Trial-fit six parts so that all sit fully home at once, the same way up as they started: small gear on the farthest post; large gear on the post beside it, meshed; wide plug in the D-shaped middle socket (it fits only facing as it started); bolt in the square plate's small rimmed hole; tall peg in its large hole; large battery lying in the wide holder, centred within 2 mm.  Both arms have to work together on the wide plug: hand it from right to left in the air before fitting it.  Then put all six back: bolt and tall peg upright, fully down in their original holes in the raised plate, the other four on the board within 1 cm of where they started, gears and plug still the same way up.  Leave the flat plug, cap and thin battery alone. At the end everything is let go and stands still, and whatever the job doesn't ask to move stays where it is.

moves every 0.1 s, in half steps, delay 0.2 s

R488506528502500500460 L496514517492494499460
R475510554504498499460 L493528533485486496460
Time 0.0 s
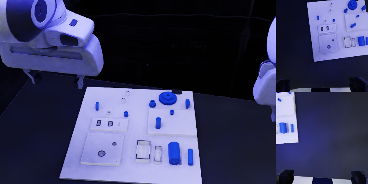C541 R580604352500600496599499485079e564515241 L459600374501600502599500484078e440516260

R477510550502498500464 L493524533486490498469
R480516545502498500486 L495518533488490498490
R479518549504498501506 L494518529486486498508
R470526561 L491530538483486496500
R472528562502500500500 L492532544483486496500
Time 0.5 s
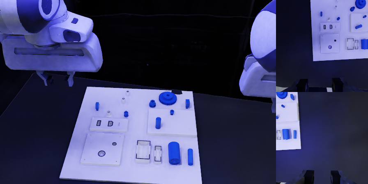C541 R575606362501600499599499487023e566512251 L458605381503600492600497494030e442511274

R474524560506498499500 L493526539483486496500
R473526554 L491524538483486496500
R473532556504498499500 L491528540483486496500
R474530560 L493528539483486496500
R474530558504498499500 L493526537483486496500
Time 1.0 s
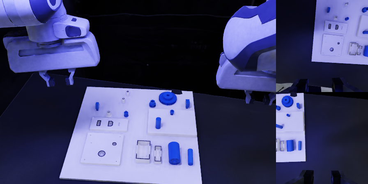C541 R568614377501600502599500489024e567509269 L455614390508597477599494508030e444509295

R475530556 L494526541483486496500
R476532558504498499500 L492528542481484497500
R475532556504498499500 L491526540481486497500
R473534556506498499500 L491526540483486494500
R477534556 L493526539483486496500
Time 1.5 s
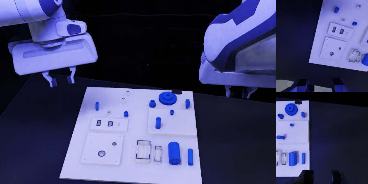C541 R562622392500600505600500491024e567511287 L453622400515592464597493523030e446512315

R477534556504498499500 L493528537483486496500
R475536556 L493528539483486496500
R475536554504498499500 L494526541483484496500
R475536554504498499500 L491526540483486496500
R477540554506498499500 L492528542483486496500
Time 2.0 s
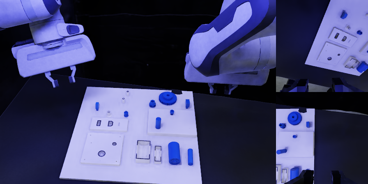C541 R555631405500600509600500493024e568516304 L451629409523585453593495536030e446520333

R479542553 L494528541481486497500
R477542552504500499500 L491526540483486496500
R479542551504498499500 L493524537485488496500
R481544549506498497500 L495522533485488496500
R480546547 L494518531485488496500
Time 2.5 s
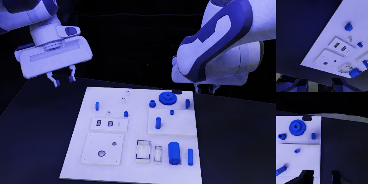C541 R549642418500599513600501494024e567524319 L448637419532577445587498549030e445531348

R482550545504498499500 L497510521492494497500
R485546538 L499502508
R490542532504498499500 L504494499
R489532526
R494516515
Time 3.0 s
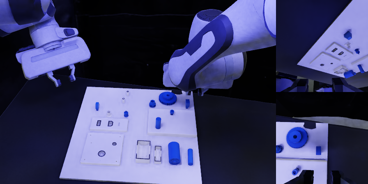C541 R545654429500599516600501496024e565534330 L447640424537572441584500554030e443539355

R499516508502500500500
R501518506
R497524506502498500500
R497520506
R499514506
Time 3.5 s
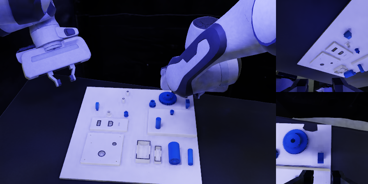C541 R543659431500599517600501497024e564538334 L448640424537571441584500554030e443539355

R499512506502500498500
R499514506
R497516506
R499510504
R501504504
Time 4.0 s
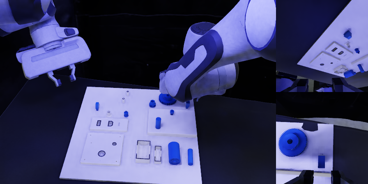C541 R543663432500598518600500497024e563541336 L448640424537571441584501554030e443539355

hold
hold
R500510502
R498522502502500500500
R498530502
R498528502
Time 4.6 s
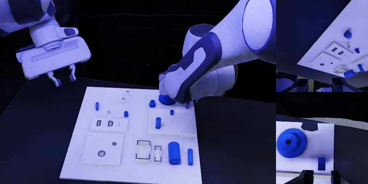C541 R543665433501598518600500497024e562542337 L448640424537571441584501554030e443539355

R501518504
R501514504
R500510502
R500506500
R500502500502500500496
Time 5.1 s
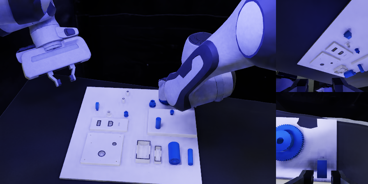C541 R543670433500598518600500497024e562546339 L448640424537571441584501554030e443539355

hold
hold
R500502500500500500505
R500500500500500500505
hold
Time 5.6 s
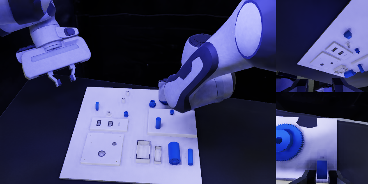C541 R543671433500598519600500497017e562546340 L448640424537571441584501554030e443539355

R500500500500500500481
R500500500500500500481
R500500500500500500489
R500500500500500500489
R500500500500500500489
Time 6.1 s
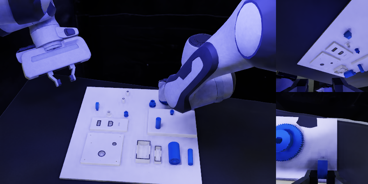C541 R543671433500598519600500497011e561546339 L448640424537571441584501554030e443539355

R500492500
R500484500
R473474492498490500490 L519504503
R447470481494482499490 L537508507
R455480482494488499490 L533508505
R462486485494488499490 L531510506
R453490482494482499490 L533510505
R434486479494482499490 L546512508
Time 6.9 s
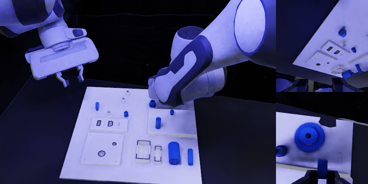C541 R534665431500599516600499507011e559543337 L454641424537572441584501554030e445539355

R434482479494482499490 L547514508
R441486480494482499490 L544512508
R443490482494482499490 L539512507
R439490480494482497490 L543516504502500500500
R436488479492480497490 L545516504
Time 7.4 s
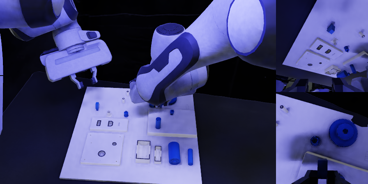C541 R518663425499599511597499524011e556541335 L464644426537572441584501554030e448541357

R441488482494482499490 L543516502
R441490484494482499490 L540518498
R445494483494482499490 L536520497
R447494483494484499490 L534518497
R464494491496488501490 L524512499
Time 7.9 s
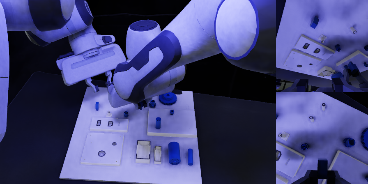C541 R502660420499600506591498540012e551542334 L475648426537572441584500554030e451542357

R475496491496492501490 L516510498
R475498493496492501490 L510510497
R475496491496492499490 L509512495
R479496495498494498490 L508510497
R485498496498496500490 L506506497
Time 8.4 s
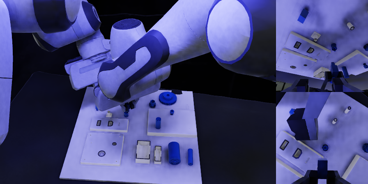C541 R493659417499600502587499549012e548543334 L480651424537572441584500554030e453543358

R485498496498496500490 L506506499
R485498496498494500490 L508506497
R485496496498494500490 L508508497
R487498496 L506506499
R494500499 L502504500
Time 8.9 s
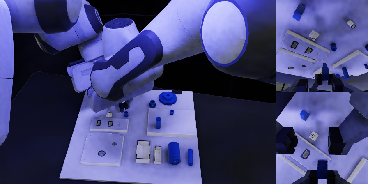C541 R489658416500600501585499553012e547543334 L482652423537572441584500554030e454543358

hold
hold
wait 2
L507510495
L511518490
L511518490502500502500
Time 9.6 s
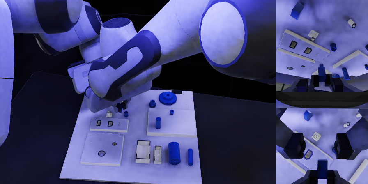C541 R488658416500600501585499553012e547544334 L482653423537572442584500554030e454543358

L507512493
L505508493
L505510491
L507510493
L507510493
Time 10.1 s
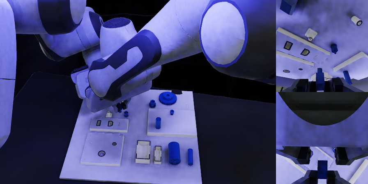C541 R488658416500600501584500554012e547544334 L484657421537573442584501554030e455544358

L505510491
L503506494500500500470
L502502498500500500470
L500498502500500500487
L500498502500500500489
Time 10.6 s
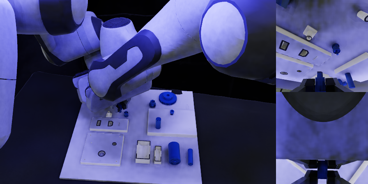C541 R488658416500600501584500554012e547544334 L486659419537573442584501554012e456544358

L500498502500500500489
L500498500500500500489
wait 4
R500500498500500500519
R500500498500500500519
R500500498500500500518
hold
R501498504 L500506500
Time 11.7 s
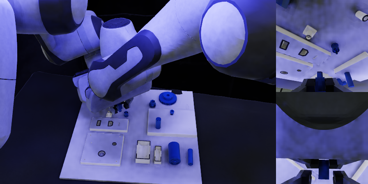C541 R488658415500600500584500554030e547544334 L486658419537573442584500554012e456544358

hold
hold
R500488500
R500476500
R502462498
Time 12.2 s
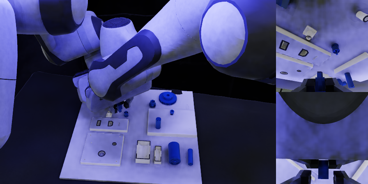C541 R488658416500600501584500554031e547543334 L486659419537573442584501554012e456544358

R501458496
R523472477498508500500 L495502497504512499490
R547486459498518500500 L491504493508524501490
R559500447500522500512 L489504493507526505490
R556502452502522500512 L491502493506522503490
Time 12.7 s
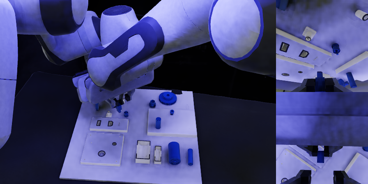C541 R491650414500600500587500549031e549538330 L485659419533574441587499549012e456544358

R545504459500518500509 L491502495504516501490
R547506461500518502500 L489502495504516501490
R551508459500520502500 L489504493506520503490
R549508459500516500500 L493504493506518503490
R545510459500518500500 L493504493506518503490
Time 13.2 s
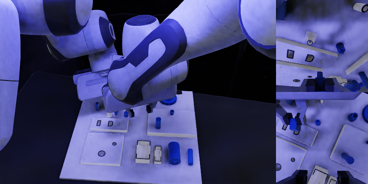C541 R505651402500600500595500532041e553529323 L483660418521577440595499531012e458543357

R547512459500520500500 L489504493506520503490
R547514461502518500500 L489502493505518503490
R543516464502518502500 L493502493504516501490
R538518468500516500500 L491504495504516501490
R536520471500514500500 L491504495504514501490
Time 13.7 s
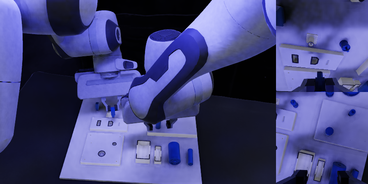C541 R517654392500600500599500514041e557524317 L481662417509581442599500514012e460542356

R527514478500512500500 L495502497504510501490
R518514483500508500500 L495502497504510501490
R513516490500506500500 L495502497504510501490
R509516495502506500500 L495504497502508502490
R507516495502506500500 L496502499502506502490
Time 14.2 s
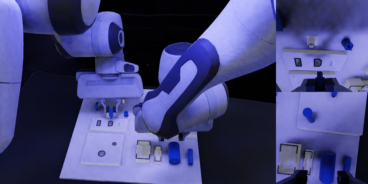C541 R525658386500600500600500503041e558523316 L480663416502583444600500503012e461542355

R505512493 L496502499502506502490
R505512493500504500500 L498502498502506502490
R507512495 L497502496502506502490
R507512495500504500500 L495500497502506500490
R504508497 L496500499
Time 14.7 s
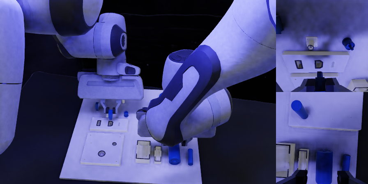C541 R527662385500600500600500498041e558524317 L480664416497584445600501497012e462542355

hold
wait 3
L500504498
L500510498
L500516498
L500518500
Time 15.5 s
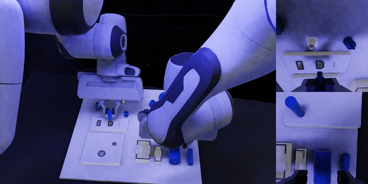C541 R527663384500600500600500497041e558524318 L479664416496584446600501495012e462541355

L500514502
L502510502
L502510502
L502510502
L502510502
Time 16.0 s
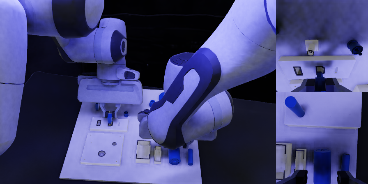C541 R527663384500600500600500497041e558524318 L479667416496584446600501495012e462543356

L502504502
L502504500
hold
L500504502
L500502502
L503502504
L504502501
L504504499
L502504498
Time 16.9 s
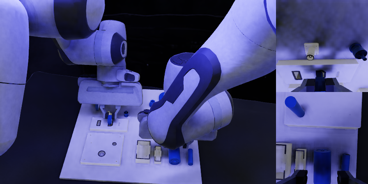C541 R527663384500600500600500497041e558524318 L479669416496584446600501495012e463544357

L501504496
L500504498
L500504500
L500504502
L503504504
L502510502
L502514502
L502510500
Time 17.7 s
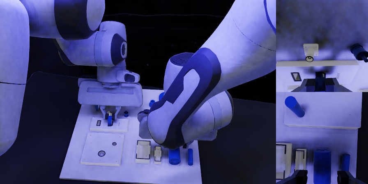C541 R527663384500600500600500497041e558524318 L479670416496584446600501495012e463544357

L500504502
hold
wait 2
R500512500 L500500502500500500515
R500524500 L500500502500500500515
R500532500 L500500502500500500514
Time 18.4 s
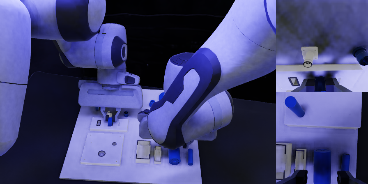C541 R527663384500600500600500497041e558525318 L479672416496584446600501495012e463545358

R500530500
R500520500 L502490498
R500514500 L502476500
R500506502 L502470500
R500504502 L499474496
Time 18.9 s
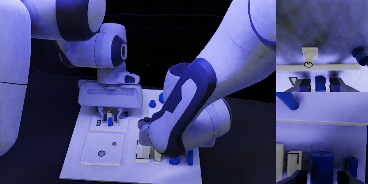C541 R527670384500600500600500497041e556528323 L479670416496584446600501495024e463545357

R500500500500500500496 L484470504505498493500
L470456514510498486500
R500500500500500500460 L449448511514498482516
R500500500500500500466 L443458500514498482516
R500500500500500500469 L457474496510498484507
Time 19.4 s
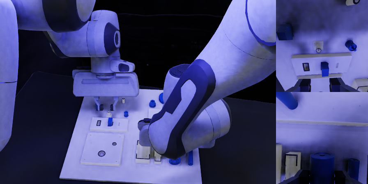C541 R527671384500600500600500497033e556529323 L475661419502587450600495495029e459539353

R500500500500500500469 L455474496510498484500
R500500500500500500469 L449470499512498484500
L449472495512498484500
L446474491512498484500
L449476495514498484500
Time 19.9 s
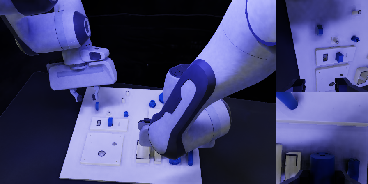C541 R527671384500600500600500497032e556529323 L461652419516590460598481496038e450530347

L451478493512498486500
R500494500 L446476491510498484500
R500486500 L447476493512498482500
R500484498 L449478493512498484500
R482482499 L444476490512498486500
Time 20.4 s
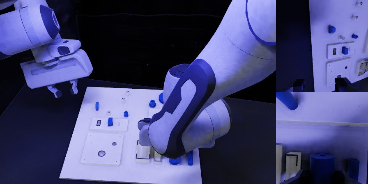C541 R527670384500600500600500497032e556529323 L447646418529591470594467494038e443525340

R466482501500502500490 L449476493512500484500
R462482503 L451478493510498484500
R456482504498502500490 L444478490510498484500
R454486506 L453478492512498484500
R452486507498502500490 L454480492510498486500
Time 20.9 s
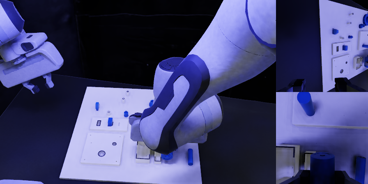C541 R521666385500600501600500496032e554527320 L431640417542588480589455492038e437522335

R470494502 L471488494507500491500
R482498502 L481492497505500493500
R484498502 L482490499505500493500
R480496503500502502490 L473490496505498493500
R482496500 L479490497503498494500
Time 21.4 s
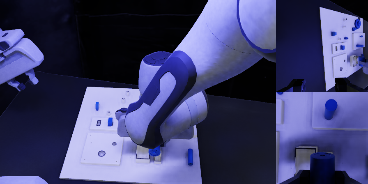C541 R513663386500600501600500495032e552527320 L422636416551585486585448488038e433521333

R488498502 L490494497
R488498502 L490494497501500496500
R488498502 L488496498503500495500
R488498500 L486496498503500495500
R490498499 L488496500503500495500
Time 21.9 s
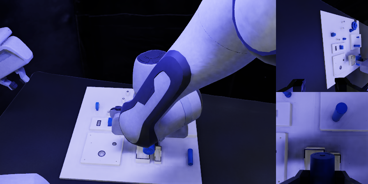C541 R509662387500600501600500495032e550527320 L418634415554583489582444488038e431521332

R492500499 L494496501
hold
hold
hold
hold
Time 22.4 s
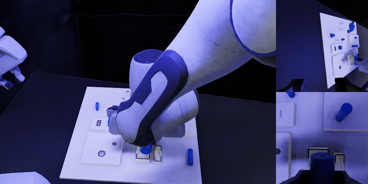C541 R507662387500600501600500495032e550528320 L415633415557582491581443486038e430521332

hold
hold
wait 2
R496502501498502500490
R490506501
R486508502
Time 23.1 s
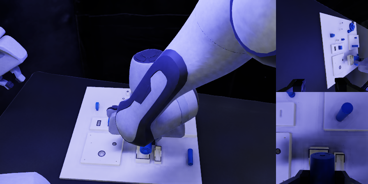C541 R507662387500600500600500494032e550528320 L416633415557582491581443486038e430521332

R490506501
R496508501
R502510502
R502512502
R502508502
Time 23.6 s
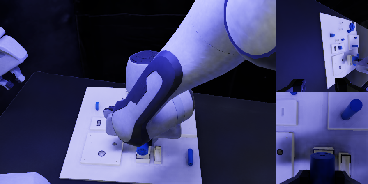C541 R505664387499600499600501494032e549529321 L416633415557582491581443487038e430521332

R500508502
R500512502
R500518502
R502516502
R502512502
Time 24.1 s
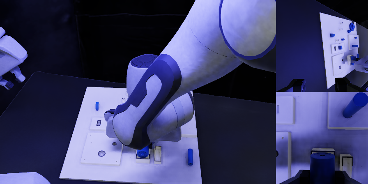C541 R505667387499600499600501494032e548531323 L416633415557582491581443487038e430521332

R500508502
R500508500
R500506500
hold
hold
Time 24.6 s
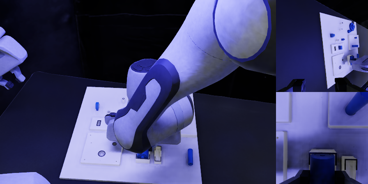C541 R505670387499600499600501494032e547532324 L416633415557582491581443487038e430521332

hold
R500500502500500498514
R500500500500500498511
R500500500500500498510
hold
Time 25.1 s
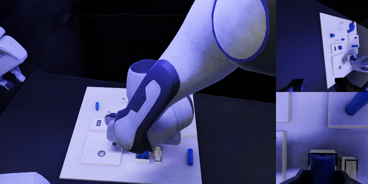C541 R505670387500600499600500494035e547533325 L416633415557582491581443487038e430521332

hold
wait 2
R500488500
R500476500
R500470500
R499476496
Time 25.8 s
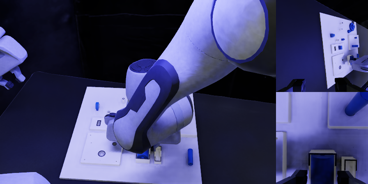C541 R505669387500600500600500494041e547532324 L416633415557582491581443487038e430521332

R513482522
R527478549
R522482543
R517490538498500502489
R511496537500498502489
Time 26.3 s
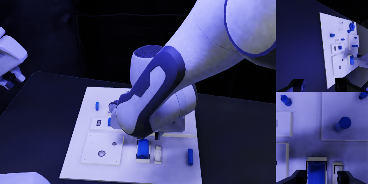C541 R509662393501600500600499493041e550530323 L416633415557582491581443487038e430521332

R523490549
R519492536498500500506
R509496523
R505498522
R509498523
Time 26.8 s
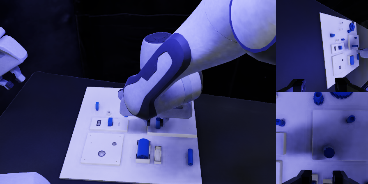C541 R514661403501600500600499494028e552532326 L416633415557582491581443487038e430521332

R508498517
R506498513
R506498513
R506500515
R504500514
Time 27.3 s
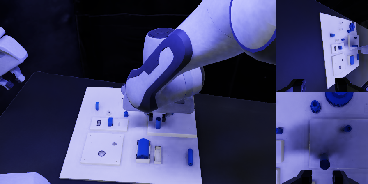C541 R516660407500600500600500494028e553533327 L416633415557582491581443487038e430521332

R501498510
R501498504
hold
hold
hold
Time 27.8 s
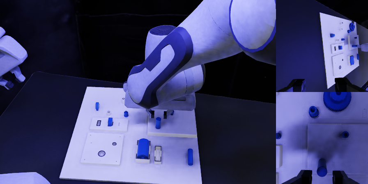C541 R517660410500600500600500494028e554534328 L416633415557582491581443487038e430521332

R500512500
R500522500
R498530502
R499528504502500502500
R499520504
R500516502
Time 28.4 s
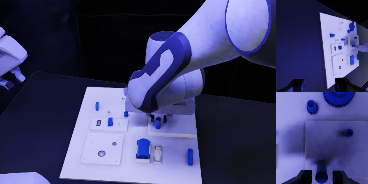C541 R517665409500600499600500494028e553536330 L416633415557582491581443487038e430521332

R500508502
hold
R498500502502500498496
hold
hold
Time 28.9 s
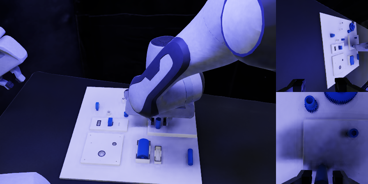C541 R517667410499600500600501494028e553538332 L416633415557582491581443487038e430521332

hold
hold
hold
R500500500500500500479
R500500500500500500479
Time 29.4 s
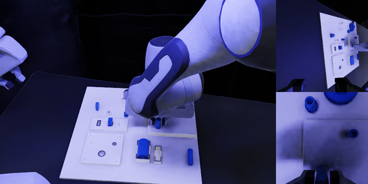C541 R517667410500600500600500494021e552538332 L416633415557582491581443487038e430521332

R500500500500500500485
R500500500500500500485
R500500500500500500485
R500494498
R500486498
R500476498
R500472498
R500474498
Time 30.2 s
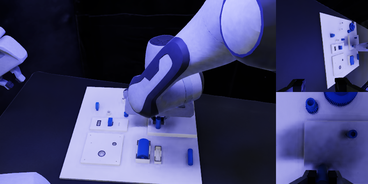C541 R517666410500600501600500494016e552537331 L416633415557582491581443487038e430521332

R499476496
R477480481
R453482468
R436490458
R440496460
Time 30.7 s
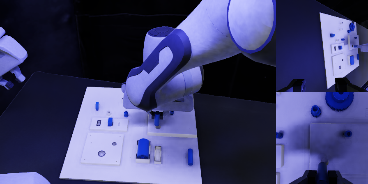C541 R514660408500600501600500494016e552534328 L416633415557582491581443487038e430521332

R458500472
R456500472
R449500467
R451502466
R455502470
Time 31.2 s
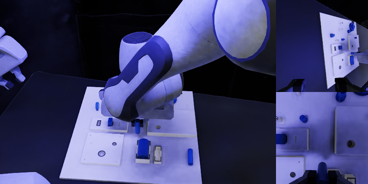C541 R499659400500600500600500494016e547533325 L416633415557582491581443487038e430521332

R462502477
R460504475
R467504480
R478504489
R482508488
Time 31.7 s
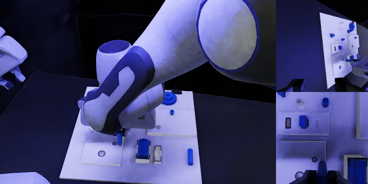C541 R487660392500600500600500494010e542533323 L416633415557582491581443487038e430521332

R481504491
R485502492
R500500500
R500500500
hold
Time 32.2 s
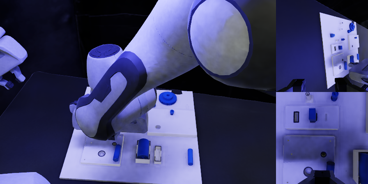C541 R483661390500600500600500494000e540534322 L416633415557582491581443487038e430521332

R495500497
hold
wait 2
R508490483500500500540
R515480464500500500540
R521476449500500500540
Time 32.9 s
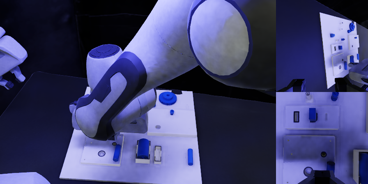C541 R483661389500600500600500494004e540533322 L416633415557582491581443487038e430521332

R518482453500500502520
R515490464500500502505
R512492472
R509492477
R507494481
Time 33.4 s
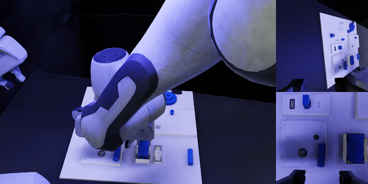C541 R487657379500600501600500494047e543527316 L416633415557582491581443487038e430521332

R506498483
R506496483
R506494483
R506494485
R506496487
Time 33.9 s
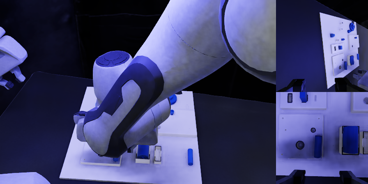C541 R489656375500600501600500494047e544525313 L416633415557582491581443487038e430521332

R503498492
R501498494
hold
hold
R500498500502490500483
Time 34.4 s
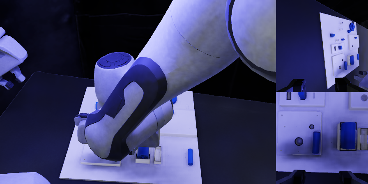C541 R490656373500600501600500494047e545524311 L416633415557582491581443487038e430521332

R498498502506478499483
R501500504510470499491
R501502504510466497510
R503502506512464496500
R499502508511464494500
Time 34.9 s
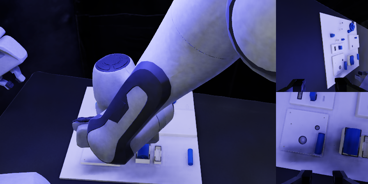C541 R489656374500600505599499512028e545524311 L416633415557582491581443487038e430521332

R501504506511466494500
R501504506509466495500
R501504508509466495500
R501504508509466493500
R499504506511466492500
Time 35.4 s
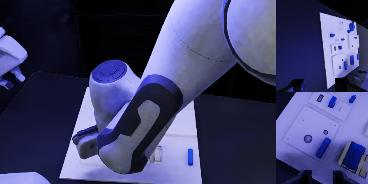C541 R489656375501599515590492543029e544524311 L416633415557582491581443487038e430521332

R497504506511466492500
R499504508511466490500
R501504508511466490500
R499502508511468490500
R499504508511468488500
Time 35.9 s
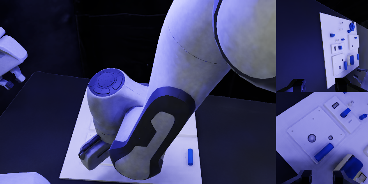C541 R489657377503597524570481568029e542524311 L416633415557582491581443487038e430521332

R499504508510466486500
R497504508509466489500
R499502508509468489500
R501502510510468486500
R499504508510468486500
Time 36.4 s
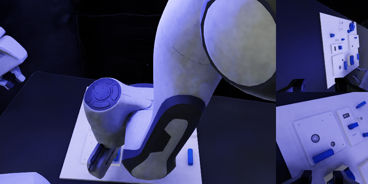C541 R488657378504594533543468584029e540525311 L416633415557582491581443487038e430521332

R497504506510468484500
R499504508510468484500
R499502510510468484500
R499504508510470482500
R499504510510470482500
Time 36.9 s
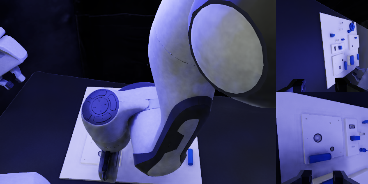C541 R488658380504590543511457590029e538526311 L416633415557582491581443487038e430521332

R497504506510470482500
R499502508510470482500
R499502508509470481500
R497502508509470481500
R499504508509472479500
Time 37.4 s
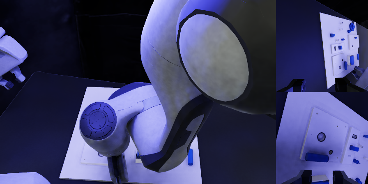C541 R488659381505586551478451584029e535527311 L416633415557582491581443487038e430521332

R499504508509472479500
R499504506507472479500
R499504506509472479500
R501504508509472479500
R497502508509472479500
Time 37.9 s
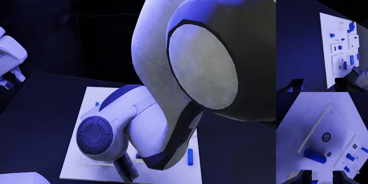C541 R487660382507581559447453570029e533528310 L416633415557582491581443487038e430521332

R497502508509474477500
R499502508509474475500
R499504506509474475500
R499504506509474477500
R499504508509474475500
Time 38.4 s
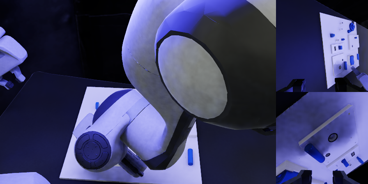C541 R487660384508574567422463550029e530530310 L416633415557582491581443487038e430521332

R499504506509476475500
R499504506509476475500
R499504504508476473500
R501504506508478473500
R499504504508480473500
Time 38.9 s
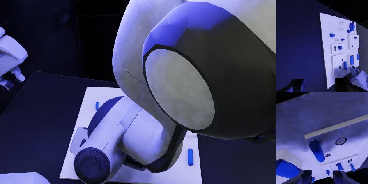C541 R487662385508567574406481527029e528531309 L416633415557582491581443487038e430521332

R499504504505482479500
R500504502504486483500
R501500504503492492500
hold
hold
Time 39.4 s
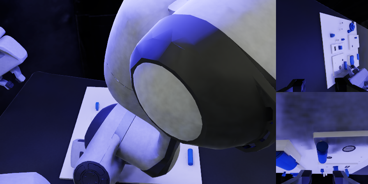C541 R487663385508562578401499511029e525532308 L416633415557582491581443487038e430521332

hold
hold
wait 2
R500510502
R501522504
R499530506
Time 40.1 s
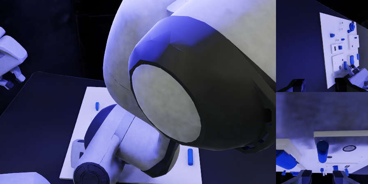C541 R487663386508562578401500511029e525533308 L416633415557582491581443487038e430521332

R499528504
R498520502
R500516500
R498508502
R498504502
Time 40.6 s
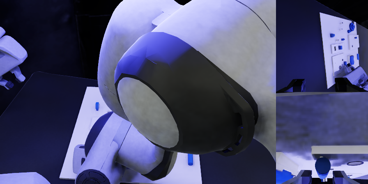C541 R487669386508561578401500511029e522537311 L416633415557582491581443487038e430521332

R498500500500500500496
hold
hold
hold
hold
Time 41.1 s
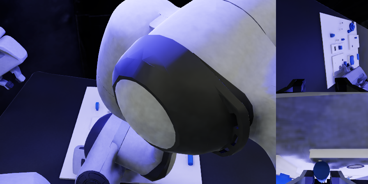C541 R487670386508561579401500511021e521538311 L416633415557582491581443487038e430521332

hold
R500500500500500500479
R502500500500500500479
R502500500500500500485
R500500500500500500485
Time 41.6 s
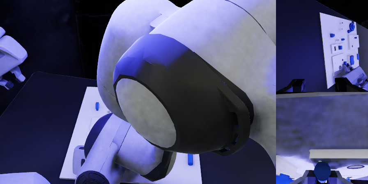C541 R487670386508561579401500511016e521537311 L416633415557582491581443487038e430521332

R500500500500500500485
R500492500
R500484500
R500484500497504505490
R502494498493510509490
R502500498490514516490
R500498498489518520490
R498496500485520522490
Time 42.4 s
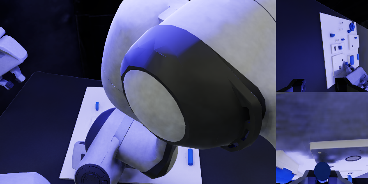C541 R487668386509564576401495515016e524536311 L416633415557582491581443487038e430521332

R500496500483522523490
R498498500483522525490
R498496498483522525490
R498496498483522525490
R498496500483522523490
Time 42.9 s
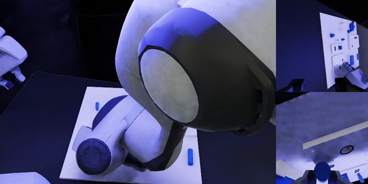C541 R487667386508575565409478536016e528534314 L416633415557582491581443487039e430521332

R498496500485522522490
R496496501485522524490
R496496499485522524490
R498496500483520525490
R496496501483520525490
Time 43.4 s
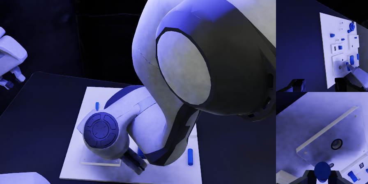C541 R486666386502585553425466558016e532534317 L416633415557582491581443487039e430521332

R496496499483522525490
R498498498485522524490
R496498499485522524490
R496498501483522525490
R496498501483522525490
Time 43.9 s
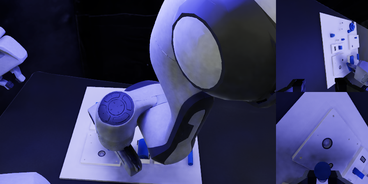C541 R486665386491591541448461576016e537534321 L416633415557582491581443487039e430521332

R496498499483520525490
R496498501483520525490
R496498503483520525490
R496498503485522524490
R494500501485522524490
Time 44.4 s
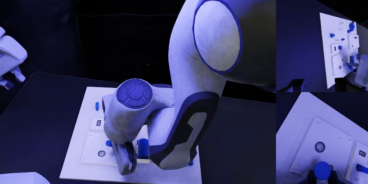C541 R485664386477593530474465590016e544535326 L416633415557582491581443487039e430521332

R492500499483522525490
R494502501483522525490
R498502502485520524490
R494504501485520524490
R494504501483522525490
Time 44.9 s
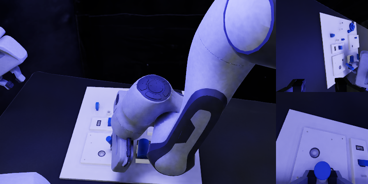C541 R484664387463590523500475597016e554538332 L416633415557582491581443487039e430521332

R498504502483522525490
R498506500485522526490
R496506499487518522490
R496504499488516518490
R500502500492512513490
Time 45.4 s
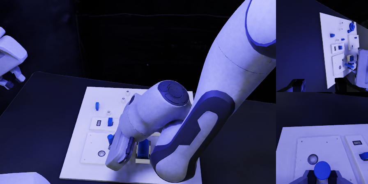C541 R483665387447583520524492597016e563545339 L416633415557582491581443487039e430521332

R500502502495508511490
R498510498497504505490
R498512500
R500510502
R500508502
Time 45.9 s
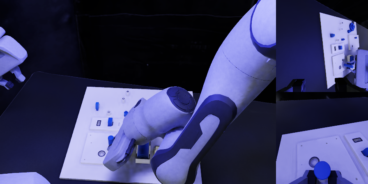C541 R483666387442579520532500595016e566548341 L416633415557582491581443487039e430521332

R500504502
hold
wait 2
R500504502
R498506502
R498506500
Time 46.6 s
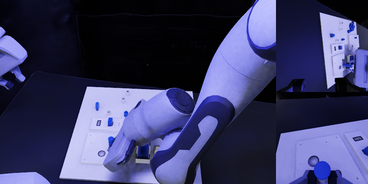C541 R483667387442579520532500595016e565549342 L416633415557582491581443487039e430521332

R498504500
R500502500
R502504502
R502504500
R500504500
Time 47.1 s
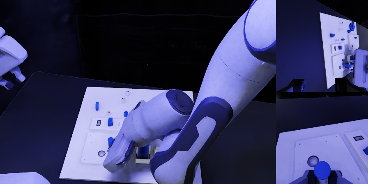C541 R483668387442579520532499595016e564550342 L416633415557582491581443487039e430521332

hold
hold
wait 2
R500500500500500500515
R500500500500500500515
R500500500500500500515
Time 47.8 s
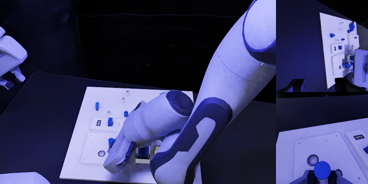C541 R483668387442579520532500595016e564550342 L416633415557582491581443487039e430521332

hold
hold
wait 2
R500488500
R500476500
R500458498
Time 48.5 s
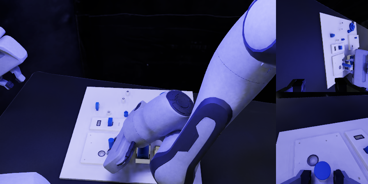C541 R483668387442579520532499595030e565549342 L416633415557582491581443487039e430521332

R503452495
R503456495
R504466497
R503482495494510497500
R504494497489522493500
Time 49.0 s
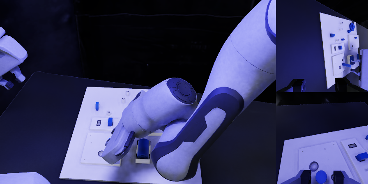C541 R483659388442579520532499595030e568544338 L416633415557582491581443487039e430521332

R499498496486528490500
R494498497486530490500
R502500498486532488500
R504500499486532488500
R502498498484530488500
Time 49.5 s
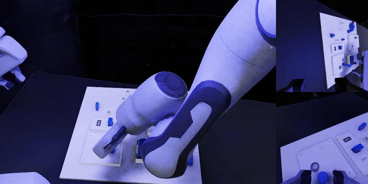C541 R483657388452584523552507585030e562538333 L416633415557582491581443487039e430521332

R500498498484532490500
R504500501484532490500
R500500498486530488500
R500498500484530488500
R502498502486532488500
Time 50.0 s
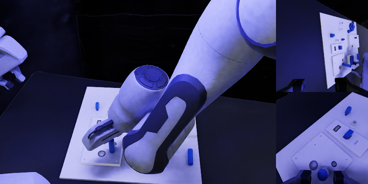C541 R483658387467591523575512565030e553533327 L416633415557582491581443487039e430521332

R502500500486532490500
R500500498486532490500
R500498498484530488500
R502498502484530488500
R502498502484532488500
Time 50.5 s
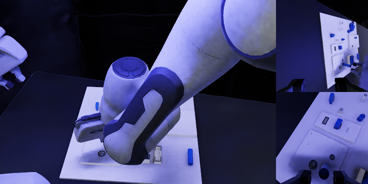C541 R483658387481597518592511538030e547530322 L416633415557582491581443487039e430521332

R502500498484532490500
R500498500484532490500
R500498500484532488500
R500500500486528488500
R498500500489526491500
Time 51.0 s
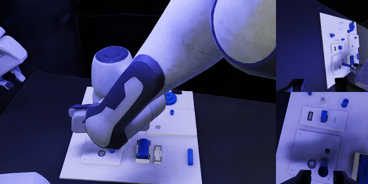C541 R483657387494600507600505508030e544530321 L416633415557582491581443487039e430521332

R502500502493514495500
R504500501
hold
hold
hold
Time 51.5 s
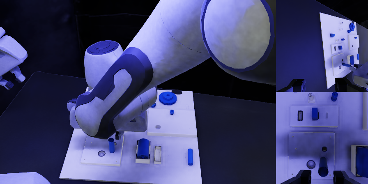C541 R482657387500600500600500494030e542531321 L416633415557582491581443487039e430521332

R502512500
R502524500
R502532500
R500530502
R498520502
R498514502
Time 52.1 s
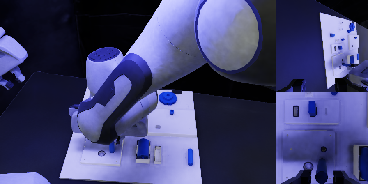C541 R483662387500600500600500494030e541533323 L416633415557582491581443487039e430521332

R498508502
R500504502
R500500502500500500495
R500500502500500500495
hold
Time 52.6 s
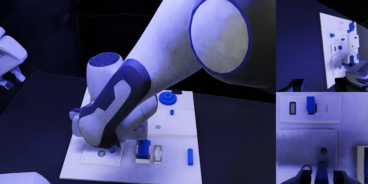C541 R483665387500600500600500494029e540535324 L416633415557582491581443487039e430521332

hold
hold
hold
R500500500500500500478
R500500500500500500478
R498500500500500500485
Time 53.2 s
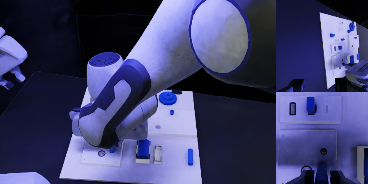C541 R483665387500600500600500494019e541535324 L416633415557582491581443487039e430521332

R498500500500500500485
R500500500500500500485
R500492498
R500484498
R496482501
R492488501
R488494504
R488496504
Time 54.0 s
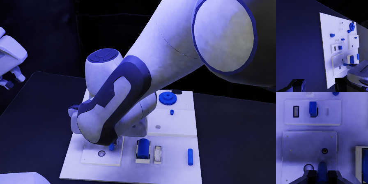C541 R482663387500600500600500494016e541534323 L416633415557582491581443487039e430521332

R492496503
hold
hold
hold
R493502495
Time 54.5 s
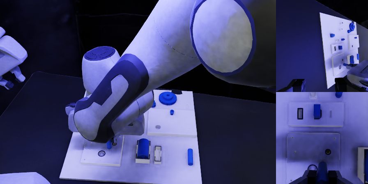C541 R481662388500600500600500494016e540534323 L416633415557582491581443487039e430521332

R489502493
R487502492
R489502493
R489504493
R487504494
R487502494
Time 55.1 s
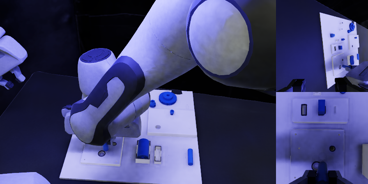C541 R478662386500600500600500494016e539535323 L416633415557582491581443487039e430521332

R487502494
R489502493
R489502495
R498506500
R505510505
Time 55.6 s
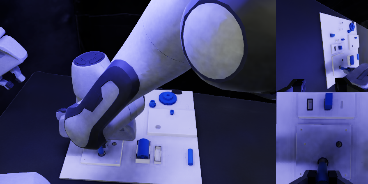C541 R475663384500600500600500494016e538535323 L416633415557582491581443487039e430521332

R505512505
R501508504
R500502500
R500502500
hold
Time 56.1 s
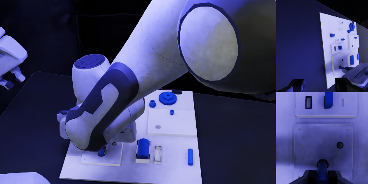C541 R475665385500600500600500493016e537537324 L416633415557582491581443487039e430521332

R500502502
hold
R502502502
R500502502
R500502500
R500504500
R502504500
R500500500
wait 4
R502498500
hold
R502500500
hold
hold
R500500500
R500502498
hold
R498502498
R498502500
R498504502
hold
R500504502
R500502500
R500502498
R500504498
R498504500
R498508500
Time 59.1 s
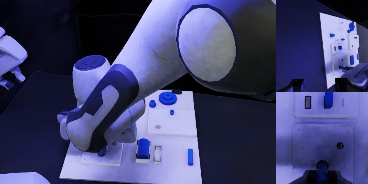C541 R475666385500600500600500494016e537537324 L416633415557582491581443487039e430521332

R498514500
R500512500
R500506500
hold
hold
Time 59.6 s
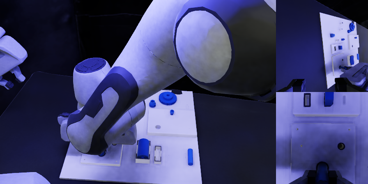C541 R475667385500600500600500494016e537538325 L416633415557582491581443487039e430521332

R500500500498500500515
R500500500498500500515
R500500500500500500514
hold
hold
hold
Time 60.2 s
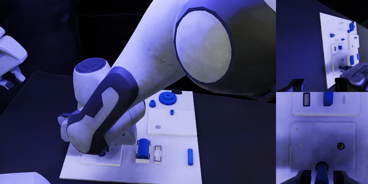C541 R476667385500600500600500494031e537538325 L416633415557582491581443487039e430521332

hold
R500488500
R500476500
R500464498
R502464498
R526472515
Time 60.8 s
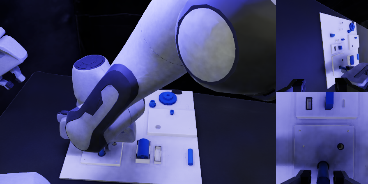C541 R475664385500600501600500494030e537536324 L416633415557582491581443487039e430521332

R549480532
R540490527
R536496523
R538498523
R554496537
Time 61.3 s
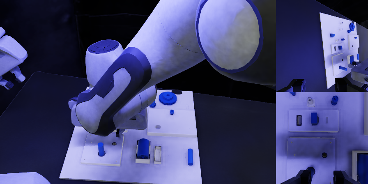C541 R483659391500600500600500494030e542533323 L416633415557582491581443487039e430521332

R558498540
R549500536
R547500534
R552502539
R552504539
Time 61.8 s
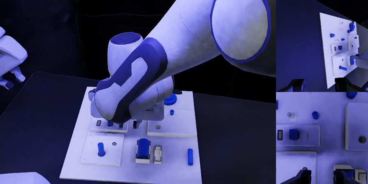C541 R496659400500600500600500494030e547533325 L416633415557582491581443487039e430521332

R550504538
R550504538
R550504538
R548504538
R550506538
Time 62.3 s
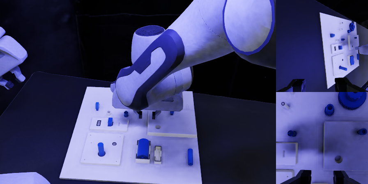C541 R509659410500600500600500494030e552535329 L416633415557582491581443487039e430521332

R545506534
R541506531
R529504522
R521504517
R518506516
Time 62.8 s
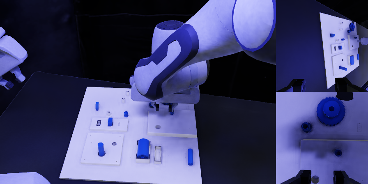C541 R522661418500600500600500494030e557538333 L416633415557582491581443487039e430521332

R518506514
R516506510
R511502509
R511504509
R512504511
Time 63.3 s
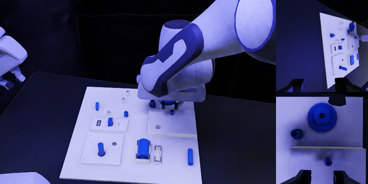C541 R526662422500600500600500494030e558540334 L416633415557582491581443487039e430521332

R512504511
R507502507
R504500501
hold
hold
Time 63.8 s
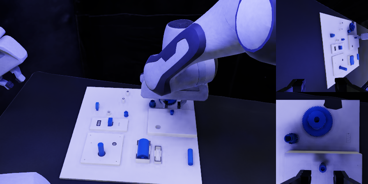C541 R528663424500600500600500494030e559541336 L416633415557582491581443487039e430521332

hold
R502512500
R502522500
R500530500
R499530504
R499522504
R499516504
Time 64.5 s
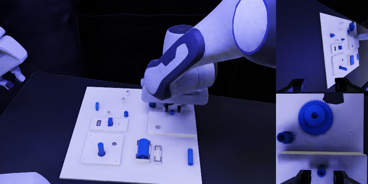C541 R529667423500600500600500494030e559543337 L416633415557582491581443487039e430521332

R500508502
R500504502
R500502502502500498491
R500502502502500498491
hold
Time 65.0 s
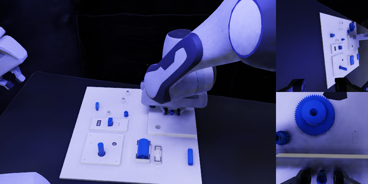C541 R529670423500600500600500494026e558545338 L416633415557582491581443487039e430521332

R500502502500500500505
hold
hold
hold
R500498500500500500481
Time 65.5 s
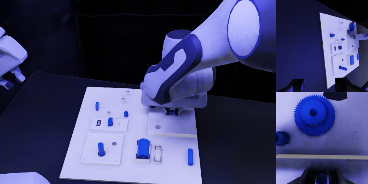C541 R529671424500600500600500494019e558545338 L416633415557582491581443487039e430521332

R500498500500500500481
R500500498500500500489
R500500498500500500489
R500500498500500500489
R500492498
R500484498
R500478498
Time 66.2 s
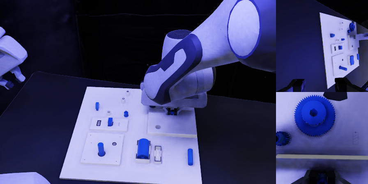C541 R529670424500600500600500494012e558545338 L416633415557582491581443487039e430521332

R500476498
R500478498
R500476498
R475480481
R451484464
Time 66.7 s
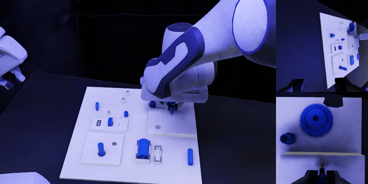C541 R529665424500600501600500494012e558542336 L416633415557582491581443487039e430521332

R453492468
R460496471
R462502471
R444502459
R436500458
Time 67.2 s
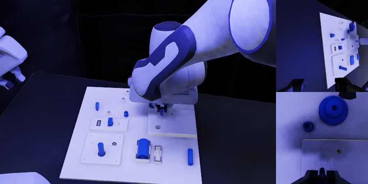C541 R519662417500600500600500494012e555538333 L416633415557582491581443487039e430521332

R444502463
R451504464
R446506461
R446504463
R453504468
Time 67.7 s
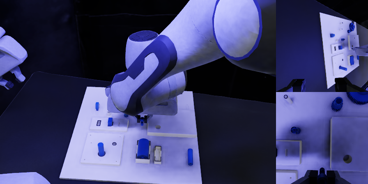C541 R503663406500600500600500494012e549537329 L416633415557582491581443487039e430521332

R469504480
R478504485
R480506487
R480506485
R482506488
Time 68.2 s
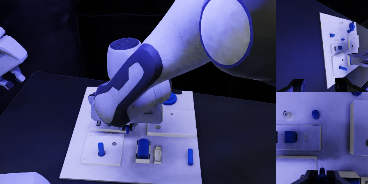C541 R493663400500600500600500494012e544536328 L416633415557582491581443487039e430521332

R489506493
R489506495
R489506493
R487504494
R487504494
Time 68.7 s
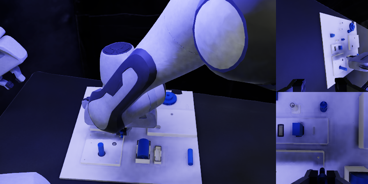C541 R489665397500600500600500494012e543537327 L416633415557582491581443487039e430521332

R494502497
hold
hold
hold
R496504501
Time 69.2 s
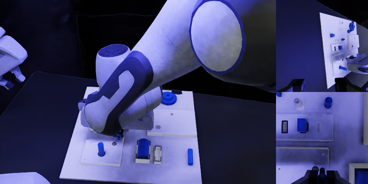C541 R487665395500600500600500494012e541537327 L416633415557582491581443487039e430521332

R490504497
R485506494
R485506494
R489506495
R489506495
R492504497
R498506502
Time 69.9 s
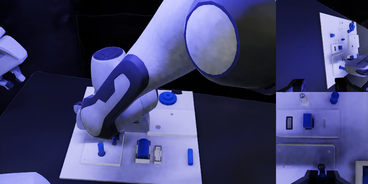C541 R484666394500600500600500494012e540538327 L416633415557582491581443487039e430521332

R505510505
R505512503
R500510502
R498504502
R498502500
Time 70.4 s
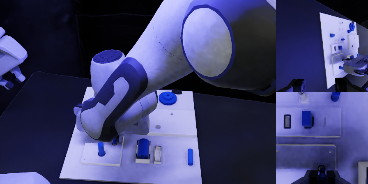C541 R484668394500600500600500494012e539539327 L416633415557582491581443487039e430521332

R500504500
R500504502
R500504502
hold
hold
R498502500
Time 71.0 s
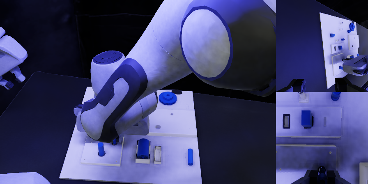C541 R484669394500600500600500494012e539539328 L416633415557582491581443487039e430521332

hold
R500502500
R500504500
R500504502
R500504502
R500504502
R500506502
R500510502
R500508502
hold
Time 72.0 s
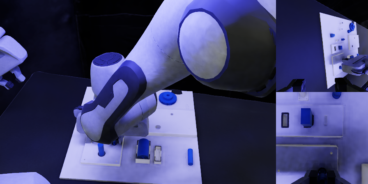C541 R484670394500600500600500494012e539540328 L416633415557582491581443487039e430521332

hold
hold
R500498500500500500515
R500498500500500500515
R500498500500500500515
hold
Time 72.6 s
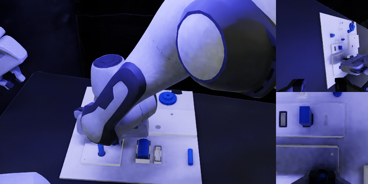C541 R484671394500600500600500494019e538541329 L416633415557582491581443487039e430521332

R499502496
hold
hold
R500488500
R500476500
R502474498
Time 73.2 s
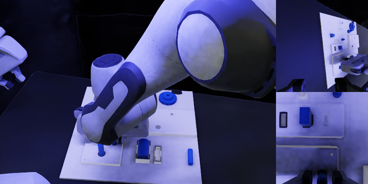C541 R484671394500600500600500494027e539541328 L416633415557582491581443487039e430521332

R502482498
R515488520
R530482544
R541482561
R539490559
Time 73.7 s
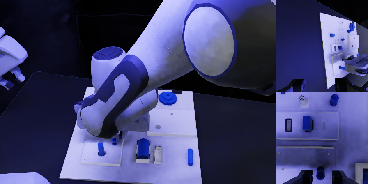C541 R486666397500600501600500494027e540538327 L416633415557582491581443487039e430521332

R524500543
R529500546
R534498554
R533496552
R531500550
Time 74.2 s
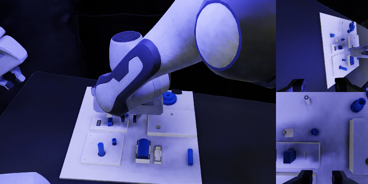C541 R496663410500600501600500494027e545541331 L416633415557582491581443487039e430521332

R529500550
R529500550
R531502548
R526504545
R524502543
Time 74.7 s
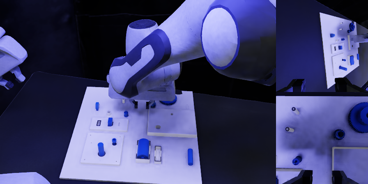C541 R505663424500600501600500494027e548545336 L416633415557582491581443487039e430521332

R519502532
R511502523
R511502521
R511504521
R510504517
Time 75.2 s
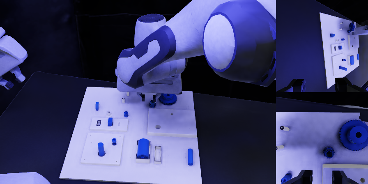C541 R510663432500600500600500494027e550550340 L416633415557582491581443487039e430521332

R506502513
R506500513
R508502513
R508504513
R505502509
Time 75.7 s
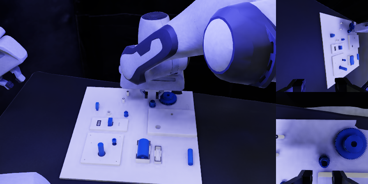C541 R513664436500600500600500494027e551552341 L416633415557582491581443487039e430521332

R501500504
hold
hold
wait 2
R500512500
R500524502
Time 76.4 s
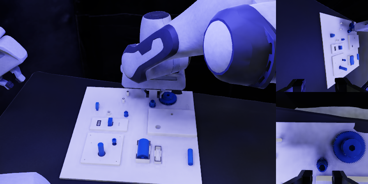C541 R513664437500600500600500494027e551553342 L416633415557582491581443487039e430521332

R498530502
R499528504
R498520502
R501516504
R501510504
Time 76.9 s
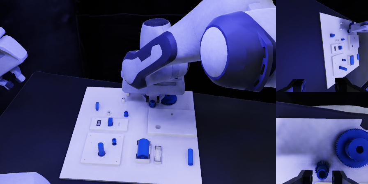C541 R513670437500600500600500494027e551556343 L416633415557582491581443487039e430521332

R500504502
hold
hold
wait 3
R500500500500500500473
R500500500500500500473
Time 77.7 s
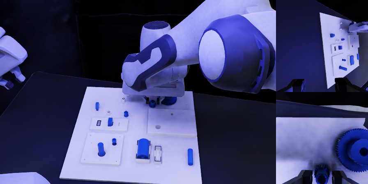C541 R513671437500600500600500494027e551558344 L416633415557582491581443487039e430521332

R500500500500500500486
R500500500500500500486
R500500500500500500486
R500492500
R500484500
R480476513
R459472522
R444478530
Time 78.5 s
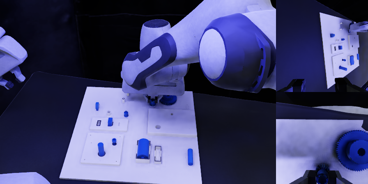C541 R513669438500600501600500494015e550558344 L416633415557582491581443487039e430521332

R449486527
R463492525
R474492520
R476492515
R479494511
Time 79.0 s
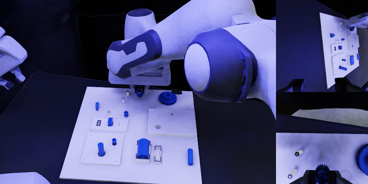C541 R502665444500600501600500494015e546563345 L416633415557582491581443487039e430521332

R481496509
R485496508
R487496508
R487498508
R485498508
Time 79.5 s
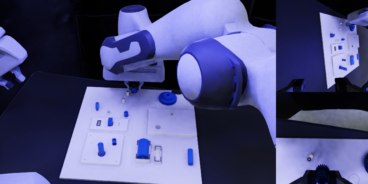C541 R497664447500600501600500494015e543568345 L416633415557582491581443487039e430521332

R487498508
R492498503
hold
hold
hold
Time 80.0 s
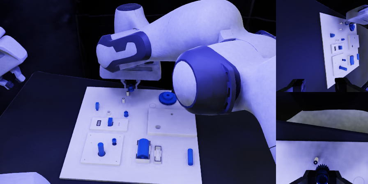C541 R495663448500600500600500494015e542571346 L416633415557582491581443487039e430521332

R494500503
R491502507
R487504510
R487504510
R487504510
R487502510
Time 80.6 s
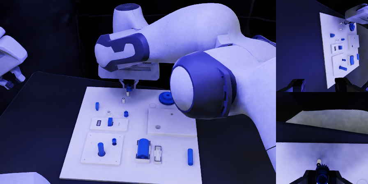C541 R493664449500600500600500494015e541574346 L416633415557582491581443487039e430521332

R492508503
R500510498
R504510497
R502506502
R500508502
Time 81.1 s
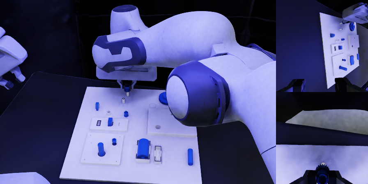C541 R492666450500600500600500494015e540578347 L416633415557582491581443487039e430521332

R500512502
R500516500
R498514502
R498512502
R498512502
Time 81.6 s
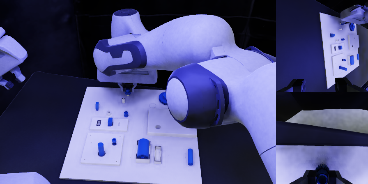C541 R492669450500600500600500494015e540580347 L416633415557582491581443487039e430521332

R500514500
R498508502
hold
hold
hold
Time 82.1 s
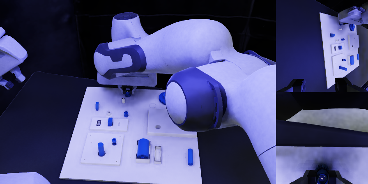C541 R492671450500600500600500494015e540582347 L416633415557582491581443487039e430521332

hold
R500500500500500500515
R500500500500500500515
R500500500500500500515
hold
hold
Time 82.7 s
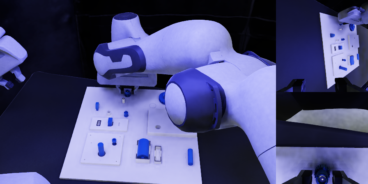C541 R492672450500600500600500494029e540582347 L416633415557582491581443487039e430521332

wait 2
R500486500
R500472500
R529468494
R559476488
R549492491
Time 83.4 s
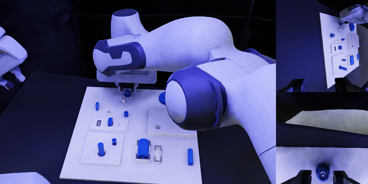C541 R492668451500600500600500494030e540579347 L416633415557582491581443487039e430521332

R543496490500500502517
R544496486500500502517
R563492487500500502512
R569492488
R551498487
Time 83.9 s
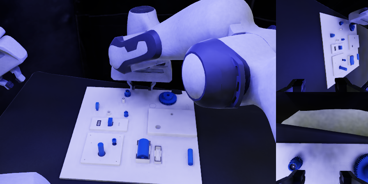C541 R506665449500600500600500493047e546567346 L416633415557582491581443487039e430521332

R543500488
R535496491
R529496494
R521500493
R519502493
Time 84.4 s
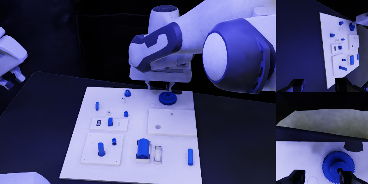C541 R520664447500600500600500493047e553560345 L416633415557582491581443487039e430521332

R517500494
R514498496
R512498496
R512502496
R513502494
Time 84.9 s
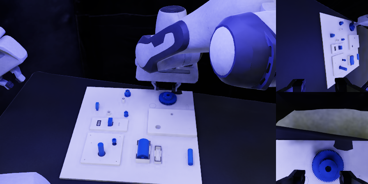C541 R525664446499600500600501493047e555558345 L416633415557582491581443487039e430521332

R509500495
R504498497
hold
hold
hold
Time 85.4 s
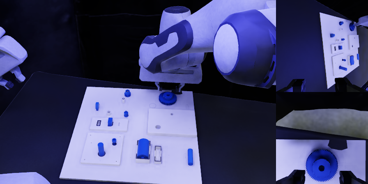C541 R527664445499600500600501493047e556557345 L416633415557582491581443487039e430521332

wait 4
R500512498
R500522500
R500530502
R501528504
R501520504
R500516502
R500510502
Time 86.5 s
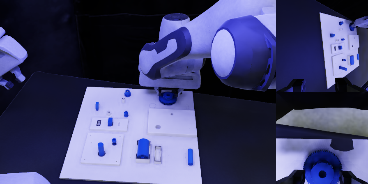C541 R527670445499600500600501493047e556560346 L416633415557582491581443487039e430521332

R501504504
R501500504502498498495
R500500502502498498495
hold
hold
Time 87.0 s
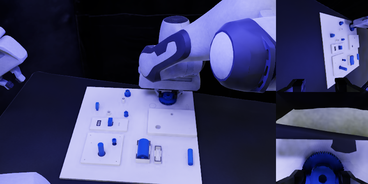C541 R527671445499600500600501494041e556561346 L416633415557582491581443487039e430521332

hold
hold
hold
R502500500500500498461
R502500500500500500461
R500502500498500500468
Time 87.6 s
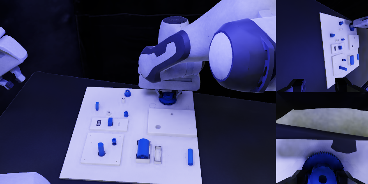C541 R527671445500600501600500494036e556561346 L416633415557582491581443487039e430521332

R500500500500500500468
R500500500500500500468
R500492500
R500484500
R471476494
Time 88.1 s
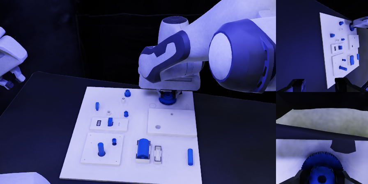C541 R527671445500600501600500494033e555561346 L416633415557582491581443487039e430521332

R444472488
R452482489
R456488492
R457492494
R438490488
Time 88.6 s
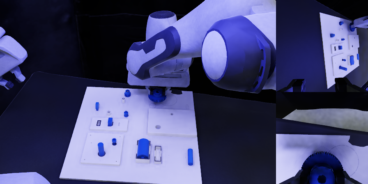C541 R517666444500600501600500495033e552558344 L416633415557582491581443487039e430521332

R432488487
R447490493
R453492494
R463496495
R471498496
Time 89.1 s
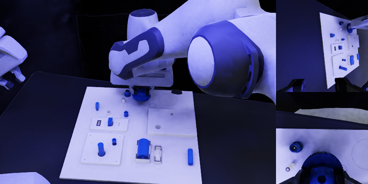C541 R503664441500600501600500494033e546559343 L416633415557582491581443487039e430521332

R480498499
R479498497
R479498497
R484498498
R486500500
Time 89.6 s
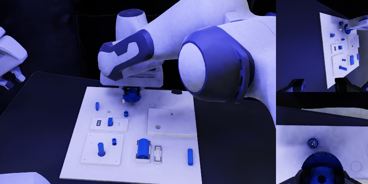C541 R495663440500600501600500494033e543561343 L416633415557582491581443487039e430521332

R488498500
R486498498
R488498498
R494500499
hold
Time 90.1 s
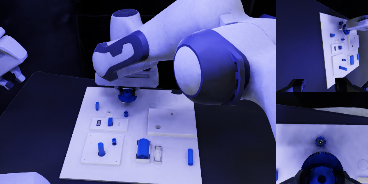C541 R492663439500600501600500494033e541562343 L416633415557582491581443487039e430521332

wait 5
R494502503500502500490
R491504507
R487506508500504500490
R487504508
R489504508500504500490
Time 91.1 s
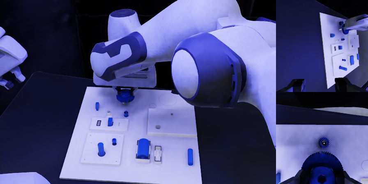C541 R490664440500600501600500493033e540563343 L416633415557582491581443487039e430521332

R491502507
R498508502
R504510497
R504510497
R502508500
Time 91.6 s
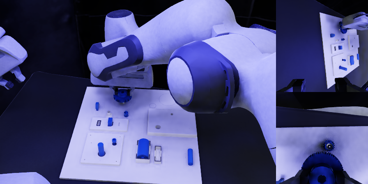C541 R488665441500600500600500491033e539567344 L416633415557582491581443487039e430521332

R500510500
R500514502
R500516502
R500514502
R498510500
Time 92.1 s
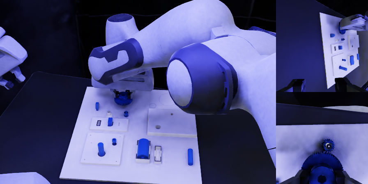C541 R489668441500600500600500491033e539568344 L416633415557582491581443487039e430521332

R498512502
R500514502
R500510502
hold
hold
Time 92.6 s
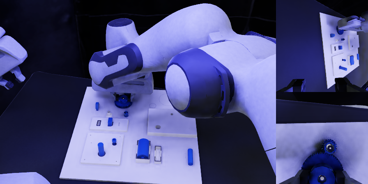C541 R489671441500600500600500491033e539570344 L416633415557582491581443487039e430521332

hold
R500500500500500500515
R500500500500500500515
R500500500500500500515
R500500500500500500505
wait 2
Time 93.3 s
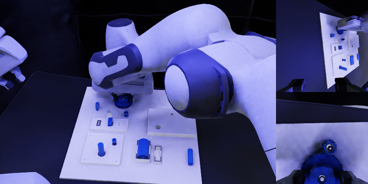C541 R489671441500600500600500491047e539570344 L416633415557582491581443487039e430521332

hold
R500470500500496500500
R500440500500494500500
R501448496
R503484494
R501516496
R500508500
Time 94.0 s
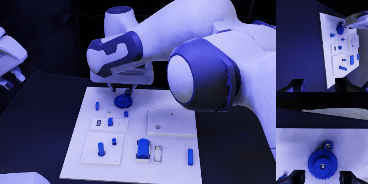C541 R488662441500600501600500493047e539565343 L416633415557582491581443487039e430521332

R500494500
hold
R502504498
hold
hold
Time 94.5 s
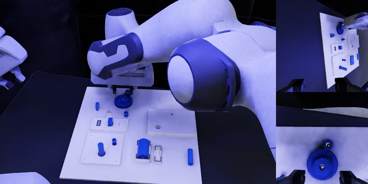C541 R489664441500600500600500493047e539565343 L416633415557582491581443487039e430521332

hold
hold
R500512502
R500524502
R498532502
R498528502
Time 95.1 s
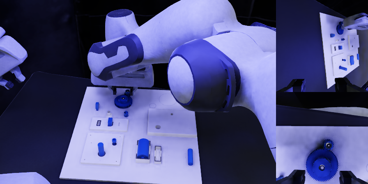C541 R489665441500600500600500493047e539566343 L416633415557582491581443487039e430521332

R498518502
R498514502
R498508502
R500504502
R500500502500500500495
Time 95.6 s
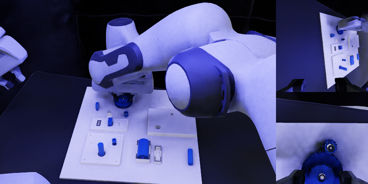C541 R489671441500600500600500493047e539570344 L416633415557582491581443487039e430521332

R500500502500500500495
hold
hold
hold
hold
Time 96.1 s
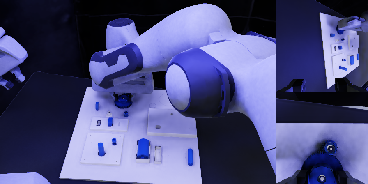C541 R489671441500600500600500493039e539570345 L416633415557582491581443487039e430521332

R500500500500498500461
R500500500500498500461
R500500500500500500468
R500500500500500500468
R500500500500500500468
R500492500
R500484498
R500470498
R500462498
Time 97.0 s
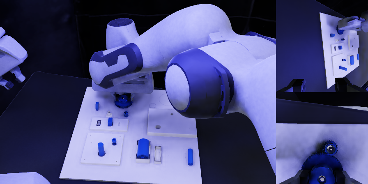C541 R489671441500600500600500494033e539570344 L416633415557582491581443487039e430521332

R500466498
R501474496
R528484498
R555488504
R576494508
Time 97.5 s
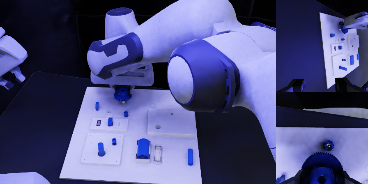C541 R489663441500600500600500494033e540565343 L416633415557582491581443487039e430521332

R572502506
R549504501
R549506503
R561506504
R557508504
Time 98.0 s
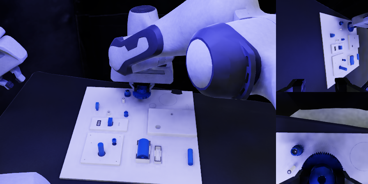C541 R505663443500600500600500494033e547560344 L416633415557582491581443487039e430521332

R553508505
R543510502
R547510502
R533506502
R520508501
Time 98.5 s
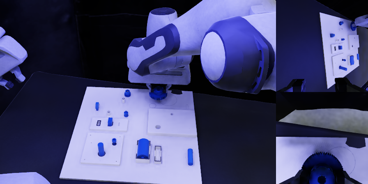C541 R520665445500600500600500494033e552559345 L416633415557582491581443487039e430521332

R514512500
R518516501
R516512502
R510508501
R504508499
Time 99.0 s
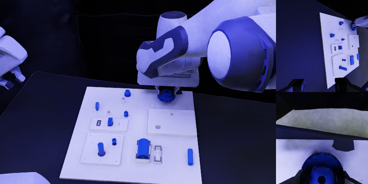C541 R526668445500600500600500494033e555559346 L416633415557582491581443487039e430521332

R502514498
R500514498
R500510500
R500506500
hold
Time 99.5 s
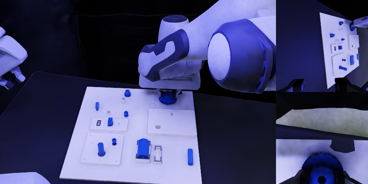C541 R527671445500600500600500494033e555561346 L416633415557582491581443487039e430521332

hold
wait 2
R500500500500500500515
R500500500500500500515
R500500500500500500515
R500500500500500500505
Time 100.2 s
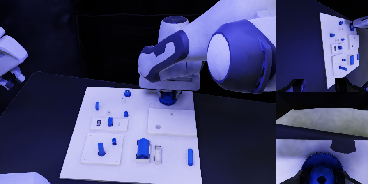C541 R527671445500600500600500494037e555561346 L416633415557582491581443487039e430521332

hold
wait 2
R500488500
R500474500
R472466504
R446468503
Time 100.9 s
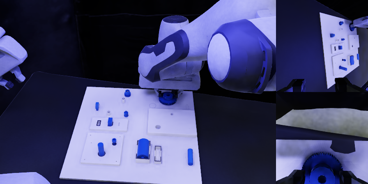C541 R527670446500600501600500494047e555561346 L416633415557582491581443487039e430521332

R454484502
R456494506500502500482
R455496510500502500482
R437494509
R430492508498500498509
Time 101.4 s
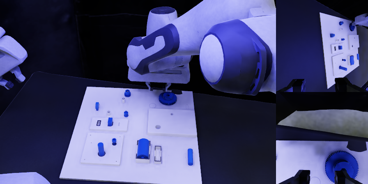C541 R516665447499600501600501494027e551561345 L416633415557582491581443487039e430521332

R445494512
R453498513
R464500505
R472500504
R478500505
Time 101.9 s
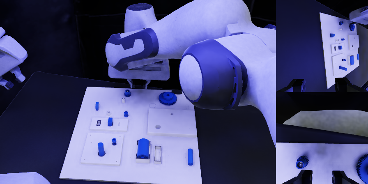C541 R501664449500600500600500494027e544568346 L416633415557582491581443487039e430521332

R478500505
R480500503
R484500502
R486500502
R486502502
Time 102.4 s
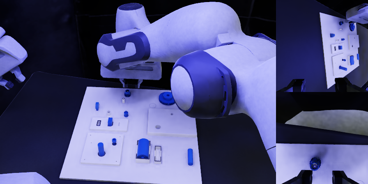C541 R495664450500600500600500494027e541573346 L416633415557582491581443487039e430521332

R486500502
R490500503
R496500503
hold
hold
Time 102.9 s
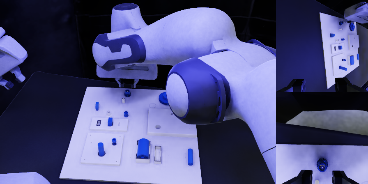C541 R492664450500600500600500494027e540576346 L416633415557582491581443487039e430521332

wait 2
R500510498
R498522498
R498530500
R499530504
R501520504
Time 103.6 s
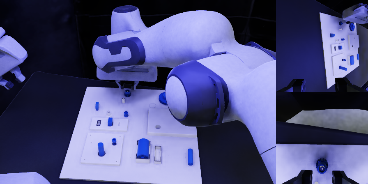C541 R492667450500600500600500494027e540578346 L416633415557582491581443487039e430521332

R500516502
R498508500
R498506500
R498502502500500500496
hold
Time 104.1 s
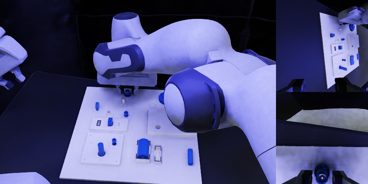C541 R492671450500600500600500494027e539581347 L416633415557582491581443487039e430521332

hold
hold
hold
hold
R500500500500500500480
R500500500500500500480
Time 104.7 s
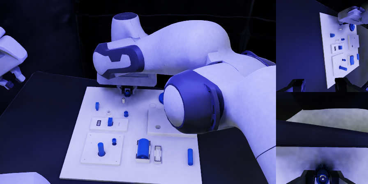C541 R492671450500600500600500494020e539582347 L416633415557582491581443487039e430521332

R500500500500500500486
R500500500500500500486
R500500500500500500486
R500492500
R500484500
R500468498
R500460498
R500464498
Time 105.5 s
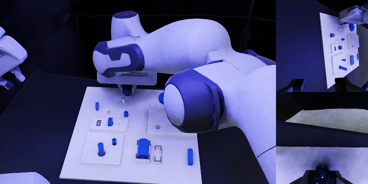C541 R492669450500600500600500494015e539581347 L416633415557582491581443487039e430521332

R502476498
R528492482
R554496466
R550498467
R544506468
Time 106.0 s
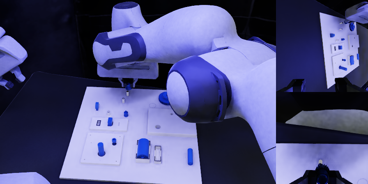C541 R495663449500600500600500493015e541573346 L416633415557582491581443487039e430521332

R540514466
R552516465
R539504476
R524508481
R516514482
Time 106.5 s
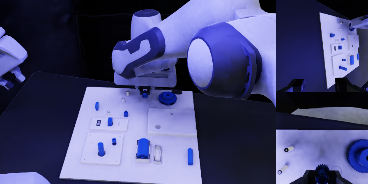C541 R508665441500600500600500493015e547559344 L416633415557582491581443487039e430521332

R520518483
R519512489
R513506490
R507504491
R503508494
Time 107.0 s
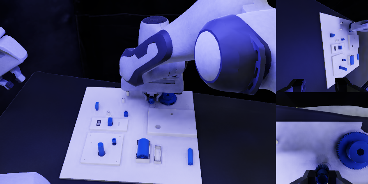C541 R513668438500600500600500493015e549557343 L416633415557582491581443487039e430521332

R502512498
R500514498
R500510500
R498506500
hold
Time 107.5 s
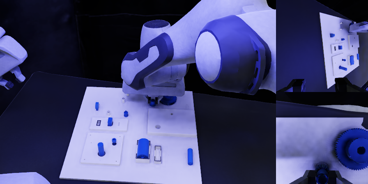C541 R513671437500600500600500493015e549557343 L416633415557582491581443487039e430521332

hold
hold
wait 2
R500502500502500500515
R500500500502500500515
R500500498500500500515
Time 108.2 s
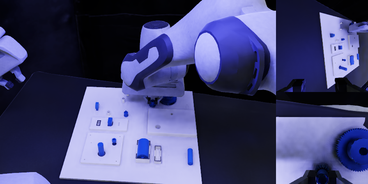C541 R513671437500600500600500494015e549557343 L416633415557582491581443487039e430521332

hold
hold
hold
hold
R500488500
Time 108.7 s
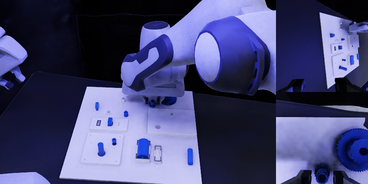C541 R513671437500600500600500494030e549557343 L416633415557582491581443487039e430521332

R500474500
R485466476
R469470452
R474486461
R477492465
R476494461
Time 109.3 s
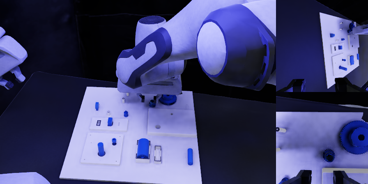C541 R509665432500600500600500494030e548551340 L416633415557582491581443487039e430521332

R465490448
R460486445
R467492448
R471496452
R465494450
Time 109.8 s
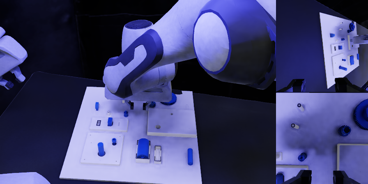C541 R501662420500600500600500494030e545544334 L416633415557582491581443487039e430521332

R463492449
R467494450
R467494450
R467496448
R465494450
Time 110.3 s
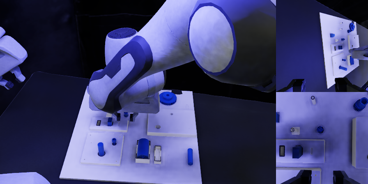C541 R491661407500600500600500494030e542539328 L416633415557582491581443487039e430521332

R465496450
R470496458
R474498459
R480498471
R485500478
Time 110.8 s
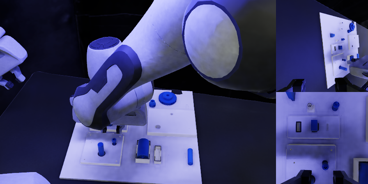C541 R482660394500600500600500494030e539535323 L416633415557582491581443487039e430521332

R487500482
R487500482
R490500485
R492502489
R493502491
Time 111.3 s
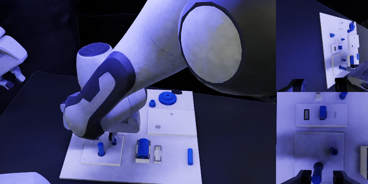C541 R478660388500600500600500494030e537534321 L416633415557582491581443487039e430521332

R492500489
R492500489
R495500493
hold
hold
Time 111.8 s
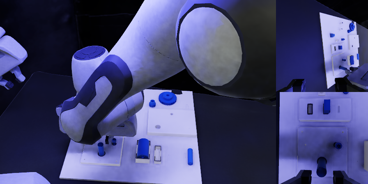C541 R476660385500600500600500494030e536533320 L416633415557582491581443487039e430521332

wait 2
R500512500
R500524500
R500532502
R501530504
R498520502
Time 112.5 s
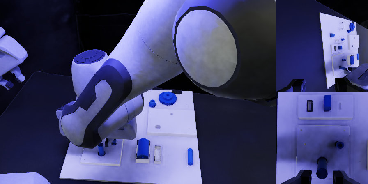C541 R476663384500600500600500494030e536535321 L416633415557582491581443487039e430521332

R496516501
R496510503
R499506504
R500502502500500500495
R500502500500500500495
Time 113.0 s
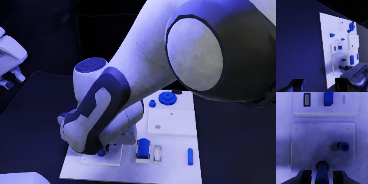C541 R475667385500600500600500494030e534537323 L416633415557582491581443487039e430521332

hold
hold
hold
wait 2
R500500500500500500479
R500500500500500500479
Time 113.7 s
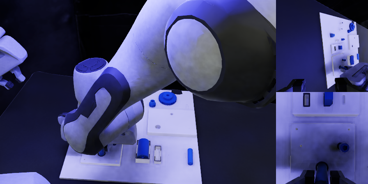C541 R476667385500600500600500494021e534537323 L416633415557582491581443487039e430521332

R500500500500500500485
R500500500500500500485
R500500500500500500485
R500494500
R500488500
R500482500
R500478498
R500476498
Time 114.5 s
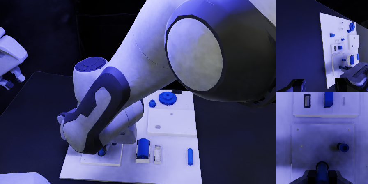C541 R475666385500600500600500494016e534537322 L416633415557582491581443487039e430521332

R502476498
R523472509
R545470522
R565478531
R563490530
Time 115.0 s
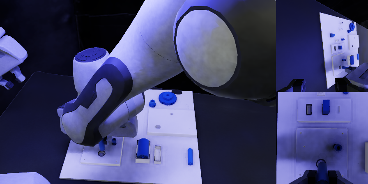C541 R478660387500600501600500494016e537534320 L416633415557582491581443487039e430521332

R549498521
R550498525
R556496528
R554500527
R550502527
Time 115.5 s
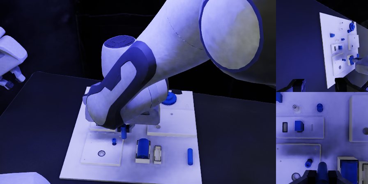C541 R493658395500600500600500493016e543532322 L416633415557582491581443487039e430521332

R544504524
R544504524
R533504518
R522504511
R516506510
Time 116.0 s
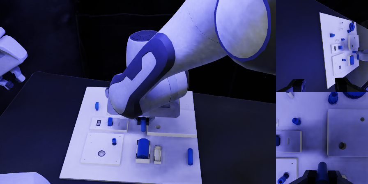C541 R506659402500600500600500493016e548532324 L416633415557582491581443487039e430521332

R518506512
R516504510
R511502507
R509504507
R511504507
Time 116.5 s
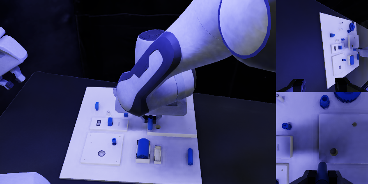C541 R511660405500600500600500494016e550533326 L416633415557582491581443487039e430521332

R513504508
R509502505
hold
hold
hold
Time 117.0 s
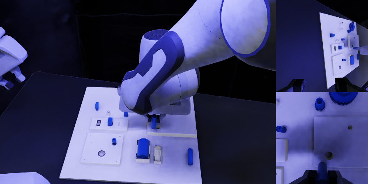C541 R513661406500600500600500494016e551533327 L416633415557582491581443487039e430521332

hold
R503500504
R507502507
R512504511
R514504510
R512502511
R509502509
R510504511
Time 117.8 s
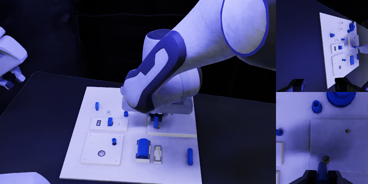C541 R515661408500600500600500494016e551534328 L416633415557582491581443487039e430521332

R512504511
R509502507
R502506500
R495510495
R495510497
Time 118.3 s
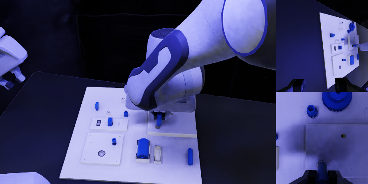C541 R517662410500600500600500494016e552535329 L416633415557582491581443487039e430521332

R500506500
R502504500
hold
hold
R500502502
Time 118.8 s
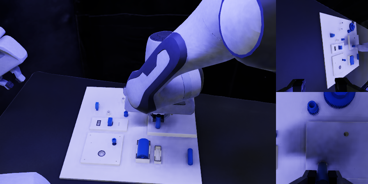C541 R517664410500600500600500494016e551536330 L416633415557582491581443487039e430521332

hold
R502502500
R500502500
R498502500
R500502500
R502502498
R500502500
hold
R500502500
R500504500
R500508500
R500514500
R500512500
R500508500
R500504500
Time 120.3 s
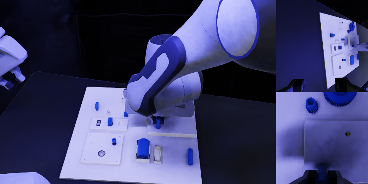C541 R517666410500600500600500494016e551537331 L416633415557582491581443487039e430521332

hold
hold
hold
hold
R500500500500500500515
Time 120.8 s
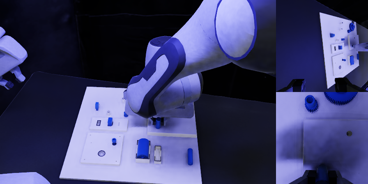C541 R517667410500600500600500494016e551538331 L416633415557582491581443487039e430521332

R500500500500500500515
R500500500500500500514
hold
hold
hold
hold
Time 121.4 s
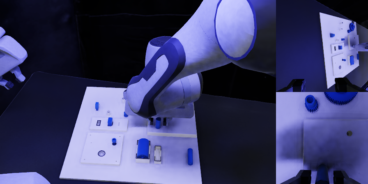C541 R517667410500600500600500494031e551537331 L416633415557582491581443487039e430521332

R500488500
R500476500
R500464500
R499462496
R485476468
R472488441
R477498453
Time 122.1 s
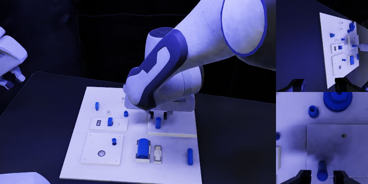C541 R516661410500600500600500494031e551534328 L416633415557582491581443487039e430521332

R480500460502500502512
R485504462500500500512
R477504449500500500509
R478500461
R490500475
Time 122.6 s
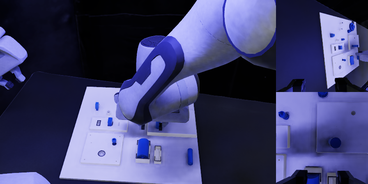C541 R510661397500600500600500494041e550530323 L416633415557582491581443487039e430521332

R495504478
R489504477
R489502481
R494500485
R496502486
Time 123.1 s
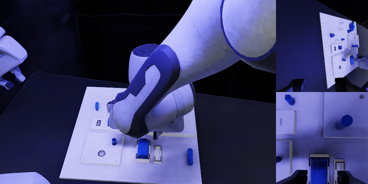C541 R507662391500600500600500494041e548529321 L416633415557582491581443487039e430521332

R494502485
R492502485
R497500490
R499498496
hold
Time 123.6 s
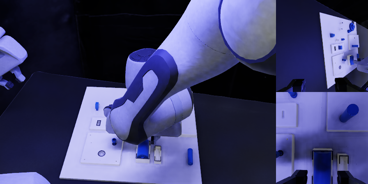C541 R505663387500600500600500494041e547528320 L416633415557582491581443487039e430521332

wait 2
R502510498
R500522498
R500532500
R498532502
R499522504
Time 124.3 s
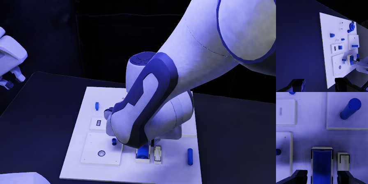C541 R505665387500600500600500494041e547529321 L416633415557582491581443487039e430521332

R499516504
R498508502
R498506502
R498502502500500500496
hold
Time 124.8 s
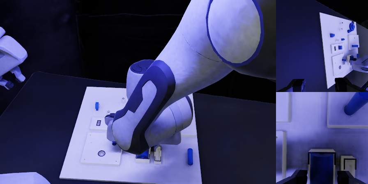C541 R505670387500600500600500494041e545532323 L416633415557582491581443487039e430521332

hold
hold
hold
hold
R500500500500500500466
R500500500500500500466
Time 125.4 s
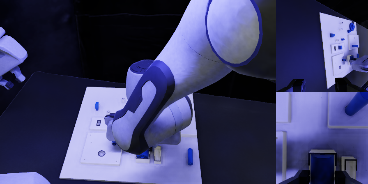C541 R505670387500600500600500494034e545532324 L416633415557582491581443487039e430521332

R500500500500500500469
R500500500500500500469
R500500500500500500469
R500492500
R500484498
R500468498
R502460498
R502464498
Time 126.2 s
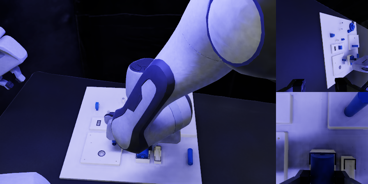C541 R505668387500600500600500494032e546531323 L416633415557582491581443487039e430521332

R502474498
R529488494
R559496490500498500490
R549500491
R543506492
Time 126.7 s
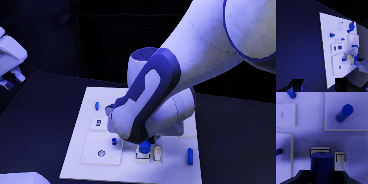C541 R509661387500600500600500494032e548527319 L416633415557582491581443487039e430521332

R541512492500496500490
R557514492
R540506496
R520508495
R516512496
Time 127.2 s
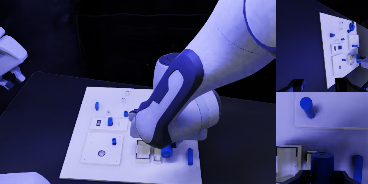C541 R522664385500600500600500496032e553526319 L416633415557582491581443487039e430521332

R524516497
R520512497
R512508498
R506506499500498500490
R504510499
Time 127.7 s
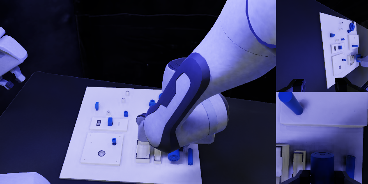C541 R527667384500600500600500496032e554526320 L416633415557582491581443487039e430521332

R502512500
R500512500
R500510502
R500508502
R500504502
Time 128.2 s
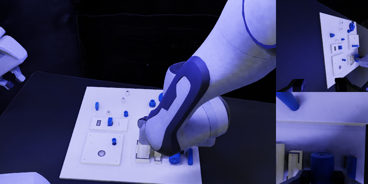C541 R527669384500600500600500497032e554528321 L416633415557582491581443487039e430521332

hold
hold
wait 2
R500500500500500500514
R500500500500500500511
R500500500500500500511
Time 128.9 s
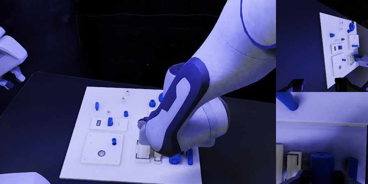C541 R527670384500600500600500497032e554528322 L416633415557582491581443487039e430521332

hold
hold
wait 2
R500488500
R500476498
R500472498
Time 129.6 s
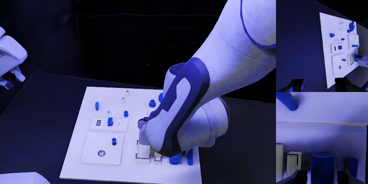C541 R527670385500600500600500497041e554528322 L416633415557582491581443487039e430521332

R499476496
R472484502
R445482508
R423486513500502500485
R428494516500502500485
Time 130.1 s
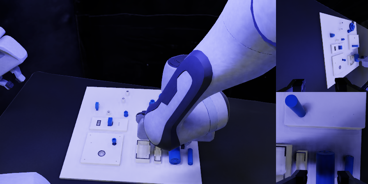C541 R524664385500600501600500497041e554526319 L416633415557582491581443487039e430521332

R445502514498502500495
R445500514498502500509
R435496515
R437500513
R441504512
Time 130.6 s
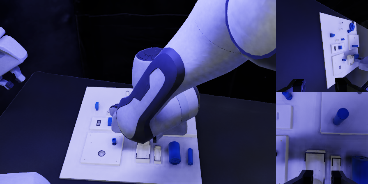C541 R507662389500600501600500496025e548528320 L416633415557582491581443487039e430521332

R447502513
R449500511
R463500507
R475504506500502500500
R477504505
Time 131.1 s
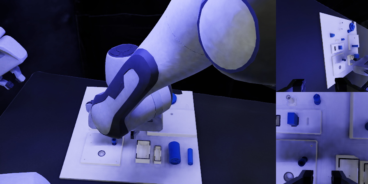C541 R492662392500600501600500495025e542532322 L416633415557582491581443487039e430521332

R474504504
R480502503
R486502504
R486502504
R484502502
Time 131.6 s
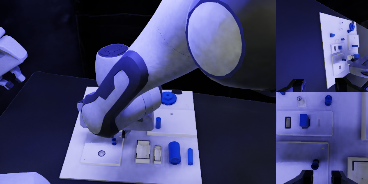C541 R487663393499600501600501495025e540535323 L416633415557582491581443487039e430521332

R484502502
R490500501
R496500503
hold
hold
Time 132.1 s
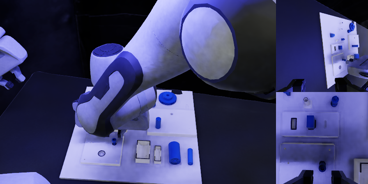C541 R484663394499600501600501495025e538536324 L416633415557582491581443487039e430521332

hold
R500512498
R500524500
R498532500
R498530502
R498520500
R498514502
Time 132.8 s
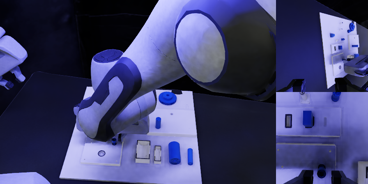C541 R484668394500600500600500495025e537539326 L416633415557582491581443487039e430521332

R500508502
R500504500
R500500500500502500496
hold
hold
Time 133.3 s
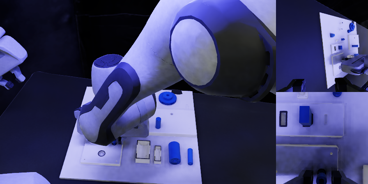C541 R484671394500600500600500494025e536540327 L416633415557582491581443487039e430521332

hold
hold
hold
R500500500500500500483
R500500500500500500483
R500500500500500500489
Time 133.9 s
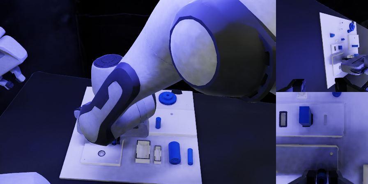C541 R484671394500600500600500494015e536540327 L416633415557582491581443487039e430521332

R500500500500500500489
R500500500500500500489
R500494498
R500488498
R500482498
R500480498
R500480498
R500478498
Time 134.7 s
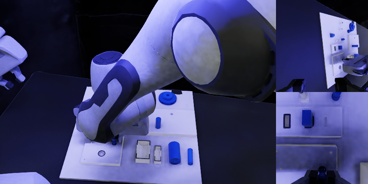C541 R484668394500600501600500494012e537539326 L416633415557582491581443487039e430521332

R513462506
R528448514
R548454526
R555472531
R549490530
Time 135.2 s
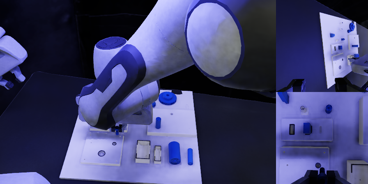C541 R488658397500600501600500494012e540534323 L416633415557582491581443487039e430521332

R549492532
R551492533
R553496535
R555502535
R551506535
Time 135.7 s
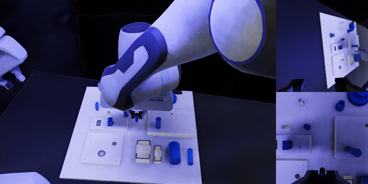C541 R502655405500600501600500494012e547532324 L416633415557582491581443487039e430521332

R549508536
R549512536
R545516530
R538518527
R529514522
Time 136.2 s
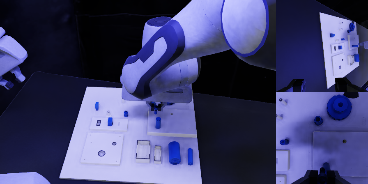C541 R516656414500600501600500494012e551534328 L416633415557582491581443487039e430521332

R519514518
R514516512
R512518511
R509514509
R509512507
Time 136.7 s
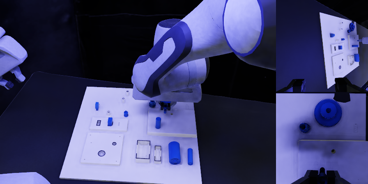C541 R523660419500600500600500494012e553537331 L416633415557582491581443487039e430521332

R507512507
R507514507
R507512509
R505508505
R503502504
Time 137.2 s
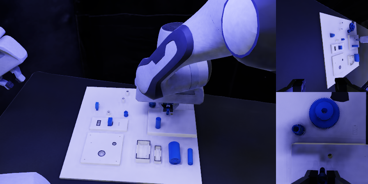C541 R525663420500600500600500494012e554539333 L416633415557582491581443487039e430521332

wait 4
R505502503
R507504509
R510506511
R510506513
R510504511
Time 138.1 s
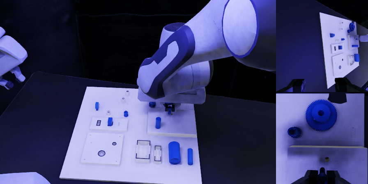C541 R526664421500600501600500494012e554540334 L416633415557582491581443487039e430521332

R510502511
R510504511
R505504507
R500508502
R495510497
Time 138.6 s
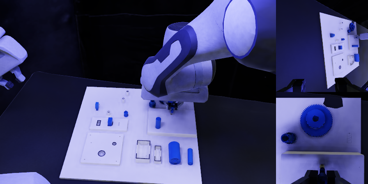C541 R529665424500600501600500494012e555542335 L416633415557582491581443487039e430521332

R495510497
R498508500
R500504500
R500504500
R500504502
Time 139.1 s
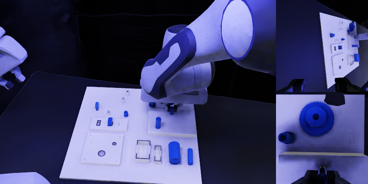C541 R528667424500600500600500494012e555543336 L416633415557582491581443487039e430521332

R500504502
R502504502
R502504500
R500504500
R498504500
R500504500
R502502498
R500502500
hold
R500504500
hold
R500508500
R500514500
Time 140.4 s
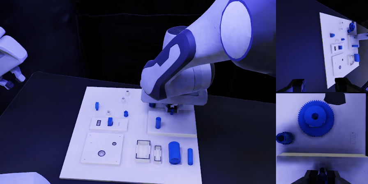C541 R528668424500600500600500494012e555543337 L416633415557582491581443487039e430521332

R500514500
R500508500
R500502500
hold
hold
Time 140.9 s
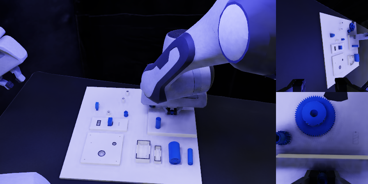C541 R528670424500600500600500494012e555545338 L416633415557582491581443487039e430521332

hold
hold
R500500500500500498515
R500500500500500498515
R500500500500500500515
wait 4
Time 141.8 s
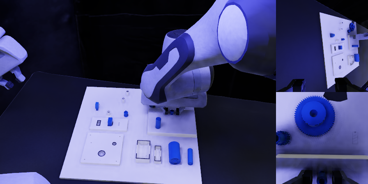C541 R529670424500600500600500494027e555545337 L416633415557582491581443487039e430521332

R500488500
R500476500
R500474498
R499482496
R472484490
R445478485
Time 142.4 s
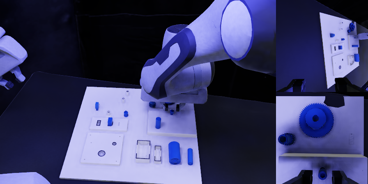C541 R528666424500600501600500494027e555543336 L416633415557582491581443487039e430521332

R450478487
R454488488
R452496490
R429496486
R425496484
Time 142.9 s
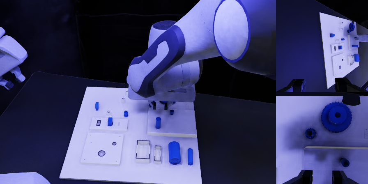C541 R517663422500600501600501494027e551541334 L416633415557582491581443487039e430521332

R436498489
R440500490
R434500487
R436502487
R446502491
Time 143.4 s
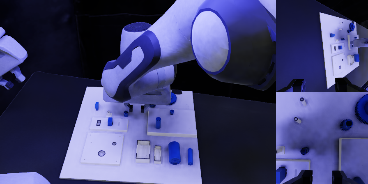C541 R498662418499600501600501494027e544543333 L416633415557582491581443487039e430521332

R463502495
R469502496
R473504496
R475504495
R481502497
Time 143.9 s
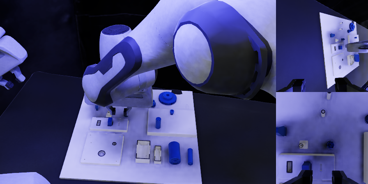C541 R486663415499600501600501494027e538546332 L416633415557582491581443487039e430521332

R486500498
R488502498
R485502496
R486502498
R488500498
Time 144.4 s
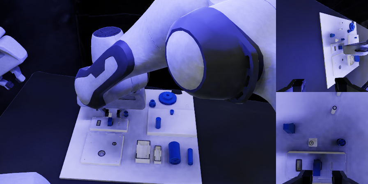C541 R481664414499600500600501494027e536547332 L416633415557582491581443487039e430521332

R494502499
hold
hold
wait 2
R500510500
R500522502
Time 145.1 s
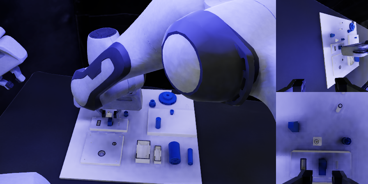C541 R479664414500600500600500494027e535548333 L416633415557582491581443487039e430521332

R500530502
R499528504
R500520502
R498514502
R500508500
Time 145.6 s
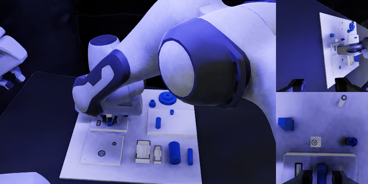C541 R479670414500600500600500494027e534551334 L416633415557582491581443487039e430521332

R500504502
R500500500500500500495
R500500500500500500495
hold
hold
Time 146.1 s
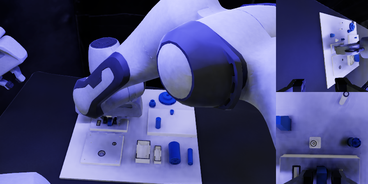C541 R480671414500600500600500494021e534553335 L416633415557582491581443487039e430521332

hold
hold
hold
R500500500500500500481
R500500500500500500481
R500500500500500500489
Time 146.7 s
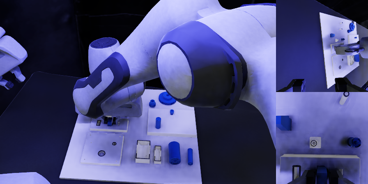C541 R479671414500600500600500494015e534552335 L416633415557582491581443487039e430521332

R500500500500500500488
R500500500500500500488
R500494500
R500488500
R500482500
R500478498
R502476498
R502476498
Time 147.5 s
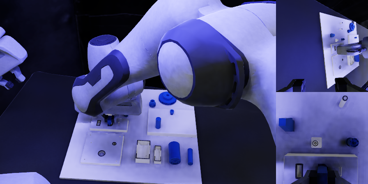C541 R479669414500600500600500494012e534551334 L416633415557582491581443487039e430521332

R529478506
R557480516
R553486515
R546492512500498502490
R544498510
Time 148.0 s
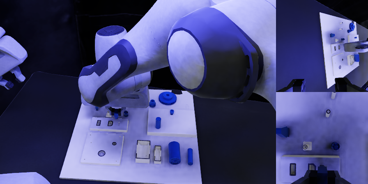C541 R486663417500600500600500494012e538547333 L416633415557582491581443487039e430521332

R563498517
R570496523500498500490
R561498518
R557500516
R563500519
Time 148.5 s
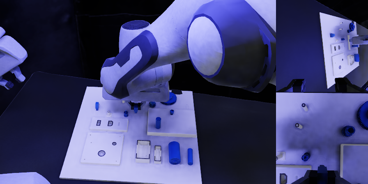C541 R501663422500600500600500495012e544545335 L416633415557582491581443487039e430521332

R565500519
R561502518500498502490
R561504518
R561504518
R561504520500498500490
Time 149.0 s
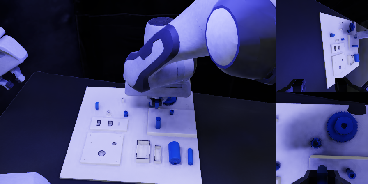C541 R518663427500600500600500496012e551545336 L416633415557582491581443487039e430521332

R561508520
R557510520
R551510519
R532506514
R521510509500498500490
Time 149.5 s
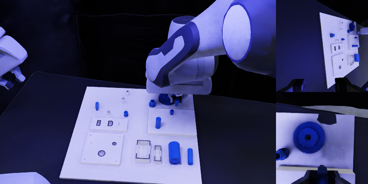C541 R534665432500600500600500496012e557546339 L416633415557582491581443487039e430521332

R519512507
R523514509
R521510509
R513508506
R506504503
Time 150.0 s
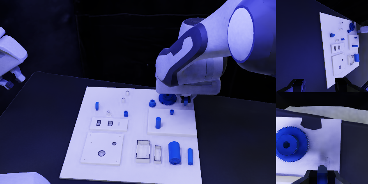C541 R541667435500600500600500497012e559548341 L416633415557582491581443487039e430521332

R504508501
R502512500
R500516500
R500512502
R500506502
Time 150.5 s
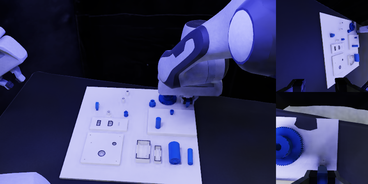C541 R542670435500600500600500497012e560550342 L416633415557582491581443487039e430521332

hold
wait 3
R500500500500498500515
R500500500500498500515
R500500500500500500514
hold
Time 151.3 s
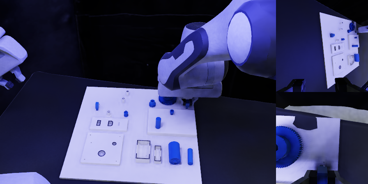C541 R542671436500600500600500498019e560551342 L416633415557582491581443487039e430521332

hold
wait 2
R500488500
R500476500
R502472498
R501478496
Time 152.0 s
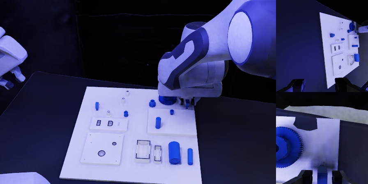C541 R542670436500600501600500498027e560550342 L416633415557582491581443487039e430521332

R497468492
R492448489
R485424478498500500513
R477422469498500500513
R470428462500500500510
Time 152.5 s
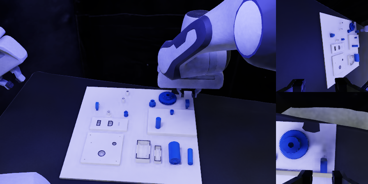C541 R541659435500600501600500498028e561544338 L416633415557582491581443487039e430521332

R470430460
R472438461
R475444463
R487472478
R497494490
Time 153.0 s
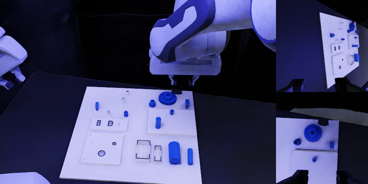C541 R534641427501600501600499498039e560531327 L416633415557582491581443487039e430521332

R504506499
hold
hold
hold
hold
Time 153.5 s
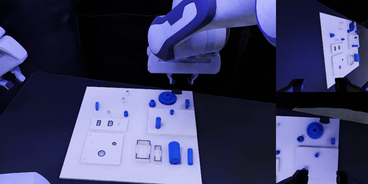C541 R533639425501600501600500498039e559529325 L416633415557582491581443487039e430521332

hold
hold
hold
hold
hold
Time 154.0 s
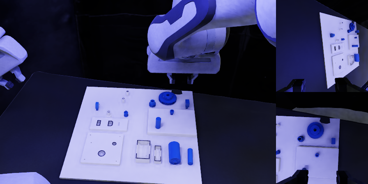C541 R533639425500600501600500498039e559529324 L416633415557582491581443487039e430521332

hold
hold
hold
hold
hold
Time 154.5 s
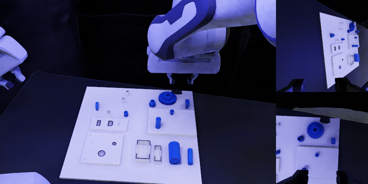C541 R533639425500600501600500498039e559529324 L416633415557582491581443487039e430521332

hold
hold
hold
hold
hold
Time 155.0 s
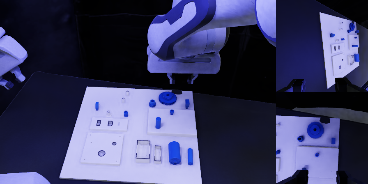C541 R533639425500600501600500498039e559529324 L416633415557582491581443487039e430521332

done
